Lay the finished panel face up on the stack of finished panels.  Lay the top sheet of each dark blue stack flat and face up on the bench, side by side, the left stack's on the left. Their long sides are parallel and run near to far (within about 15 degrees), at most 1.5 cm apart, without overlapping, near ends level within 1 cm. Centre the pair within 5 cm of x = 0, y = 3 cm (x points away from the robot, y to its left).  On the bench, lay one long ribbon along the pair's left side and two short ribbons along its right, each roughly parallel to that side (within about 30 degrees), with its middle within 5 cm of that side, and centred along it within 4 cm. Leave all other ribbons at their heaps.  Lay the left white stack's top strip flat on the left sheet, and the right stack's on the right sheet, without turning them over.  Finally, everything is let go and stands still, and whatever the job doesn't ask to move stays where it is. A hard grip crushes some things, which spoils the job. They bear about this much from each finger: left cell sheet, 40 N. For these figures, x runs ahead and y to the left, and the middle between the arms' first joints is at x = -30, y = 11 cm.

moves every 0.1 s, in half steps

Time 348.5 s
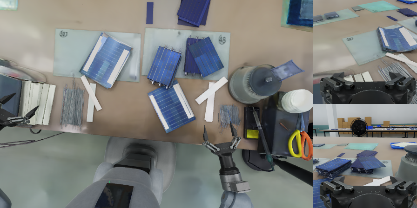C589 R560673239485525596599502515103e527631091 L369676262539559570587502450104e383651132

R487508504492502510460 L525502481492500489460
R471516509481504520460 L552506460486500480460
R450518517473504529460e553478492 L580508439478498471460e508458444
R441522521468504534460e569484498 L598510425473498464460e506444432
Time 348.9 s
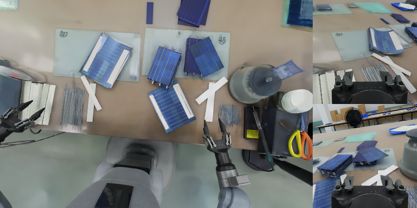C589 R554678241484538591597521508056e532630091 L381676253549559564586481452057e384645125

R431526521466502535460 L603514416471500463467
R435522522468504536460 L603512420472500460479
R438518526468504536466e547538536 L605510420472500460492e450364426
R440520525468504536480e579530540 L601520410467500465500e452368440
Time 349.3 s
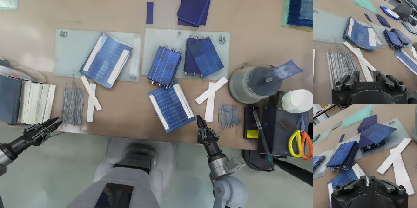C589 R542684245475554580588548495003e543635097 L403678237565554553576448461030e381627112

R437524522468502536495 L604518412467500463500
R437528522466504537500 L605512416470500461500
R440532519464504535500e623502573 L604518422470500461500
R440530519466504535500e590518579 L604526426470500461500e482458493
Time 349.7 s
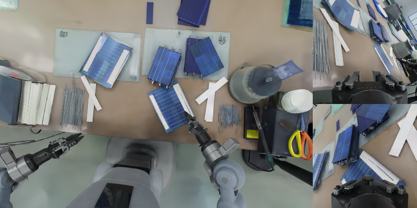C589 R528690249461564566570567476000e564638109 L424681221579543543557422475030e379614106

R445532520466504535500 L606540434470500459500
R445532522466504535500 L603552440468498459500
R455526520473504529500e556512575 L602562455470498459500e482538526
R467520518478504522500e566488563 L600572459470498461500e480554536
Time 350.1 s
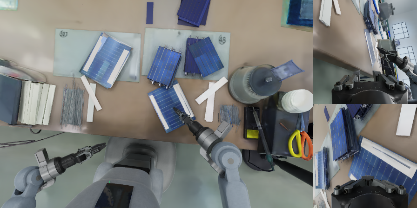C589 R517695253447566553551575458000e574643123 L446691210589526536530405494030e377617109

R487516506486500511500 L580566469474498468500
R497506505 L562556474479500475500
Re528478507 L533530490489500486500e490526522
Re527476505 L509512496e484504513
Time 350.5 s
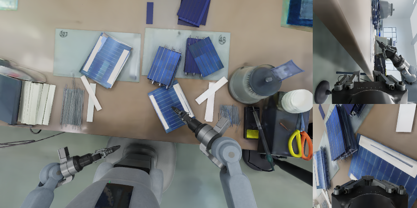C589 R516696253445567550549575455000e580641128 L457699206592516534515401506030e376626114

L498504498
hold
hold
hold
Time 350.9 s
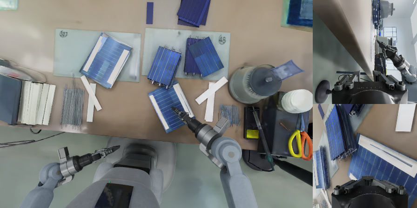C589 R516696253445567550549575455000e581640128 L457700206593517534516401506030e375626115

hold
hold
hold
hold
R500506500
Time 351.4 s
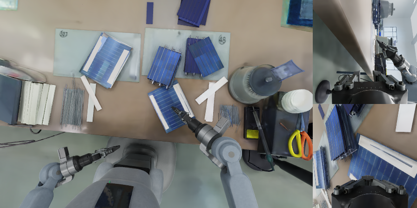C589 R516696253445567550549575455000e582639129 L457700206593517534516401506030e375626115

R500512500
R500514498e533470512
R500514498e544460516
R502518498
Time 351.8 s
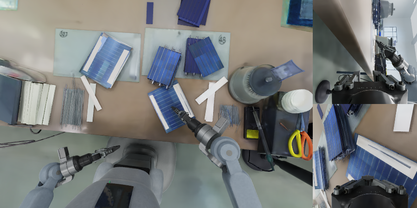C589 R516699253445566550549575455000e586635131 L457700206593517534516401506030e375626115

R500516498
R500510500e525476514
R500506500e532468517
R502508498
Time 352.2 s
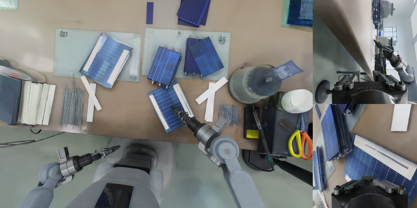C589 R516700253445567550549575455000e590631133 L457700206593517534516401506030e375626115

R500508498
R500506500e514484510
R500506500e519480513
R502506498
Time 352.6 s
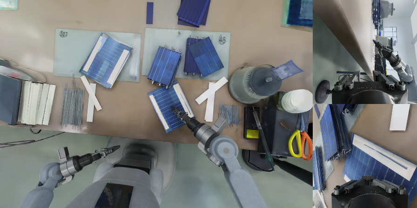C589 R516702253445567550549575455000e592629135 L457700206593517534516401506030e375626115

R500508498
R500508500
R500508500e510490508
R500500500
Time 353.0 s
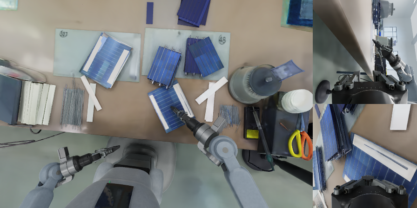C589 R516702254444566551549575456000e593629136 L457700206593517534516401506030e375626115

R500500500500500500500
hold
hold
hold
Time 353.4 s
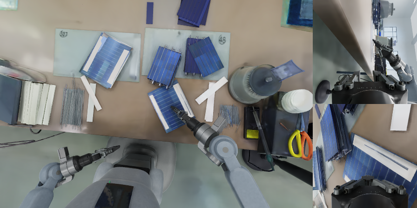C589 R516702254444566551549575456000e594628136 L457700206593517534516401506030e375626115

hold
R500506498
R500510500
R489510476
R479508451
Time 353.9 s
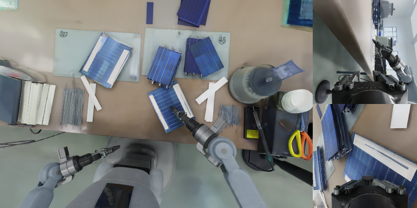C589 R514702252444565552548576457000e593628135 L457700206593517534516401506030e375626115

R470508434e507466472
R470508434e506468475
R463508440
R455508445
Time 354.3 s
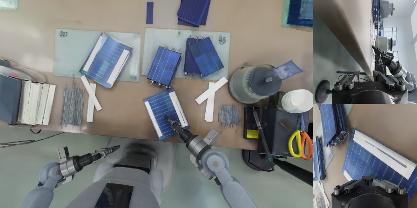C589 R508702242445565552548576457000e593624130 L457700206593517534516401506030e375626115

R447508457
R441508466
R439508479
R439508489
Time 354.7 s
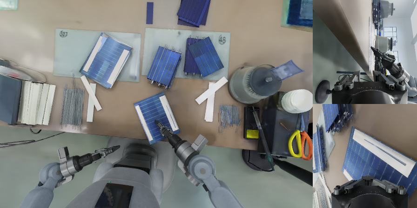C589 R495702237444565552548576457000e588630127 L457700206593517534516401506030e375626115

R438508493
R438508495
R440508495
R440508495
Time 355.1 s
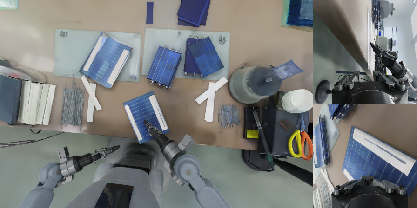C589 R483702237444565552548576456000e580640128 L457700206593517534516401506030e375626115

R440508495e447550500
R438508495e443550500
R438508495
R440508497
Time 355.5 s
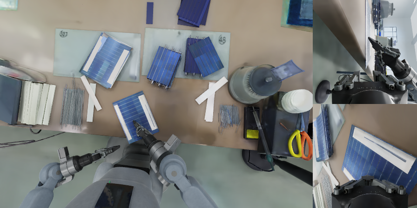C589 R470702237444565551548576456000e570649129 L457700206593517534516401506030e375626115

R467508498
R491508498
R504508499
R504508497
R504508497
R504508497
R504508497
R504508497
R511482504 L515502516502490500500
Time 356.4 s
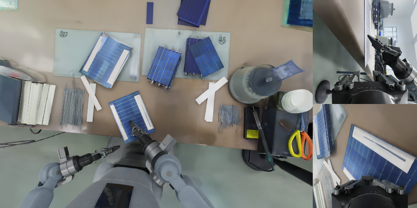C589 R467702237444566551548575456000e568651129 L457700207592517535516401506030e375626115

R521456512 L528504531502480498500
R564452541508510501500 L540500527501486496500e511512502
R603464560515518503500 L539500523e480512522
R625488560515522503500 L522500510
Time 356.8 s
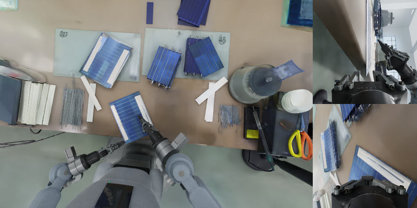C589 R481695245448562559543579456000e573646128 L464701212589516542515401506030e377628115

R627494562515524503500e526454467 L509496502
R629500560513524502528e515464469 L500496500500500500470e461490521
R629498560513522502528 L502496500500500500470e449488530
R629498560513522502522 L503498495500502500481
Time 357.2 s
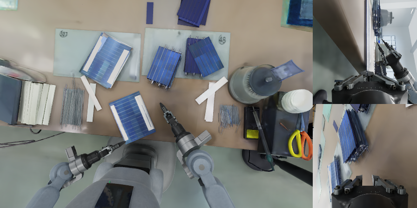C589 R507694258457554573534584458024e577639123 L464701212589516542515401506002e371627118

R629498560513522502506
R627498558513522504500 L498488502500498498500e456486526
R629498560515522503500e489510496 L500478502501498496500e445478532
R629500560514522501500e484518503 L501460496501502496498
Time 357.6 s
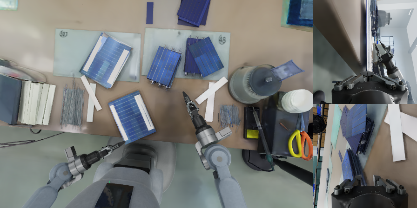C589 R533693270468545584525589462027e577639122 L464698212589514543512401505002e367625121

R629496562513522504500 L501442496501500494498
R630494564513522504500 L500434500503500495498
R630494564515524503500 L502434500503500495498e457456518
R607496552513520502500 L500444500e454460525
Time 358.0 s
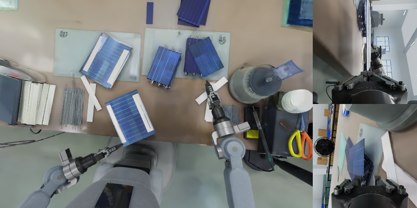C589 R558693282481536591518593467027e576643126 L464685212590510543509400503002e362618121

R587496543509516502500 L504456497501502496498
R547494524507508503500 L502476500
R516494509 L500492502
R500496502
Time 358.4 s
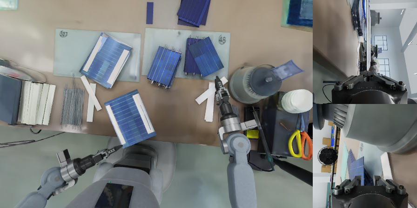C589 R567692286486533593515594469027e575645129 L464681212590508543508400502002e360616122

R498494502
R498494502
R498494502
R498494502
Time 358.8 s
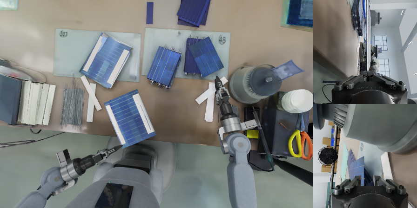C589 R566692287485533593515594469027e575645129 L464681212590508543507400503002e359615122

hold
hold
hold
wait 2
L485496527500504500499
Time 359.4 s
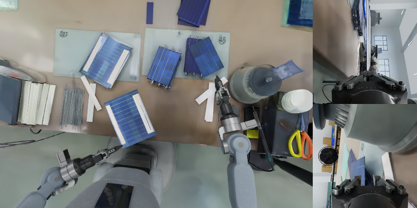C589 R566692287485532593515594470027e575645129 L464681213590508542507400503002e357616125

L467492555500508500499
L448490591502514502499e436514595
L438492607500518502499e425512624
L432496616503520504499
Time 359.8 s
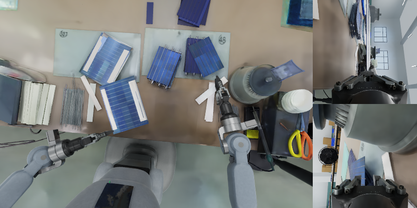C589 R566692287485532593515594470027e575645129 L454678230595507532507400503002e346618143

L432500616503518504499
L429506621502516502499e457504640
L429508621502516502499e451470676
L426516617501518504499
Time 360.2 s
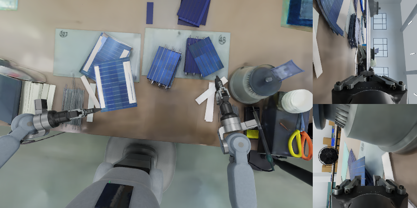C589 R566692287485532593515594470027e575645129 L442677253598506519506400501002e338617173

L424516620501518504499
L421514626501516504499
L414510640501518504499e533440712
L408524639501518514499e546436707
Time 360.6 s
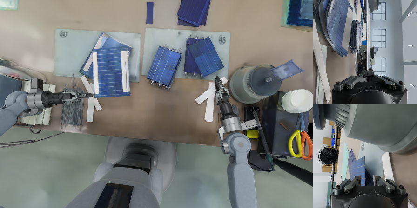C589 R566692287485532593515594470027e575645129 L435680267599504509504400502002e339612200

L402536642502518524499e559436701
L412538620505514526499e554442661
L424538593507508525499e544452616
L445520565508504519499e526466564
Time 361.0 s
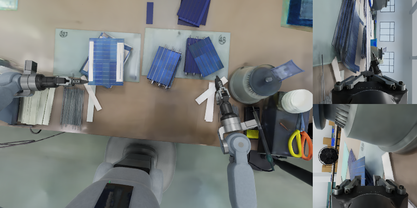C589 R566692287485532593515594470027e575645129 L425687282599514503514401501002e345607221

L476506527504500509499
hold
hold
hold
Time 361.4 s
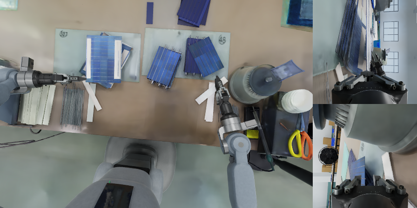C589 R566692287485532593515594470027e575645129 L423687283599516503516401500002e346606223

hold
L500500502500500500514
L500500502500500500511
L500516500500500512522
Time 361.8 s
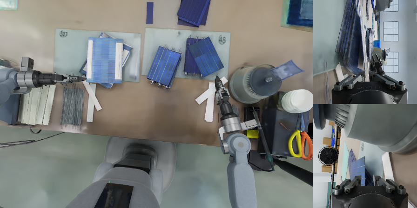C589 R566692287485532593515594470027e575645129 L423688283598518503518402500013e346605223

L500532500498500525515
L502530500500500531510e489462496
L506528499500502531500e492456499
L508514497499502516500
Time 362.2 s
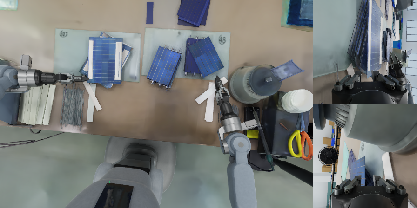C589 R566692287485532593515594470027e575645129 L423695284593538503538407501025e344599222

L507502495
L477504494
L453502496e501486506
L445484500e496472501
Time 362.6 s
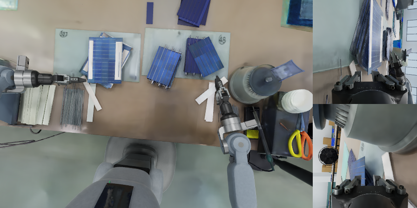C589 R566692287485532593515594470027e575645129 L418694282593538502538407502025e344596222

L456464502
L478444504
L494442499
L504462497
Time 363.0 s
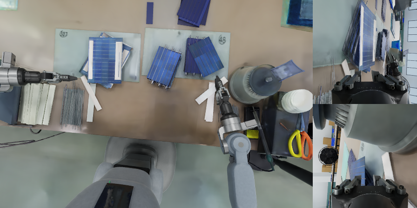C589 R566692287485532593515594470027e575645129 L413684283592539503539408501025e343587222

L504486497
L501502496
hold
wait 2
R496502511
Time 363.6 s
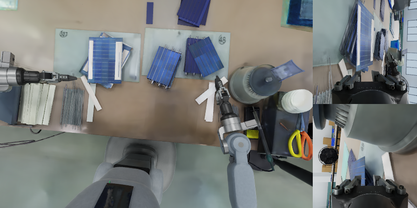C589 R566692287485532594515594470027e575646129 L414684283592538503538408501025e343586221

R494504521
R491508526
R493510526
R491508526
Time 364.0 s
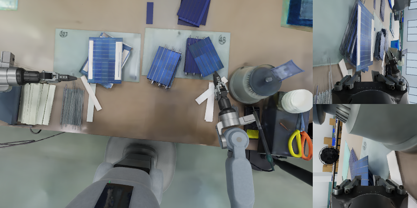C589 R564692293485532594515594470027e574648133 L414684283592538503538408501025e343586221

R493508528
R495506515
R501506504
R502508498498500498473
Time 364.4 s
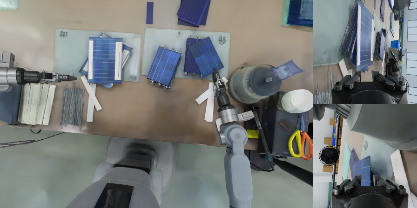C589 R564692295485532594515594470022e574650136 L414684283592538503538408501025e343586221

R502508498498500498473
R500506498498500498483
R500506498
R500490498507500503500
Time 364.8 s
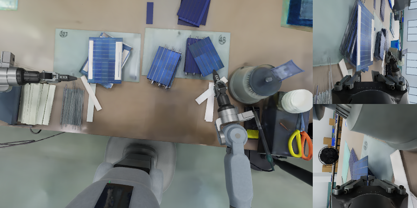C589 R563691296485531594515595471004e574650136 L414684283592538503538408501025e343586221

R500474498514500508500
R502460498520500511497
R504446499523502512497
R504470499512502508498
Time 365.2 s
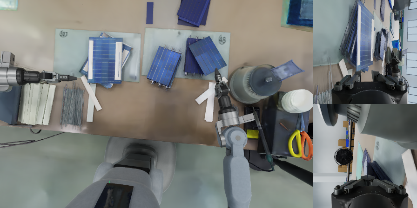C589 R563684295484518597508598483002e572651134 L414684283592538503538408501025e343586221

R502490500
R502496500
R502496500
R502496500
hold
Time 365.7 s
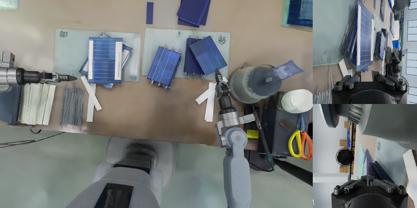C589 R564683295484517597508598484002e571650132 L414684283592538503538408501025e343586221

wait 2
R486494470
R473490440500504500499
R454490407500506498499
R443482386500506500499
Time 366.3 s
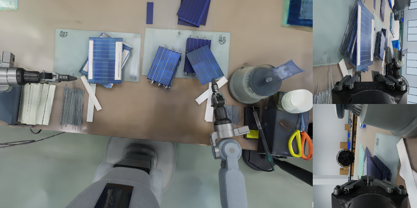C589 R558681281487517598507598484002e567645120 L414684283592538503538408501025e343586221

R441486377498506500499
R441488377500506500499
R441494377500506500499e431428399
R443500376498506500499e426422406
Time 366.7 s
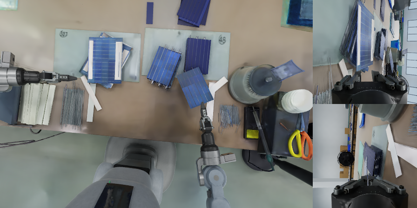C589 R546680256491517598507598484002e556631099 L414684283592538503538408501025e343586221

R447504376498508500499
R445508376498506500499
R453530399492504499499
R466548423489504498499
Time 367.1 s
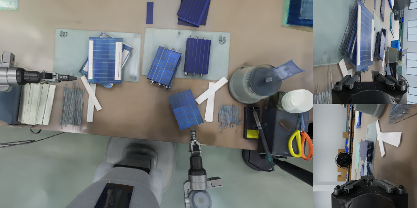C589 R536682234495519598507598481002e545616087 L414684283592538503538408501025e343586221

R481558461487504498499
R493570483482502499499
R500554500474502501499
R500544500466502504499
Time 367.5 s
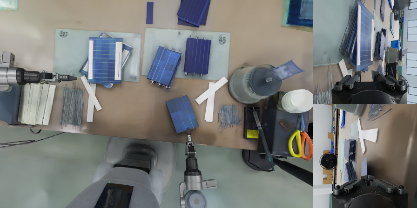C589 R535695230497535594506594465003e544616086 L414684283592538503538408501025e343586221

R498534502463502507498
R500538500460500505497
R498518502478500504500
R498500502496500501495
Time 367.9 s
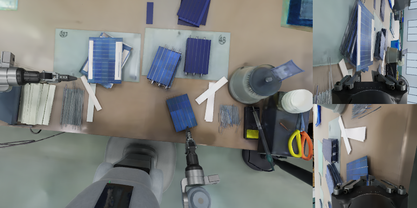C589 R535700230496553585502585447005e546617087 L414684283592538503538408501025e343586221

R498502498500500500495
hold
hold
hold
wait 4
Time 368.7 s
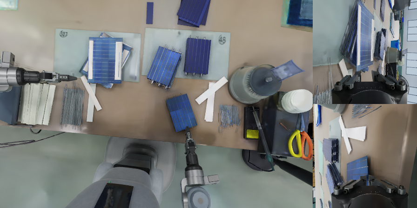C589 R535700230496553585502585448005e546617087 L414684283592538503538408501025e343586221

R500500500500500500514
R500498500500500500509
R500496500500500500507
R500494502
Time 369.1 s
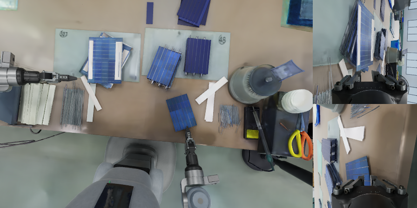C589 R534701230496553585502585447013e546616087 L414684283592538503538408501025e343586221

R502492489
R502492475
R502488469
R503480471
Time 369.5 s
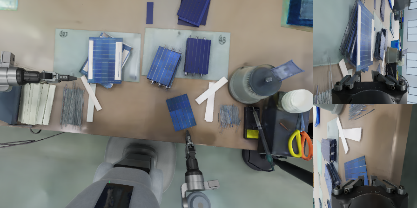C589 R535700225497553584502585447013e546611085 L414684283592538503538408501025e343586221

R503454483
R501434492
R498448502
R499478504
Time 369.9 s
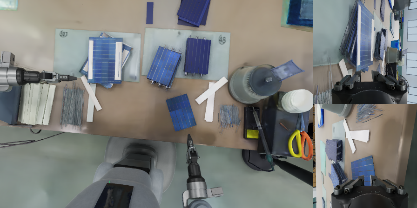C589 R535691222497553585502585447013e546603083 L414684283592538503538408501025e343586221

R501494504
R500494502
R501494504
R499494504
R499494504
R500496502
hold
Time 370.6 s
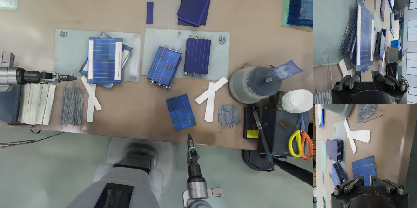C589 R535691223496553585502585447013e547602083 L414684283592538503538408501025e343586221

hold
hold
R508506511496486499486
R518512519493474497486
R538516532491460494493
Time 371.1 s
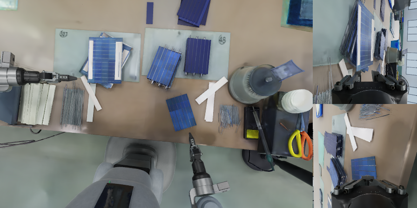C589 R536692225485556581510583445000e556603087 L414684283592538503538408501025e343586221

R543524535486452492500
R552522541488450490500
R552524539488450492500
R547530534490458492500
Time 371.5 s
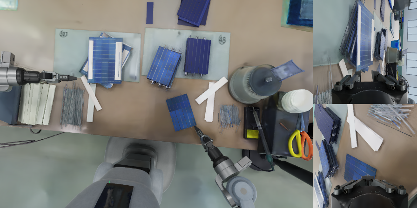C589 R544696232460564566533577446000e581605103 L414684283592538503538408501025e343586221

R542534529490468492500
R520536511493484497500e561482566
R509536502e538482542
R485528482
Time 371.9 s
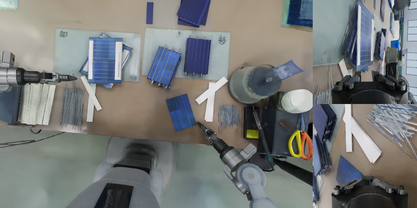C589 R547702235454566559541575448000e592603115 L414684283592538503538408501025e343586221

R474512478
R463504476
R461504475e497490492
R461504477e497492494
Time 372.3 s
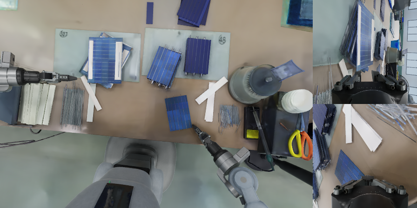C589 R540702232455566560541575448000e591602114 L414684283592538503538408501025e343586221

R459506477
R460504479
R460504481
R460504483
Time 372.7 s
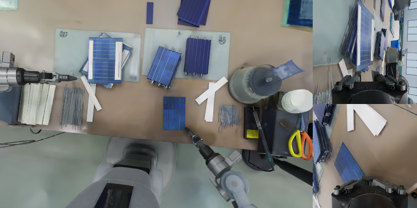C589 R532702229454566559541575448000e590603112 L414684283592538503538408501025e343586221

R461504485
R476504490
R491504494
R509490496
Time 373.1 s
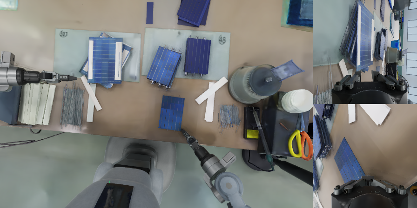C589 R528702227454566559541575447000e589603111 L414684283592538503538408501025e343586221

R519476494
R522450498
R518434497
R510456498
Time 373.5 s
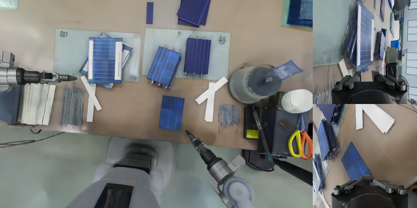C589 R532693227454567559541575447000e588597108 L414684283592538503538408501025e343586221

R502486498
R502502498
hold
hold
R492500522496496489500 L526500522505502503500
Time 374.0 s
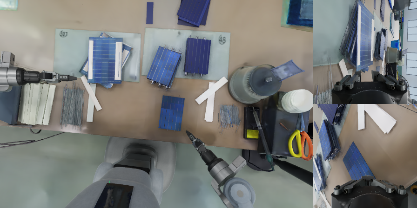C589 R532692227456568558542573446000e589596111 L414684284592539503539408501025e344586223

R482498544490490477500 L553500543509504506500
R460486572488480470500 L596494556514508508500
R455486586487476464500 L618496558516510511500e544482565
R454484592487474460500 L637492540516512511500e546480561
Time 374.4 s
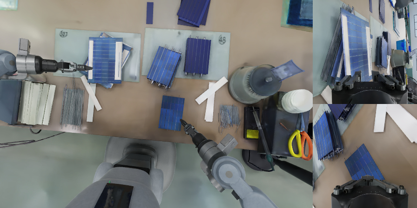C589 R526691241465581547561558446000e605590148 L433685295589546503546412490025e350584232

R470492589481474451500e487290915 L638494521514512512500
R449496601480470447500e419356869 L640496509514510510500
R431494610480468449500e383422804 L644494508514510510500
R432490608482470455500e394502707 L643498492514512512500
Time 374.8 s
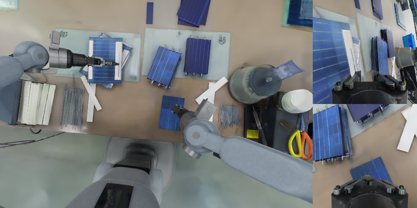C589 R518690258489595529585524453000e596566209 L461685299584554503553418478025e359582242

R452490604484476458500 L640502478516512511500
R465494586488484468500 L610508457514510508500e529508525
R469496573491486475500e440552574 L581512444509508506500e514514512
R487500539496494487500e470534536 L539510460
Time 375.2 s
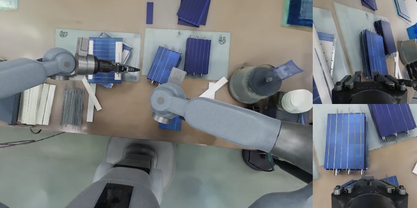C589 R512688273507598520593501464000e582574229 L481688292580560503557425467025e366583248

R493500518 L519498480
hold
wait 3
R501504506
R500508510
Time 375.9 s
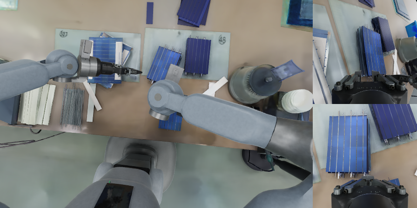C589 R512689275508598520593500463000e581576230 L482688291580559503557425467025e366583248

R499506508e511540494
R499506508e515550491
R497510507
R499506508
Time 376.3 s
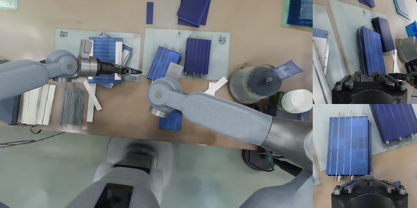C589 R512690276508598520593500463000e582582230 L482688291580559503557425467025e366583248

R500506510e505530495
R498508511e505538495
R499508504498502502500
R500500500500500500500
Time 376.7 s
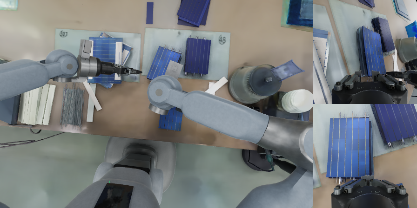C589 R511692278508598520593500463000e583587229 L482688291580559503557425467025e366583248

R500500500
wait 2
R502498498
R504494497
R511496494
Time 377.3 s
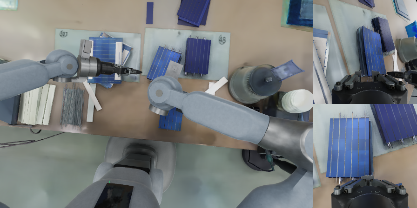C589 R512691278508598520593500463000e583587229 L482687291580559503557425467025e366583248

R519498490
R513502494e514512485
R504506497e507514493
R492504499
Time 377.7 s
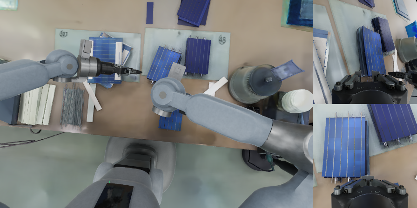C589 R514692277508598520593500463000e585588227 L482687291580559503557425467025e366583248

R487500506
R483500509
R483500507
R485500505
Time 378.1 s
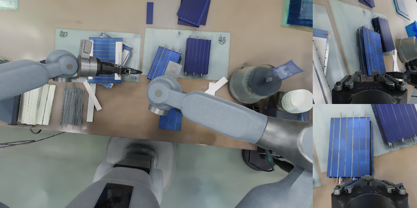C589 R510692278508598520593500464000e583589229 L482687291580559503557425467025e366583248

R485500507
R491500504
R491500504
R489500504
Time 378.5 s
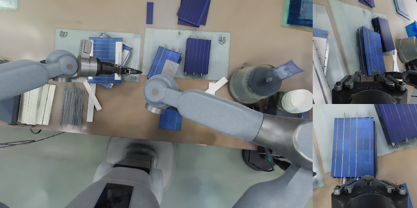C589 R508692279508598520593500464000e581589231 L482687291580559503557425467025e366583248

R489500504
R494500503
hold
hold
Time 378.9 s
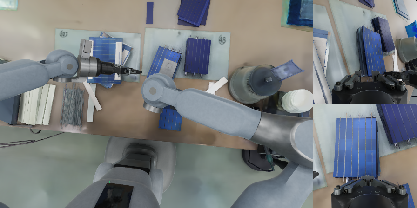C589 R507692279508598520593500464000e580589232 L482687291580559503557425467025e366583248

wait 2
R506498497
R511498496498502502500
R513498496
R513498496
R511498494
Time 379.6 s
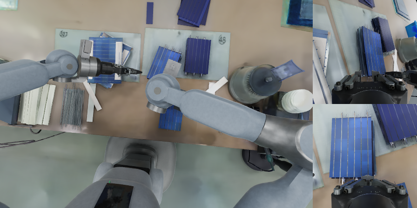C589 R510691278507598519593500462000e582589230 L482687291580559503557425467025e366583248

R513498496
R508500499
R504504499
R502506500
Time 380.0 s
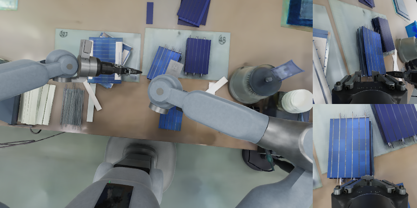C589 R511691278507598520593501462000e583589229 L482687291580559503557425467025e366583248

R502508500
R502508500
R502508500
R502508500
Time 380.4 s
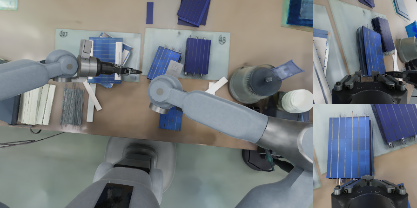C589 R511692278507598520593501463000e583589229 L482687291580559503557425467025e366583248

R502508498
R500500500
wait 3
R502498500
R504496497
R511496494
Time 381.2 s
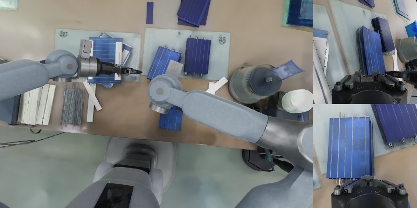C589 R511692278507598520593501463000e583589229 L482687291580559503557425467025e366583248

R519498490
R513502494
R506506497
R494504503
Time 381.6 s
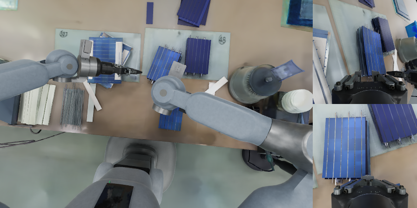C589 R513692277507598519593500463000e585589228 L482687291580559503557425467025e366583248

R487502504
R483500507
R485500507
R485500507
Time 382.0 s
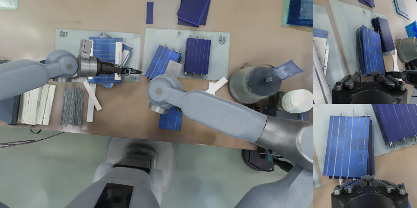C589 R510693278507598519593500463000e583589230 L482687291580559503557425467025e366583248

R485500507
R489500506
R491500506
R489500504
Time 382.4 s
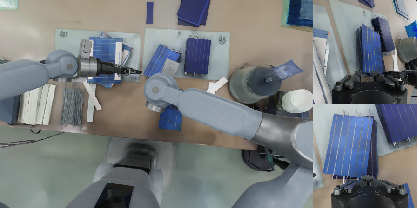C589 R508693279507598519593500463000e581590231 L482687291580559503557425467025e366583248

R489498504
R494498503
hold
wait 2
L512510508500502500500
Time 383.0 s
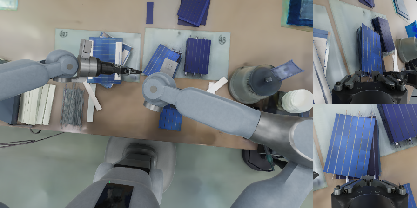C589 R507693280507598520593500463000e580590232 L482688291580559503557425467025e367583249

L523518514500504500500
L527522513
L523522512500502500500
L523518506
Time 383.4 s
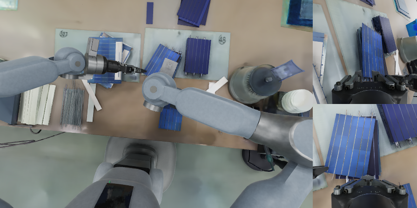C589 R507693280507598520593500463000e580590232 L487692293581559501556424466025e372586252

L523516506
L515510503
L504504501
L498488502494500489500
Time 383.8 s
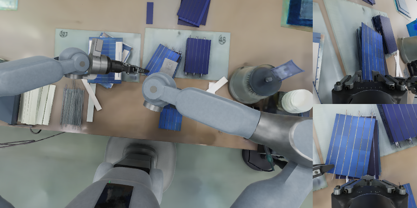C589 R507693280507598520593500463000e580590232 L490692293582558500554423466025e374588254

L498474502485500476500
L491476508483498473500
L494476509483498473500
L495488507491500485500
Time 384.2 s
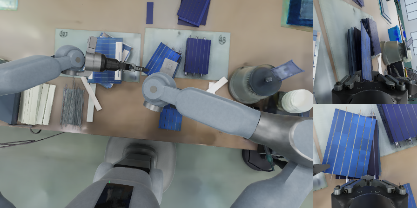C589 R507693280507598520593500463000e580590232 L490687293591541494539411476025e373592253

L496502509
L501500504500500500475
L500500500500500500475
R507494495 L502500500500500500484
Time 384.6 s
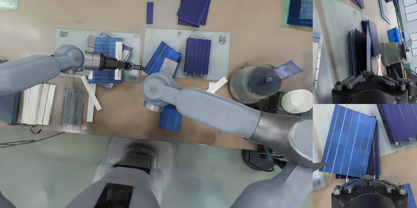C589 R507693280507598519593500463000e581589231 L489686294591540495538411476003e373593253

R516488489
R543478482 L498488498492500487500
R565474478 L498474498483500473500e513524506
R581472475 L493470505480500469498e515530505
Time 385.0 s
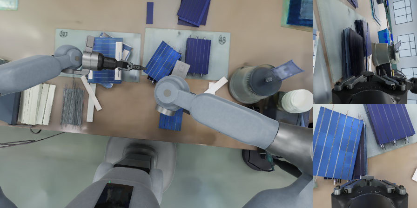C589 R517688276507598519593501462000e588587224 L490682293596527491526405484001e374596253

R582474471 L494464509482500471499
R571476475 L494478511491498483499
R555482480 L497496507
R529490491 L500496502e509490506
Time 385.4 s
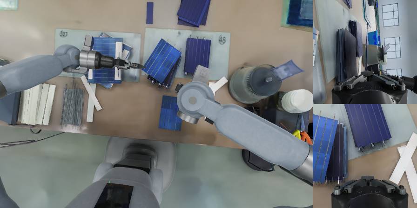C589 R531684272507598519593501462000e597584212 L488679294598517490516402490001e375599253

R508498497 L502496502e509490506
L502496502
L500496502
hold
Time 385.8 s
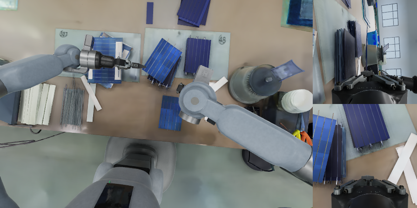C589 R531684272507598519593501462000e598583211 L489678294598517490516402489001e376599254

hold
hold
hold
hold
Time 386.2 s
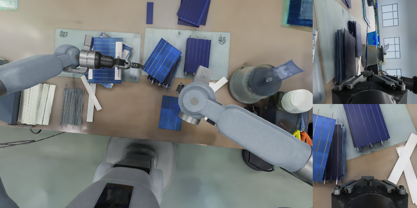C589 R531684272507598519593500463000e598583210 L489678294598517490516402489001e375598253

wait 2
R527506501504512499540 L496500468500494500499
R554512504506522497540 L489500439500488502499
R586522503507534495532 L481502394498482502499
R603526506509542492512 L482498371498478502499
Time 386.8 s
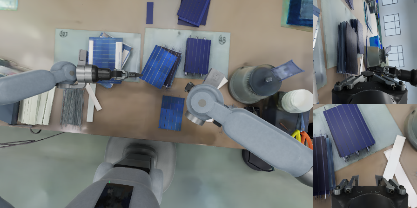C589 R543686273514596523585501447038e601584205 L485679282598520503520403489002e364596246

R611530504507544493500 L485500354496478501499e404510408
R609528506507544493500 L487500354498478500499e416524406
R594524505507538495500 L486508356498478500499
R576520502507530495500 L487512360498478500499
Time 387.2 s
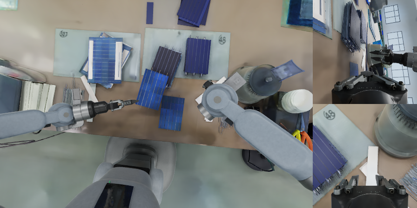C589 R563691275524594523567501426039e604586199 L481682256595521521524403491002e349599229

R543512500504516497500 L484522369498478502499
R514506497 L483528375497480507499e473540442
L490540423499488514499e485532462
L499546470499494518499
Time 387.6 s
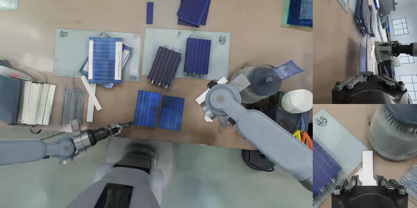C589 R566692275526594523564501423039e604587198 L477690237590529532533406494002e345604221

L504524497502498510499
L503504493
hold
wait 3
L500508498500502500499
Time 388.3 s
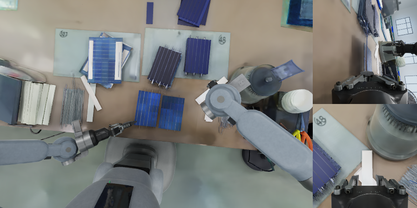C589 R566692274526594523563501423039e604587198 L478691236589531532535406494002e345606222

L498514498
L498514500
L500506500
L500502500500502500514
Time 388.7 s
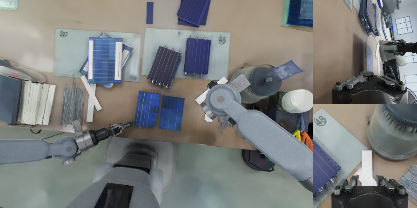C589 R566692274526594523563501423039e604587198 L478693236590531531535406494002e346606222

L500502502500502500511
L498502502500500502508
hold
hold
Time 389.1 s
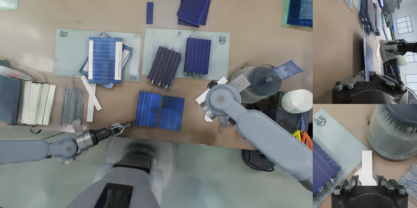C589 R566692274526594523563501423039e604587198 L478693236590532531535407494011e346606222

hold
hold
L498510500503500514500
L498522500505500530500
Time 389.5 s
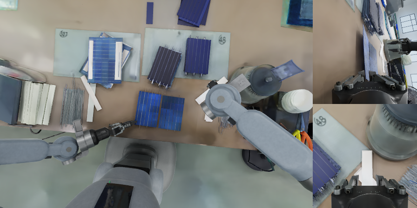C589 R566692274526594523563501423039e604587198 L477696237587539532543410492011e346605222

L500516500506500533500
L504514497506502531500e503498508
L505504495503502516500e500504500
L507496495
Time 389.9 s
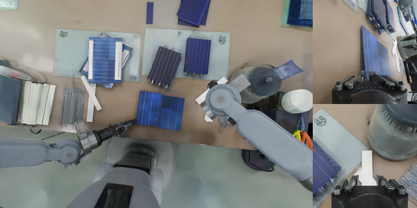C589 R566692274526594523563501423039e604587198 L477698237579552533557419489011e346604223

L489500498
L476500500
L468492504
L470486503
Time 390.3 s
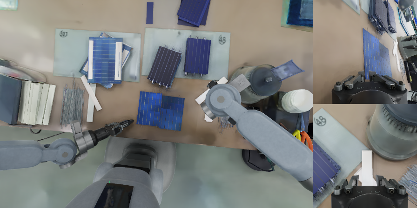C589 R566692274526594523563501423039e604587198 L472697237579552533558419489011e343601219

L478460504
L484440501
L496456501e477480453
L502484498e492498479
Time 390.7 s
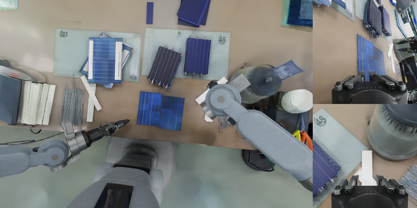C589 R566692274526594523563501423039e604587198 L470689238579552533557419489011e338595210

hold
hold
hold
L543520525483494505488
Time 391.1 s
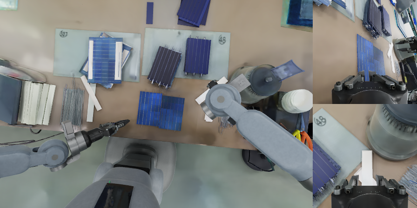C589 R566692274526594523563501423039e604587198 L471691238578554532559419493008e340596213

L587540551465490510488
L614534567465492508495
L608540570463490511500
L563524545481494506500e554542551
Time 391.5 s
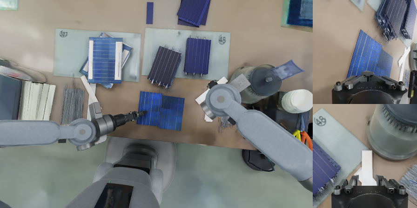C589 R566692274526594523563501423039e604587198 L491698249572566521563425518000e355606235

L519504525e509522502
L492510499
hold
L499500504
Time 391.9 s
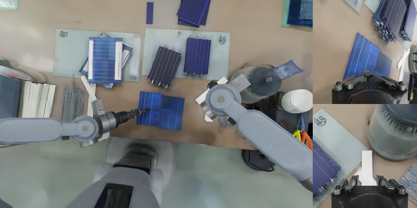C589 R566692274526594523563501423039e604587198 L491699250572566521564425518000e356608236

hold
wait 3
L500504500
L500506500
L500506500
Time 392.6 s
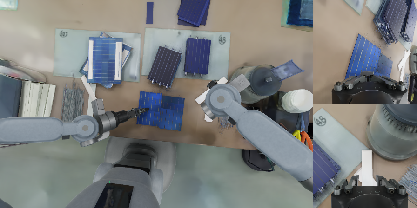C589 R566692274526594523563501423039e604587198 L491700251572566522564425519000e356608236

L502506498
L502506498
L502506498
L502506498e499514492
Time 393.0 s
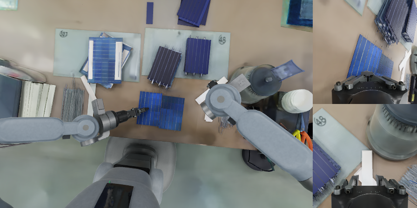C589 R566692274526594523563501423039e604587198 L491701251572566522564425519000e357609235

L503506495e499516492
L500508498
L500508500
L500506500
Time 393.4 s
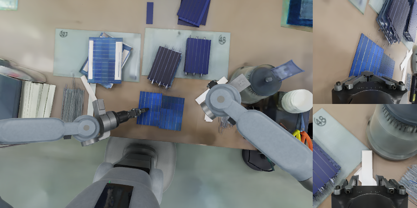C589 R566692274526594523563501423039e604587198 L491702250572566522564425519000e356611235

L502506500
L500500500
L500500500
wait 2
L500504498
L500506498
L496506499
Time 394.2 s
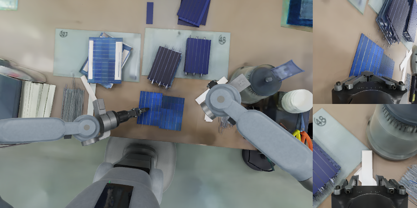C589 R566692274526594523563501423039e604587198 L492702251572566522563425518000e356611234

L491506498
L487506496
L485506495
L489506494
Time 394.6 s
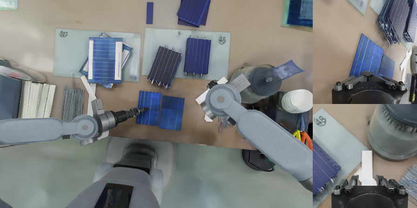C589 R566692274526594523563501423039e604587198 L490702251572566522563425518000e355610233

L493506493e494506489
L495496493e492504487
L495486493
L475470488
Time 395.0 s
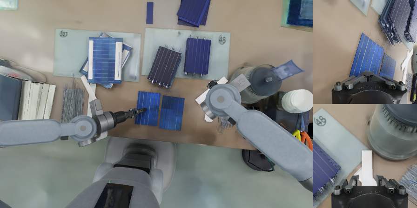C589 R566692274526594523563501423039e604587198 L488701250571567521564425519000e353609230

L457456486
L446452481
L447452477
L471470485
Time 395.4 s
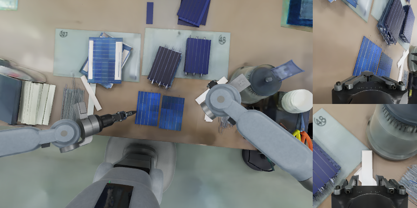C589 R566692274526594523563501423039e604587198 L477693247571567522564425519000e344601220

L497488492
L506496497
L504498497
Le499506494
hold
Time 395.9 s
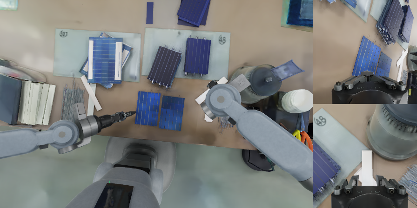C589 R566692274526594523563501423039e604587198 L477692247572566522564425519000e343601219

hold
hold
hold
hold
R479510486
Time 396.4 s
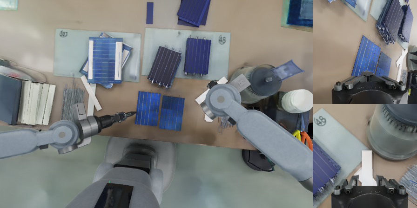C589 R566693274526594523563501422039e604587198 L477692247572566521564425519000e343601218

R458518469
R443526456498500500500
R443526456
R455530466
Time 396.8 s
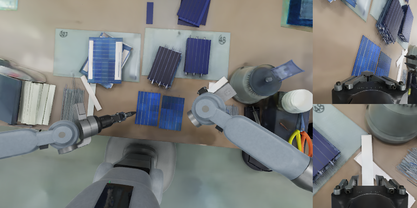C589 R557697267527594522562501421039e603589202 L477692246572566521564425519000e343601218

R469534475e485500529
R483532487e488496525
R493524493
R498512498
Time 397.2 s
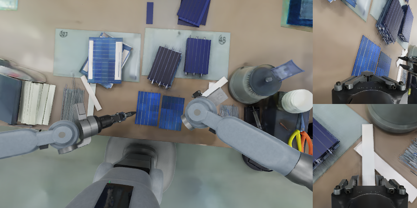C589 R553702265526594522562501422039e601589205 L477692246572566521564425519000e343601218

R500506498
R499506496
R499506496
R499506496
R499506496
R499506496
R499506496
R499506496500500498486
R499506496500500498486
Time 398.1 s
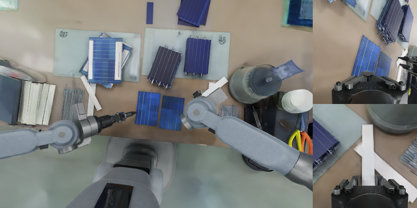C589 R553702265527594523562501421033e601589206 L477692246572566521564425519000e343601218

R499506496498498500490
R499506496
R500492498
R502476498
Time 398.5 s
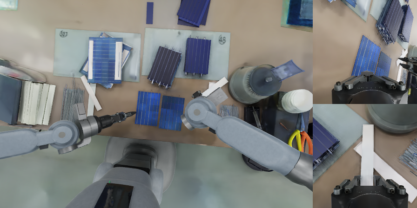C589 R553702265527594522562501422029e601589206 L477692246572566521564425519000e343601218

R502478500
R496488503
R496496501
R498496502
R498496502
R498496502
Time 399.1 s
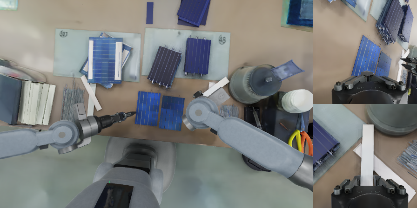C589 R554699265527594522562500422029e601588205 L477692246572566521564425519000e343601218

hold
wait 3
R476496482500486500500 L475500498498496513532
R453492464500472500500 L453502496495492527532
R425496436500456500500 L435494498493488540525
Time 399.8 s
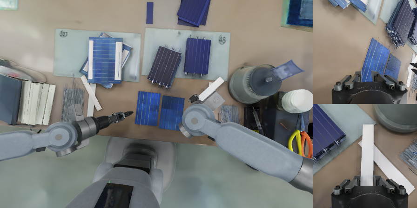C589 R547698261524594526572501431029e601587205 L469693246560577522573436524027e342599218

R409498423500446500500 L420492494491486548508
R399502413498442500500e487486527 L415490493491486550500
R399502415498442500500e477486543 L422490494493488550500e523510538
R401502414498442500500 L420492494491486550500e531520549
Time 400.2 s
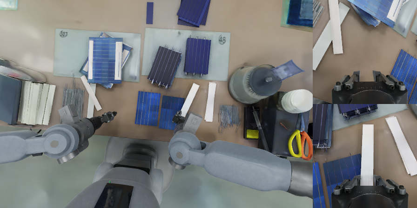C589 R528698245512593534594501465029e598586210 L449693244523595520589471537031e345598224

R401502414498444500500 L419496492491486548500
R429512436496464501500 L432498494491488542500
R460520457496484501500 L445498502494490534500
R487514484e477498529 L470500503497496519500
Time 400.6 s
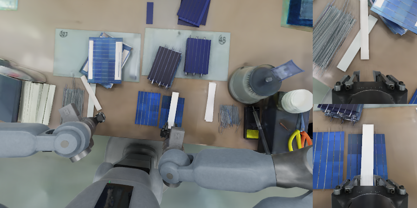C589 R515700235504594535599501487029e593589218 L436692243494599515590499544031e353599234

R497508492e487490517 L493500505
hold
hold
hold
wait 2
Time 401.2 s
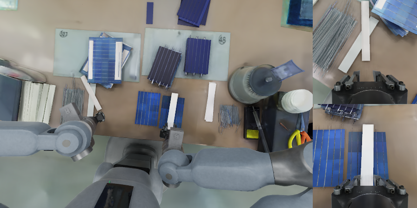C589 R515700234504594534599501487029e591588220 L436692243493599515590500544031e353599235

R500500500500500500511
R500500500500500500511
R500500498500500500509
hold
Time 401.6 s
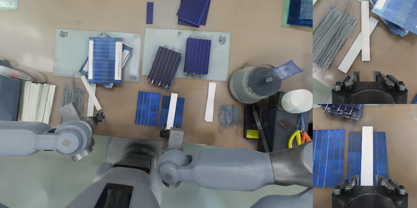C589 R515700234504594535599501487039e591587220 L436692243493599515590500544031e354599235

hold
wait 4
R500460500
R500420500
R495438507
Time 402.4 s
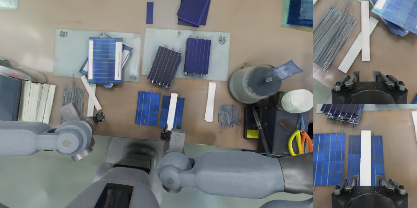C589 R516692234504594534599500487039e593583218 L436692243493599515590500544031e354599235

R495478505
hold
hold
R501520508500500500508
R503542516500500500508
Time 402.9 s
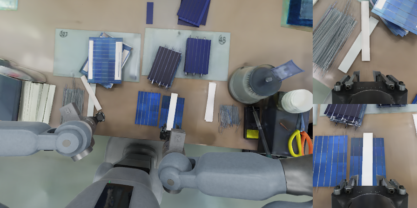C589 R515693235503594535599501487044e593583218 L436692243493599515590500544031e354599235

R505552515500500500506
R504550513
R503536508e485508519
R503524504e485502519
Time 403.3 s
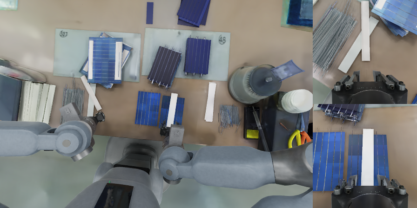C589 R515701237503594535599501488047e591586221 L436692243493599515590500544031e354599235

R503512508
R504504509
R503502508
R503502506
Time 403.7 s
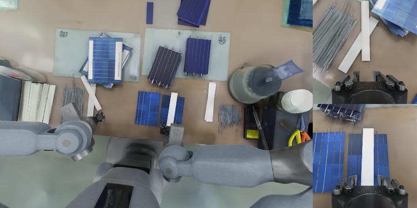C589 R515702238503594535599501488047e590585221 L436692243493599515590500544031e354599235

R503476504
R503450504
R497460505
R496486503
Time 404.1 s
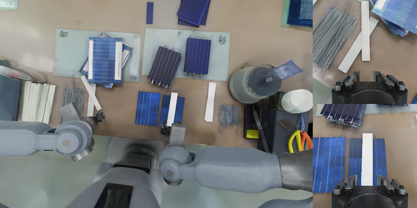C589 R516696238503594535599501487047e592582219 L436692243493599515590500544031e353599235

hold
hold
L491512516
L482524534500498500500
L475530539
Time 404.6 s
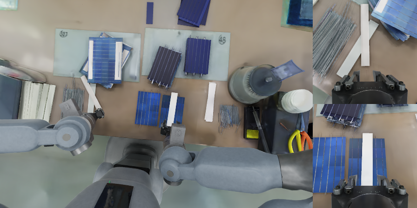C589 R516696238503594535599501487047e592582219 L434695248493599515590500545031e352599234

L476532537
L484530521
L491528506
L498524498
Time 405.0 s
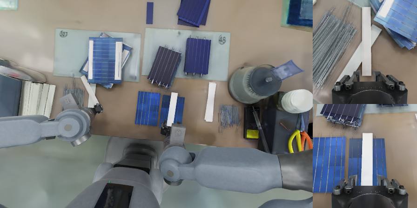C589 R516696238504594535599501487047e592582219 L431701251492599515589500545031e351600232

L500522498
L500512500e503494506
L500504498e503492506
hold
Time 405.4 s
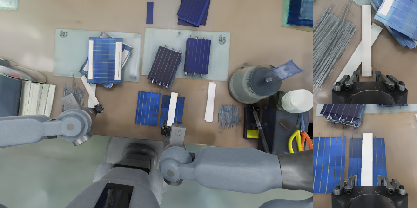C589 R516696238504594535599501487047e592582219 L431702251492599515589500545031e352600233

L500504498
L500504498
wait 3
L500504498500500498486
L500504498500500498486
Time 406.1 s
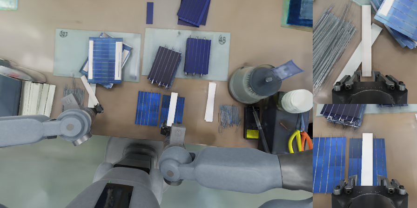C589 R516696238504594535599501487047e592582219 L431702251493599515589500545025e352600233

L500504498500500500490
L502502498
L501494496
L501488496
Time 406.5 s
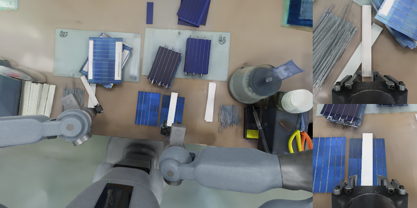C589 R516696238504594535599501487047e592582219 L431702251492599515589500545022e352600233

L508482486500500500506
L514480475
L513486481
L507494495
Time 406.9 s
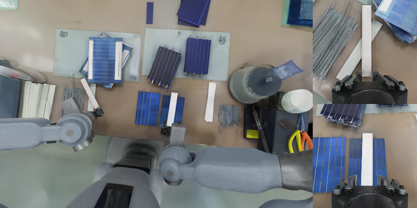C589 R516696238504594535599501487047e592582219 L433699248492599515589500546022e353599234

L502498502
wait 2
R510484500 L513466496500510498500
R520470498502498500500 L523436492500518498500
R560482497506490501500 L562432485502528498500
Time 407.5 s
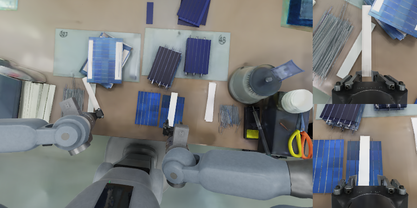C589 R519692239502593537599501490047e596579210 L437691246494599515593500538021e355597237

R599500494510484500500 L597442472502538500500
R623510485510486498500 L621468462500540500500
R619510486508486501500 L627490460500536500500
R622512488509488502463 L627500458500534500500
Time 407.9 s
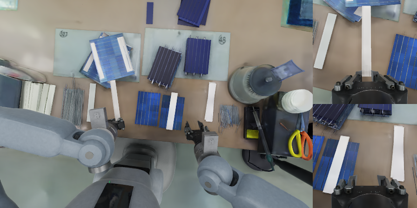C589 R542693237496590543600501505042e609581163 L461686238498599517599500511022e378598254

R623512496513490502463 L627502460500534500500e653498570
R633514492513488502474e415564272 L617512464500532500500e646494551
R645518483508492499492e441482381 L607520474502528500500
R638516485508488499500 L564544482500514500500
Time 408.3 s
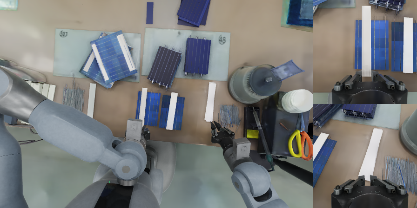C589 R565694236489585551598503517012e597593120 L484688231503598517599499489022e405600264

R634516488510486498500 L529562493
R616514489508490499500e494468487 L506562497e522518500
R594512489504492499500e502472502 L506550497e518512501
R552510493 L500526502
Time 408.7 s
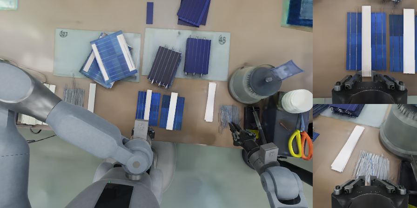C589 R585696235484583554597502525012e595588116 L487699230503599517599499489022e411604264

R524506496 L500510500
hold
hold
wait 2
L500502500500502500514
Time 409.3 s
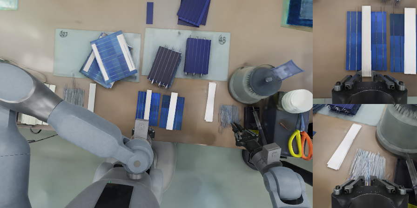C589 R586696235485583554597501525012e595587116 L487699230503599517599499489023e411604264

L500500500500502500511
L498500500500500500507
hold
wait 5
L500460500
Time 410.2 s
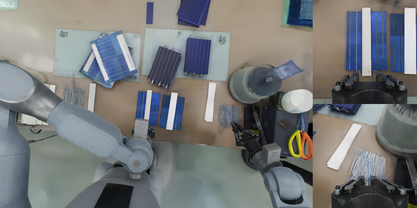C589 R586696235485583554597501526012e595587116 L486698230502599516599500489032e411604264

L500420500
L507440503
L504480499
L498500498
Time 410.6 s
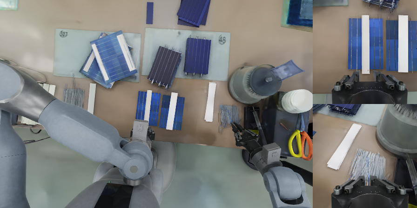C589 R586696235485583554597501526012e595587116 L487690231503599517599499489032e410599265

hold
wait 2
L496498531500498502468
L493498562500494502468
L493494605502488500479
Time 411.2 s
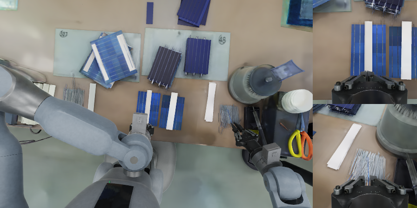C589 R586696235485583554597501526012e595587116 L486689238501599516600500490001e405598264

L489494626504486499500
L487494639504484499500
L486494635504486499500
L486494637504486499500
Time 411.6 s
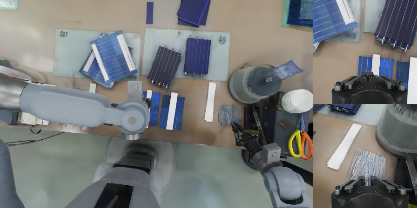C589 R586696235485583554597501526012e595587116 L483688264500598518600500499000e396595263

L486494635502486500500e476512492
L485492639504484499500e484520493
L482496635502484500500
L485512608502488500500
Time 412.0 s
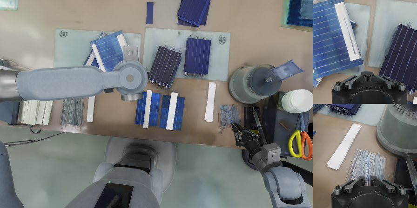C589 R586696235485583554597501526012e595587116 L480688290499598520600500507000e393597262

L489528585502488500500
L495546542e512538498
L497554515e507546495
L486538490
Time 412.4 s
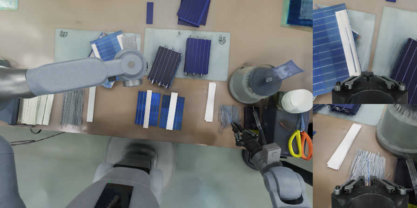C589 R586696235485583554597501526012e595587116 L478696298498598520599500511000e394602261

L475514488
L466502490
L467502488
L467502486
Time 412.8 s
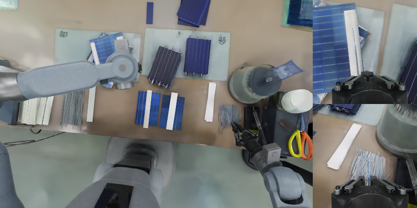C589 R586696235485583554597501526012e595587116 L471697296498598520599500512000e388602259

L467500486
L467500486
L467500486
L467500486
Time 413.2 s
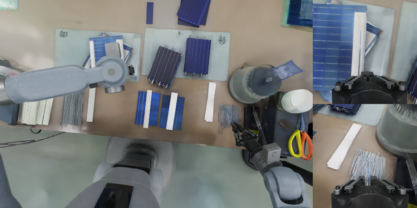C589 R586696235485583554597501526012e595587116 L464697293498598520599500512000e381602256

L467500486
L482500491
L497500496
L513478502
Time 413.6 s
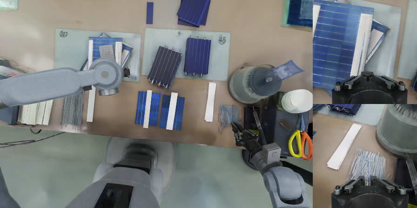C589 R586696235485583554597501526012e595587116 L461697291498598520599500512000e378601254

L519458505
L520432507
L511420504
L507446503
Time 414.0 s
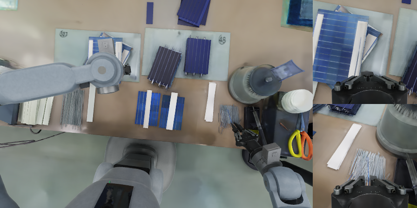C589 R586696235485583554597501526012e595587116 L463684292498598520599500512000e379596256

L503480504
hold
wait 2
R502510512500506500500
R504518524500512500500
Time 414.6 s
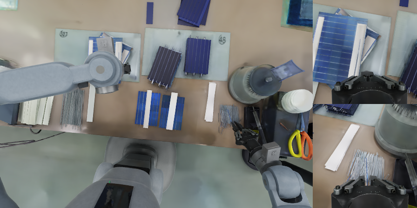C589 R587697236487583555597501523012e596588118 L464683292498598520599499511000e378595256

R500520512500508500500
R498518498
R499516492
R499514494
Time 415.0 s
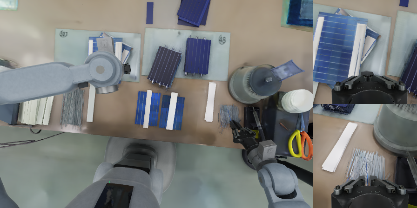C589 R586701237488582555598501521012e597588120 L464683292498598520599499511000e378595256

R501510496
R501506496e503492506
R501506494e503492506
R501506494
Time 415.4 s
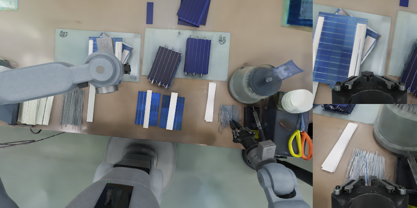C589 R586701237488582556598501521011e598588121 L464683292498598520599499511000e378595256

R501506494
R501504494
R501504494
R501506494
R501502496
R502496500
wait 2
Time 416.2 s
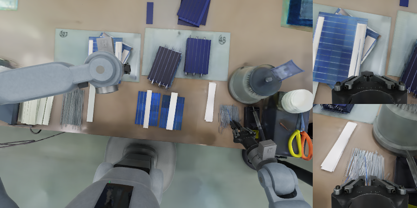C589 R587701237488583555598501520011e598588121 L464683292498598520599499511000e378595256

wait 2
R498502498
R497506494
R497506496
R499506496
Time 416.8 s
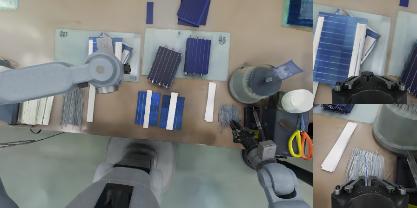C589 R587701237488582555598501520011e598588121 L464683292498598520599499511000e378595256

R499504496
R499504496
R499504496
R499504496
R499504496
R499504496
R495504495
R491504496
R491504496
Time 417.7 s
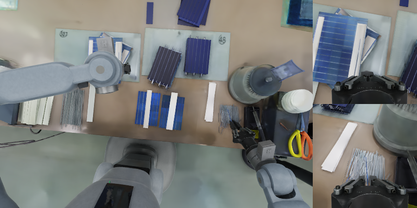C589 R586701237488582556598500520011e598588120 L464683292498598520599499511000e378595256

R493504495
R495500497
R496496501
R505496503
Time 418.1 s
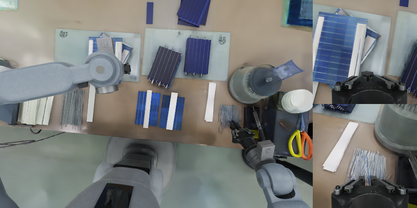C589 R586701237488583555598501521011e598588121 L464683292498598520599499511000e378595256

R513496506
R513498506
R509498504
R502502502
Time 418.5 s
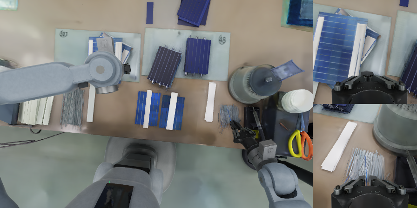C589 R587701237488583555598501521011e598588121 L464683292498598520599499511000e378595256

R502506498
R502504498
R503504495e503492506
R503504495e503492506
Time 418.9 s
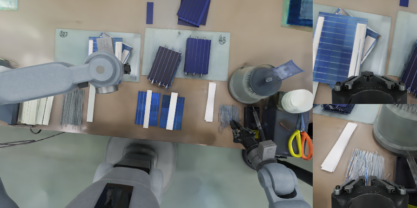C589 R587701237488582556598501521011e598587121 L464683292498598520599499511000e378595256

R503504495
R503504495
R503504495
R503504495
R503504495
R501504496498500500510
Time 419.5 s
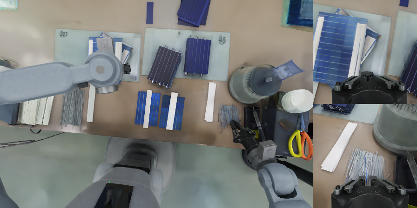C589 R587701237488582556598501521012e598587121 L464683292498598520599499511000e378595256

R499504496498500500510
R495504495498500500507
R493504493
R493504493
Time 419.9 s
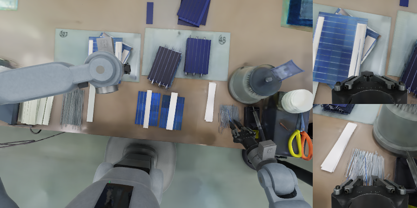C589 R587701237488582556598500521019e598587121 L464683292498598520599499511000e378595256

R495504495
R498494498
R498484502
R505480495
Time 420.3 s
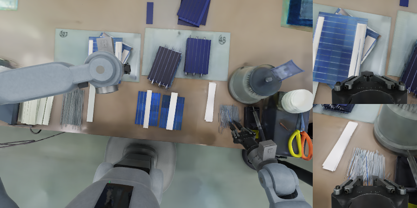C589 R586700236487583554598501521019e598587120 L464683292498598520599499511000e378595256

R510478490
R508488490502500500491
R502492502502500500491
R499494506502500500494
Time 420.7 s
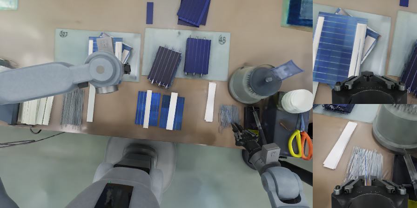C589 R587698234487583554598501521012e596586118 L464683292498598520599499511000e378595256

R501494506
R501494506
R501494506
R499496504
hold
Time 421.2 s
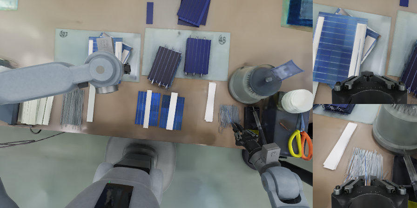C589 R587698235488583555598501521012e596586118 L464683292498598520599499511000e378595256

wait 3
R497502519
R492506534
R493514520
R498520498
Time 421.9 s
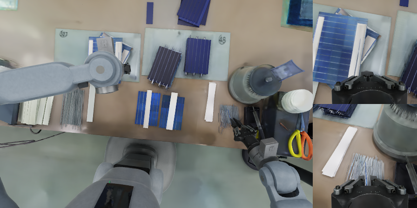C589 R586699239488582555598501521012e599587122 L464683292498598520599499511000e378595256

R500522490
R498518490
R501512492
R501506496
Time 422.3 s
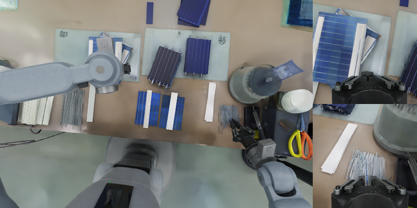C589 R586701238488582555598501520012e599587122 L464683292498598520599499511000e378595256

R502504498
R500504498
R499504496
R499504496
R500504498
R500504498
R501502496
R501502496
R501502496
R502502498500500500488
R502502498500500500488
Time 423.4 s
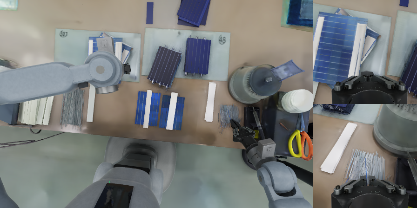C589 R586701238488582555598501521003e599587123 L464683292498598520599499511000e378595256

R498502498500498500495
hold
hold
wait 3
R501492506
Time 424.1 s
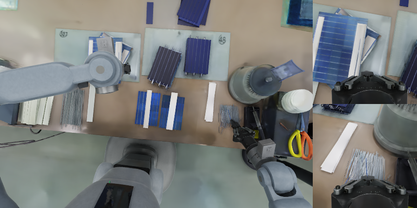C589 R586701238487582555598501521001e599587122 L464683292498598520599499511000e378595256

R500482512
R501454506
R498426500
R498448502
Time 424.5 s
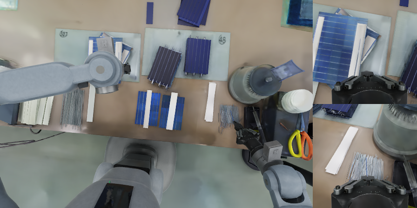C589 R586694237487583554598501521001e596587118 L464683292498598520599499511000e378595256

R498478509
R499494506
R501494506
R501494506
R501494506
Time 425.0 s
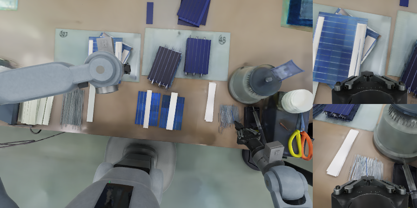C589 R586692237487583555598501521001e596587117 L464683292498598520599499511000e378595255

R501496504
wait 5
R470500501500506500499 L472500515500504500514
R438498505500512500499 L442500529500506500514
R389500506498516502499 L402500520502506500512
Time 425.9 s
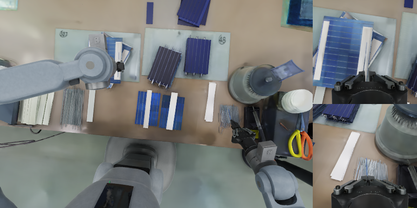C589 R580692239493583556599499514001e597588119 L455683295499598520600499508011e371594251

R369500508500520502499e529504548 L383500503502510500500
R353502509501518504499e549500589 L376500476500512502500
R354506504499518504499 L383498460500510500500
R358506504499518504499 L386498454500510500500
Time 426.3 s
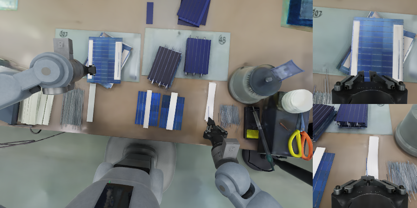C589 R554692242502582557600500496001e605588143 L429683291500598521600500501013e351592233

R360508501498518502499 L384498456500512500500
R393528495496512501499 L387504452500512498500
R413550492494508501499e446530748 L387512448500510500500
R454550492 L402532433498510500500
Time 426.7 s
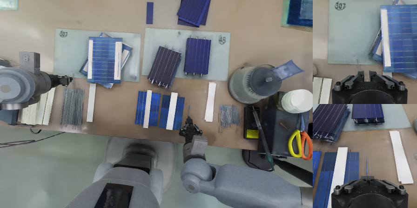C589 R535697243507582556599501487001e605584197 L405685281502598521600500492013e337589209

R489540496 L415548424498510500500
R504522497 L434550429498508500500
R502508500 L452544438498506498500
L477524466
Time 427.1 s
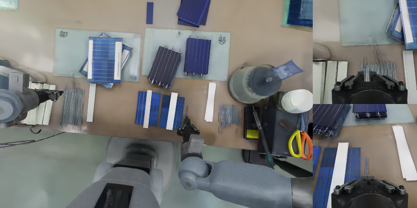C589 R534701242507583556599501486001e603587201 L392694269503598521599500487013e333587191

L494510487
L504500501
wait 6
R500500500500500500514
R500498500500500500510
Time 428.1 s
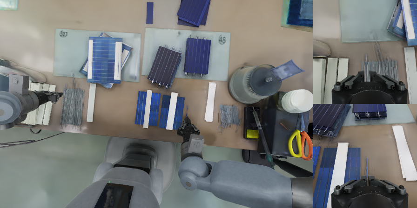C589 R534701242507583556599501486006e603587201 L392694268503598520599499487013e333587190

R500498500500500500507
hold
R500460500
R500422500
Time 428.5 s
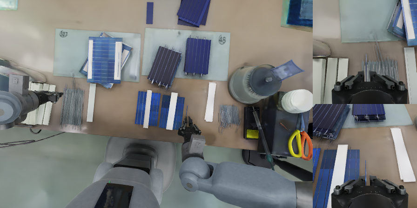C589 R535696242507583555599500486010e604585199 L392694268503598520599499487013e333587190

R494442501
R494480499
hold
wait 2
L527490503
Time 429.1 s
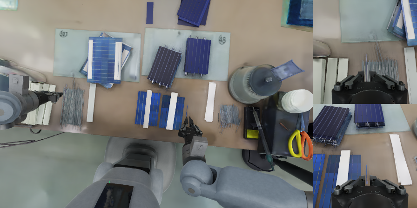C589 R534691242507583556599501486010e606582194 L393694268503598520599500487013e333587192

L554480506
L585488511
L598504513
L603512509
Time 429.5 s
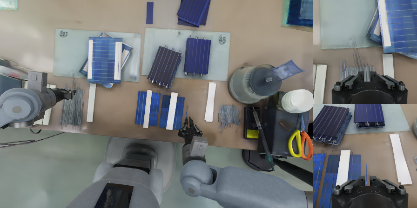C589 R534691242507583556599501486010e606582194 L410693270503598521599499487013e336590206

L599514506
L555508502
L512504500
L492502501
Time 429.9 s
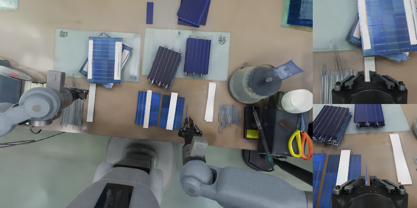C589 R534691242507583556599501486010e606582194 L421694271504598520599499486013e341593217

L494502501
L496500501
L498500498
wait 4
L473490497
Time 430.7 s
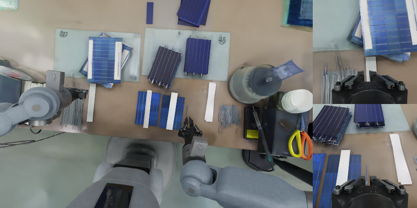C589 R534691242507583556599501486010e606582194 L419694271503598520599499487013e340592215

L444482494
L420490494
L409502492502504500500
L398510488
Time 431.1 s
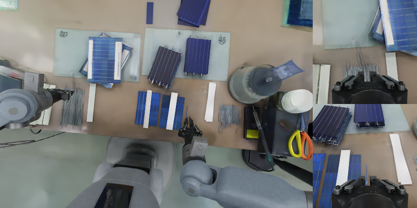C589 R534691242507583556599501486010e606582194 L402693269504598521599499485013e334589200

L396514487
L438508493
L481504495
L504500499
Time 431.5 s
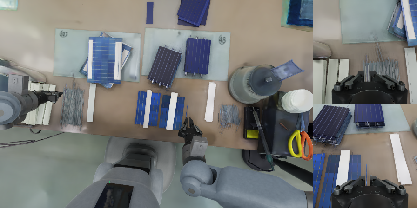C589 R534691242507583556599501486010e606582194 L391694268503598521599500486013e333587191

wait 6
L504508520
L505514538
L500518547500496500500
L498520547
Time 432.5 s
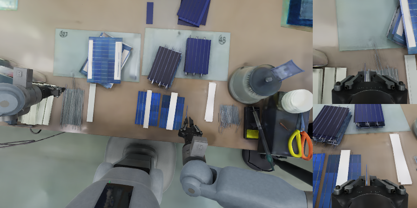C589 R534691242507583556599501486010e606582194 L393697275504598520599499486013e334588197

L498520531
L496518513
L494520501
L496520501
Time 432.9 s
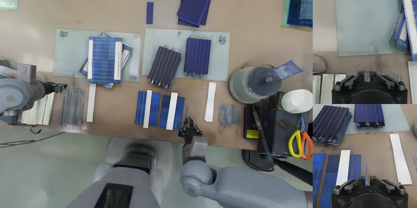C589 R534691242507583556599501486010e606582194 L393701278504598521599499486013e335589201

L496512501
L496504501
hold
hold
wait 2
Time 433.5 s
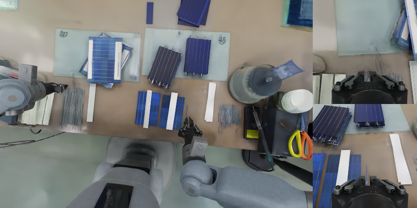C589 R534691242507583556599501486010e606582194 L393702278504598520599499486013e335590201

L498500500500498502486
L498500500500498500486
L502500500500500500493
hold
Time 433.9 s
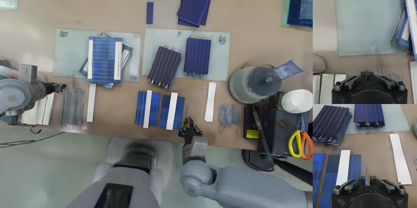C589 R534691242507583556599501486010e606582194 L393702278503598521599500487001e335590202

hold
hold
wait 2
L502486500
L502472500
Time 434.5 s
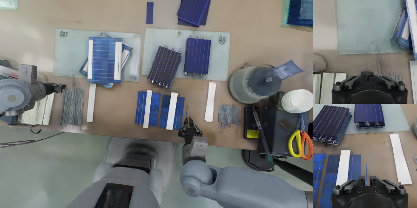C589 R534691242507583556599501486010e606582194 L393700277503598520599500487001e335589201

L501440504
L501428504504500501499
L499442506502502500499
L500474500e500464502
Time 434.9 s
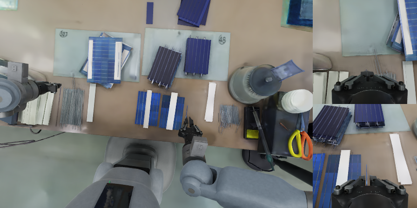C589 R534691242507583556599501486010e606582194 L394691277503598521599500487001e334585198

L497486505e501478504
L494490509
L499498504
hold
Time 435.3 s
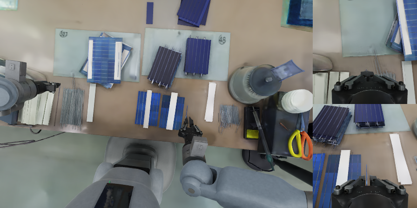C589 R534691242507583556599501486010e606582194 L393689277503598520599500487001e334582199

Le499508494
Le499508494
hold
hold
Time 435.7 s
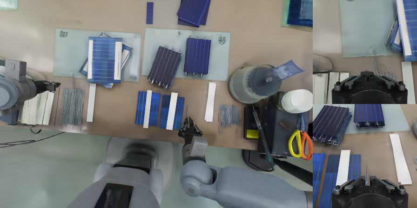C589 R534691242507583556599501486010e606582191 L393689278503598521599500487001e335581201

hold
R530502495500494500500 L532498498
R557506490500488500500 L566494496
R595510485502488500500 L607490495
R613510483502484500500 L628490491
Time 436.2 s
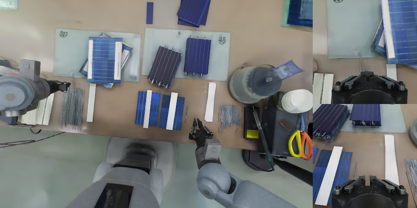C589 R545692240500583556600501499010e609583158 L408688278503598521599500488001e340577214

R626516479500486500500e414582184 L638496489500502500499
R648516475500486498500e412522297 L638502489e575494618
R651518472497486496500 L636504489e581516611
R636516475499484496500 L638506487
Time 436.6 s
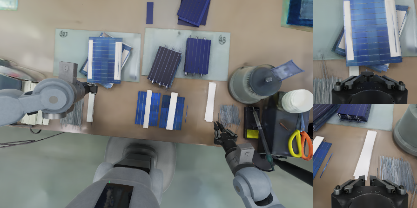C589 R569695236490582556599502514010e596590117 L437688276503598520599500488001e357574238

R616514479499488496500 L635506492
R596512482500490498500 L635506495500500500499
R555506492500494498500e505480505 L636510497e603568575
R528504495e506484509 L634514498e601588561
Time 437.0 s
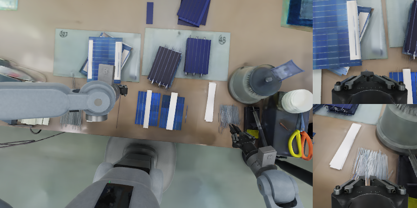C589 R584697233488583555598501520010e594586115 L464689275502598521599500488001e378581255

L588542494
L544562498
L508560501e513558502
L504544497e502554498
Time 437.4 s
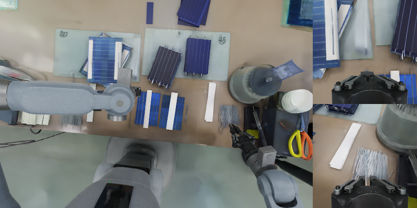C589 R584697233488583555598501520010e595585115 L473699274503598521599500488001e387592260

L500520498
L500506500
hold
hold
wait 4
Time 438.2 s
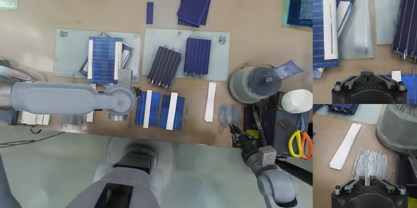C589 R584696233488583555598501520010e595585115 L473701274503598520599500488001e387595260

L500498500502498500514
L500498500502498500510
L500498498500500500507
hold
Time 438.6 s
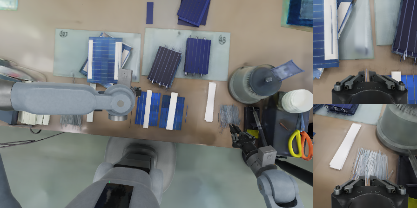C589 R584696233488583555598501520010e595585115 L473701274503598521599500489010e386595259

L500460500
L500422500e480482493
L505438505e485490495
L504482499
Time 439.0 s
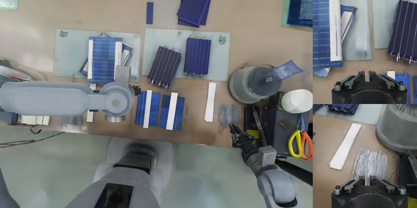C589 R584696233488583555598501520010e595585116 L473691274503598521599499489010e384593259

hold
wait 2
R498504521
R493506542
R493508550
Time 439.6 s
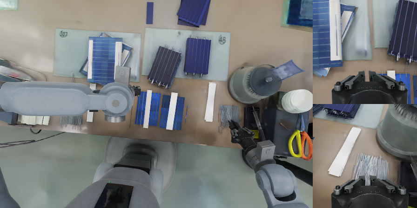C589 R583697239488582556598501520010e598586121 L473691274503598521599500489010e384593259

R493510548
R496516531
R498520513
R502522498
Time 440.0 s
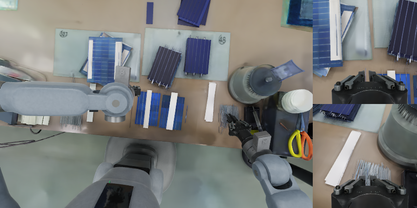C589 R581699245488582555598501520010e602587129 L473691274503598521599500489010e384593259

R501520492
R502514491
R503508493
R504504497
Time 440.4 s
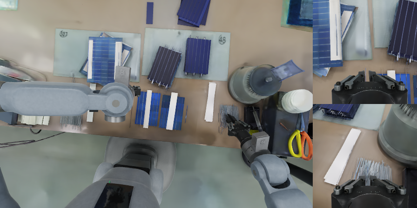C589 R581701244488582555598501520010e603587129 L473691274503598521599500489010e384593259

R502504498
R502504498
R501504496
R501502496
R501502496
R502502498498500500489
R502502498500500500489
R500502498500500500495
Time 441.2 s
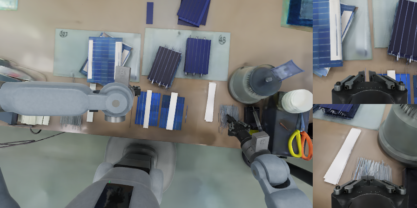C589 R581701244488582555598501520001e603587129 L473691274503598521599500489010e384593259

hold
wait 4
R501492506
R502482510
R501454506
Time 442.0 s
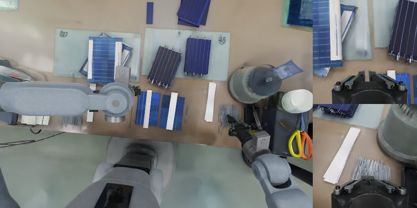C589 R582700243488583554598501520001e602587128 L473691274503598521599500489010e384593259

R496426501
R495446505
R495476507
R499494504
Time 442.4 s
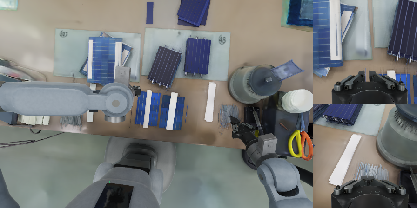C589 R582693243488583555598501520001e599588123 L473691274503598521599500489010e384593259

R499494506
R499494506
R499492506
R499494506
R499496504
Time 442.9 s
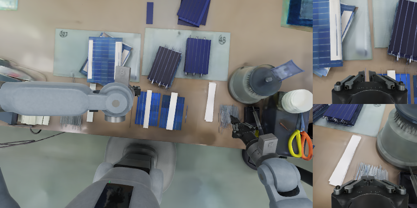C589 R582692243488583555598501520001e599588123 L473691274503598521599500489010e383593258

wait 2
R467498506500506500499 L475490486
R434496508500514500499 L452480472
R385500505498518502499 L429470456
R363504507498524502499 L415464446
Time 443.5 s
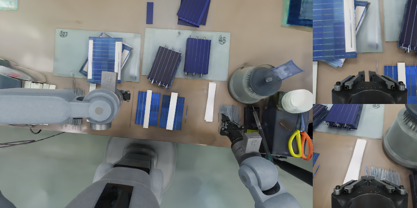C589 R569692246497583556600500505001e602588133 L461687268502598521599500490010e373590252

R347504510500522502499e561476678 L408460442500504500500
R350508505498522502499 L410460439
R380528498496516503499 L426466451
R407548493496510501499 L441472458
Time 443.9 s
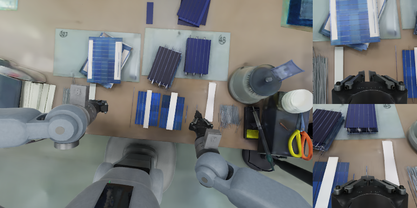C589 R543694249505582557599501489001e609582178 L444680258502598521599500488010e355586238

R455550490496506499499 L472484479
R485542495 L495496493
R506526497
R504510499
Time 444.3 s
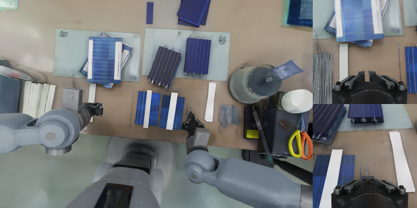C589 R539701248506583556599501488001e606585194 L441679256502598521599500488010e351585234

hold
hold
R502502500500500500514
R502500500500500500510
R502500500500500500507
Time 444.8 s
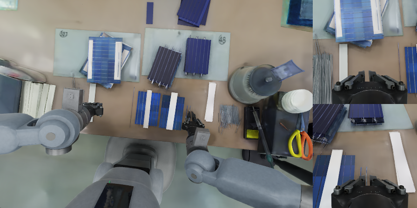C589 R539701248506582556599501488010e606585193 L441679256503598521599500488010e352585234

hold
R510458500496500501500
R520416500492500499500
R559402514482500503500
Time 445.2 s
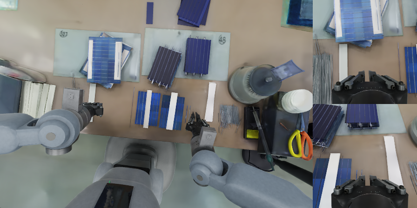C589 R543692247506586550599499488010e609581181 L441679256503598521599500488010e352585234

R597412519471500507500
R576440527485504505500e502522380
R533466526e499512462
R503494506
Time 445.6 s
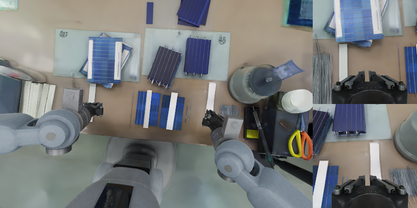C589 R554683250505591542599500487010e610582159 L441679256503598521599500488010e352585234

hold
hold
hold
hold
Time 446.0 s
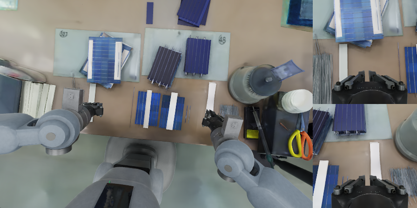C589 R554683250505591541599501487010e610582159 L441679256503598521599500488010e352585234

hold
hold
hold
hold
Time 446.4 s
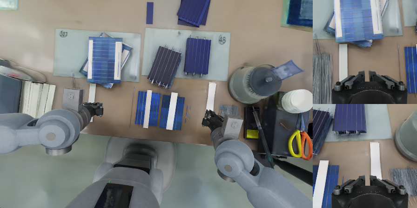C589 R554683250505591541599501488010e610582159 L441679256503598521599500488010e352585234

hold
hold
hold
hold
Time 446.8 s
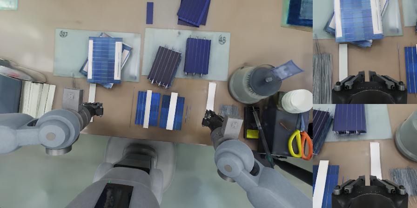C589 R554683250505591541599501488010e610582159 L441679256503598521599500488010e352585234

done
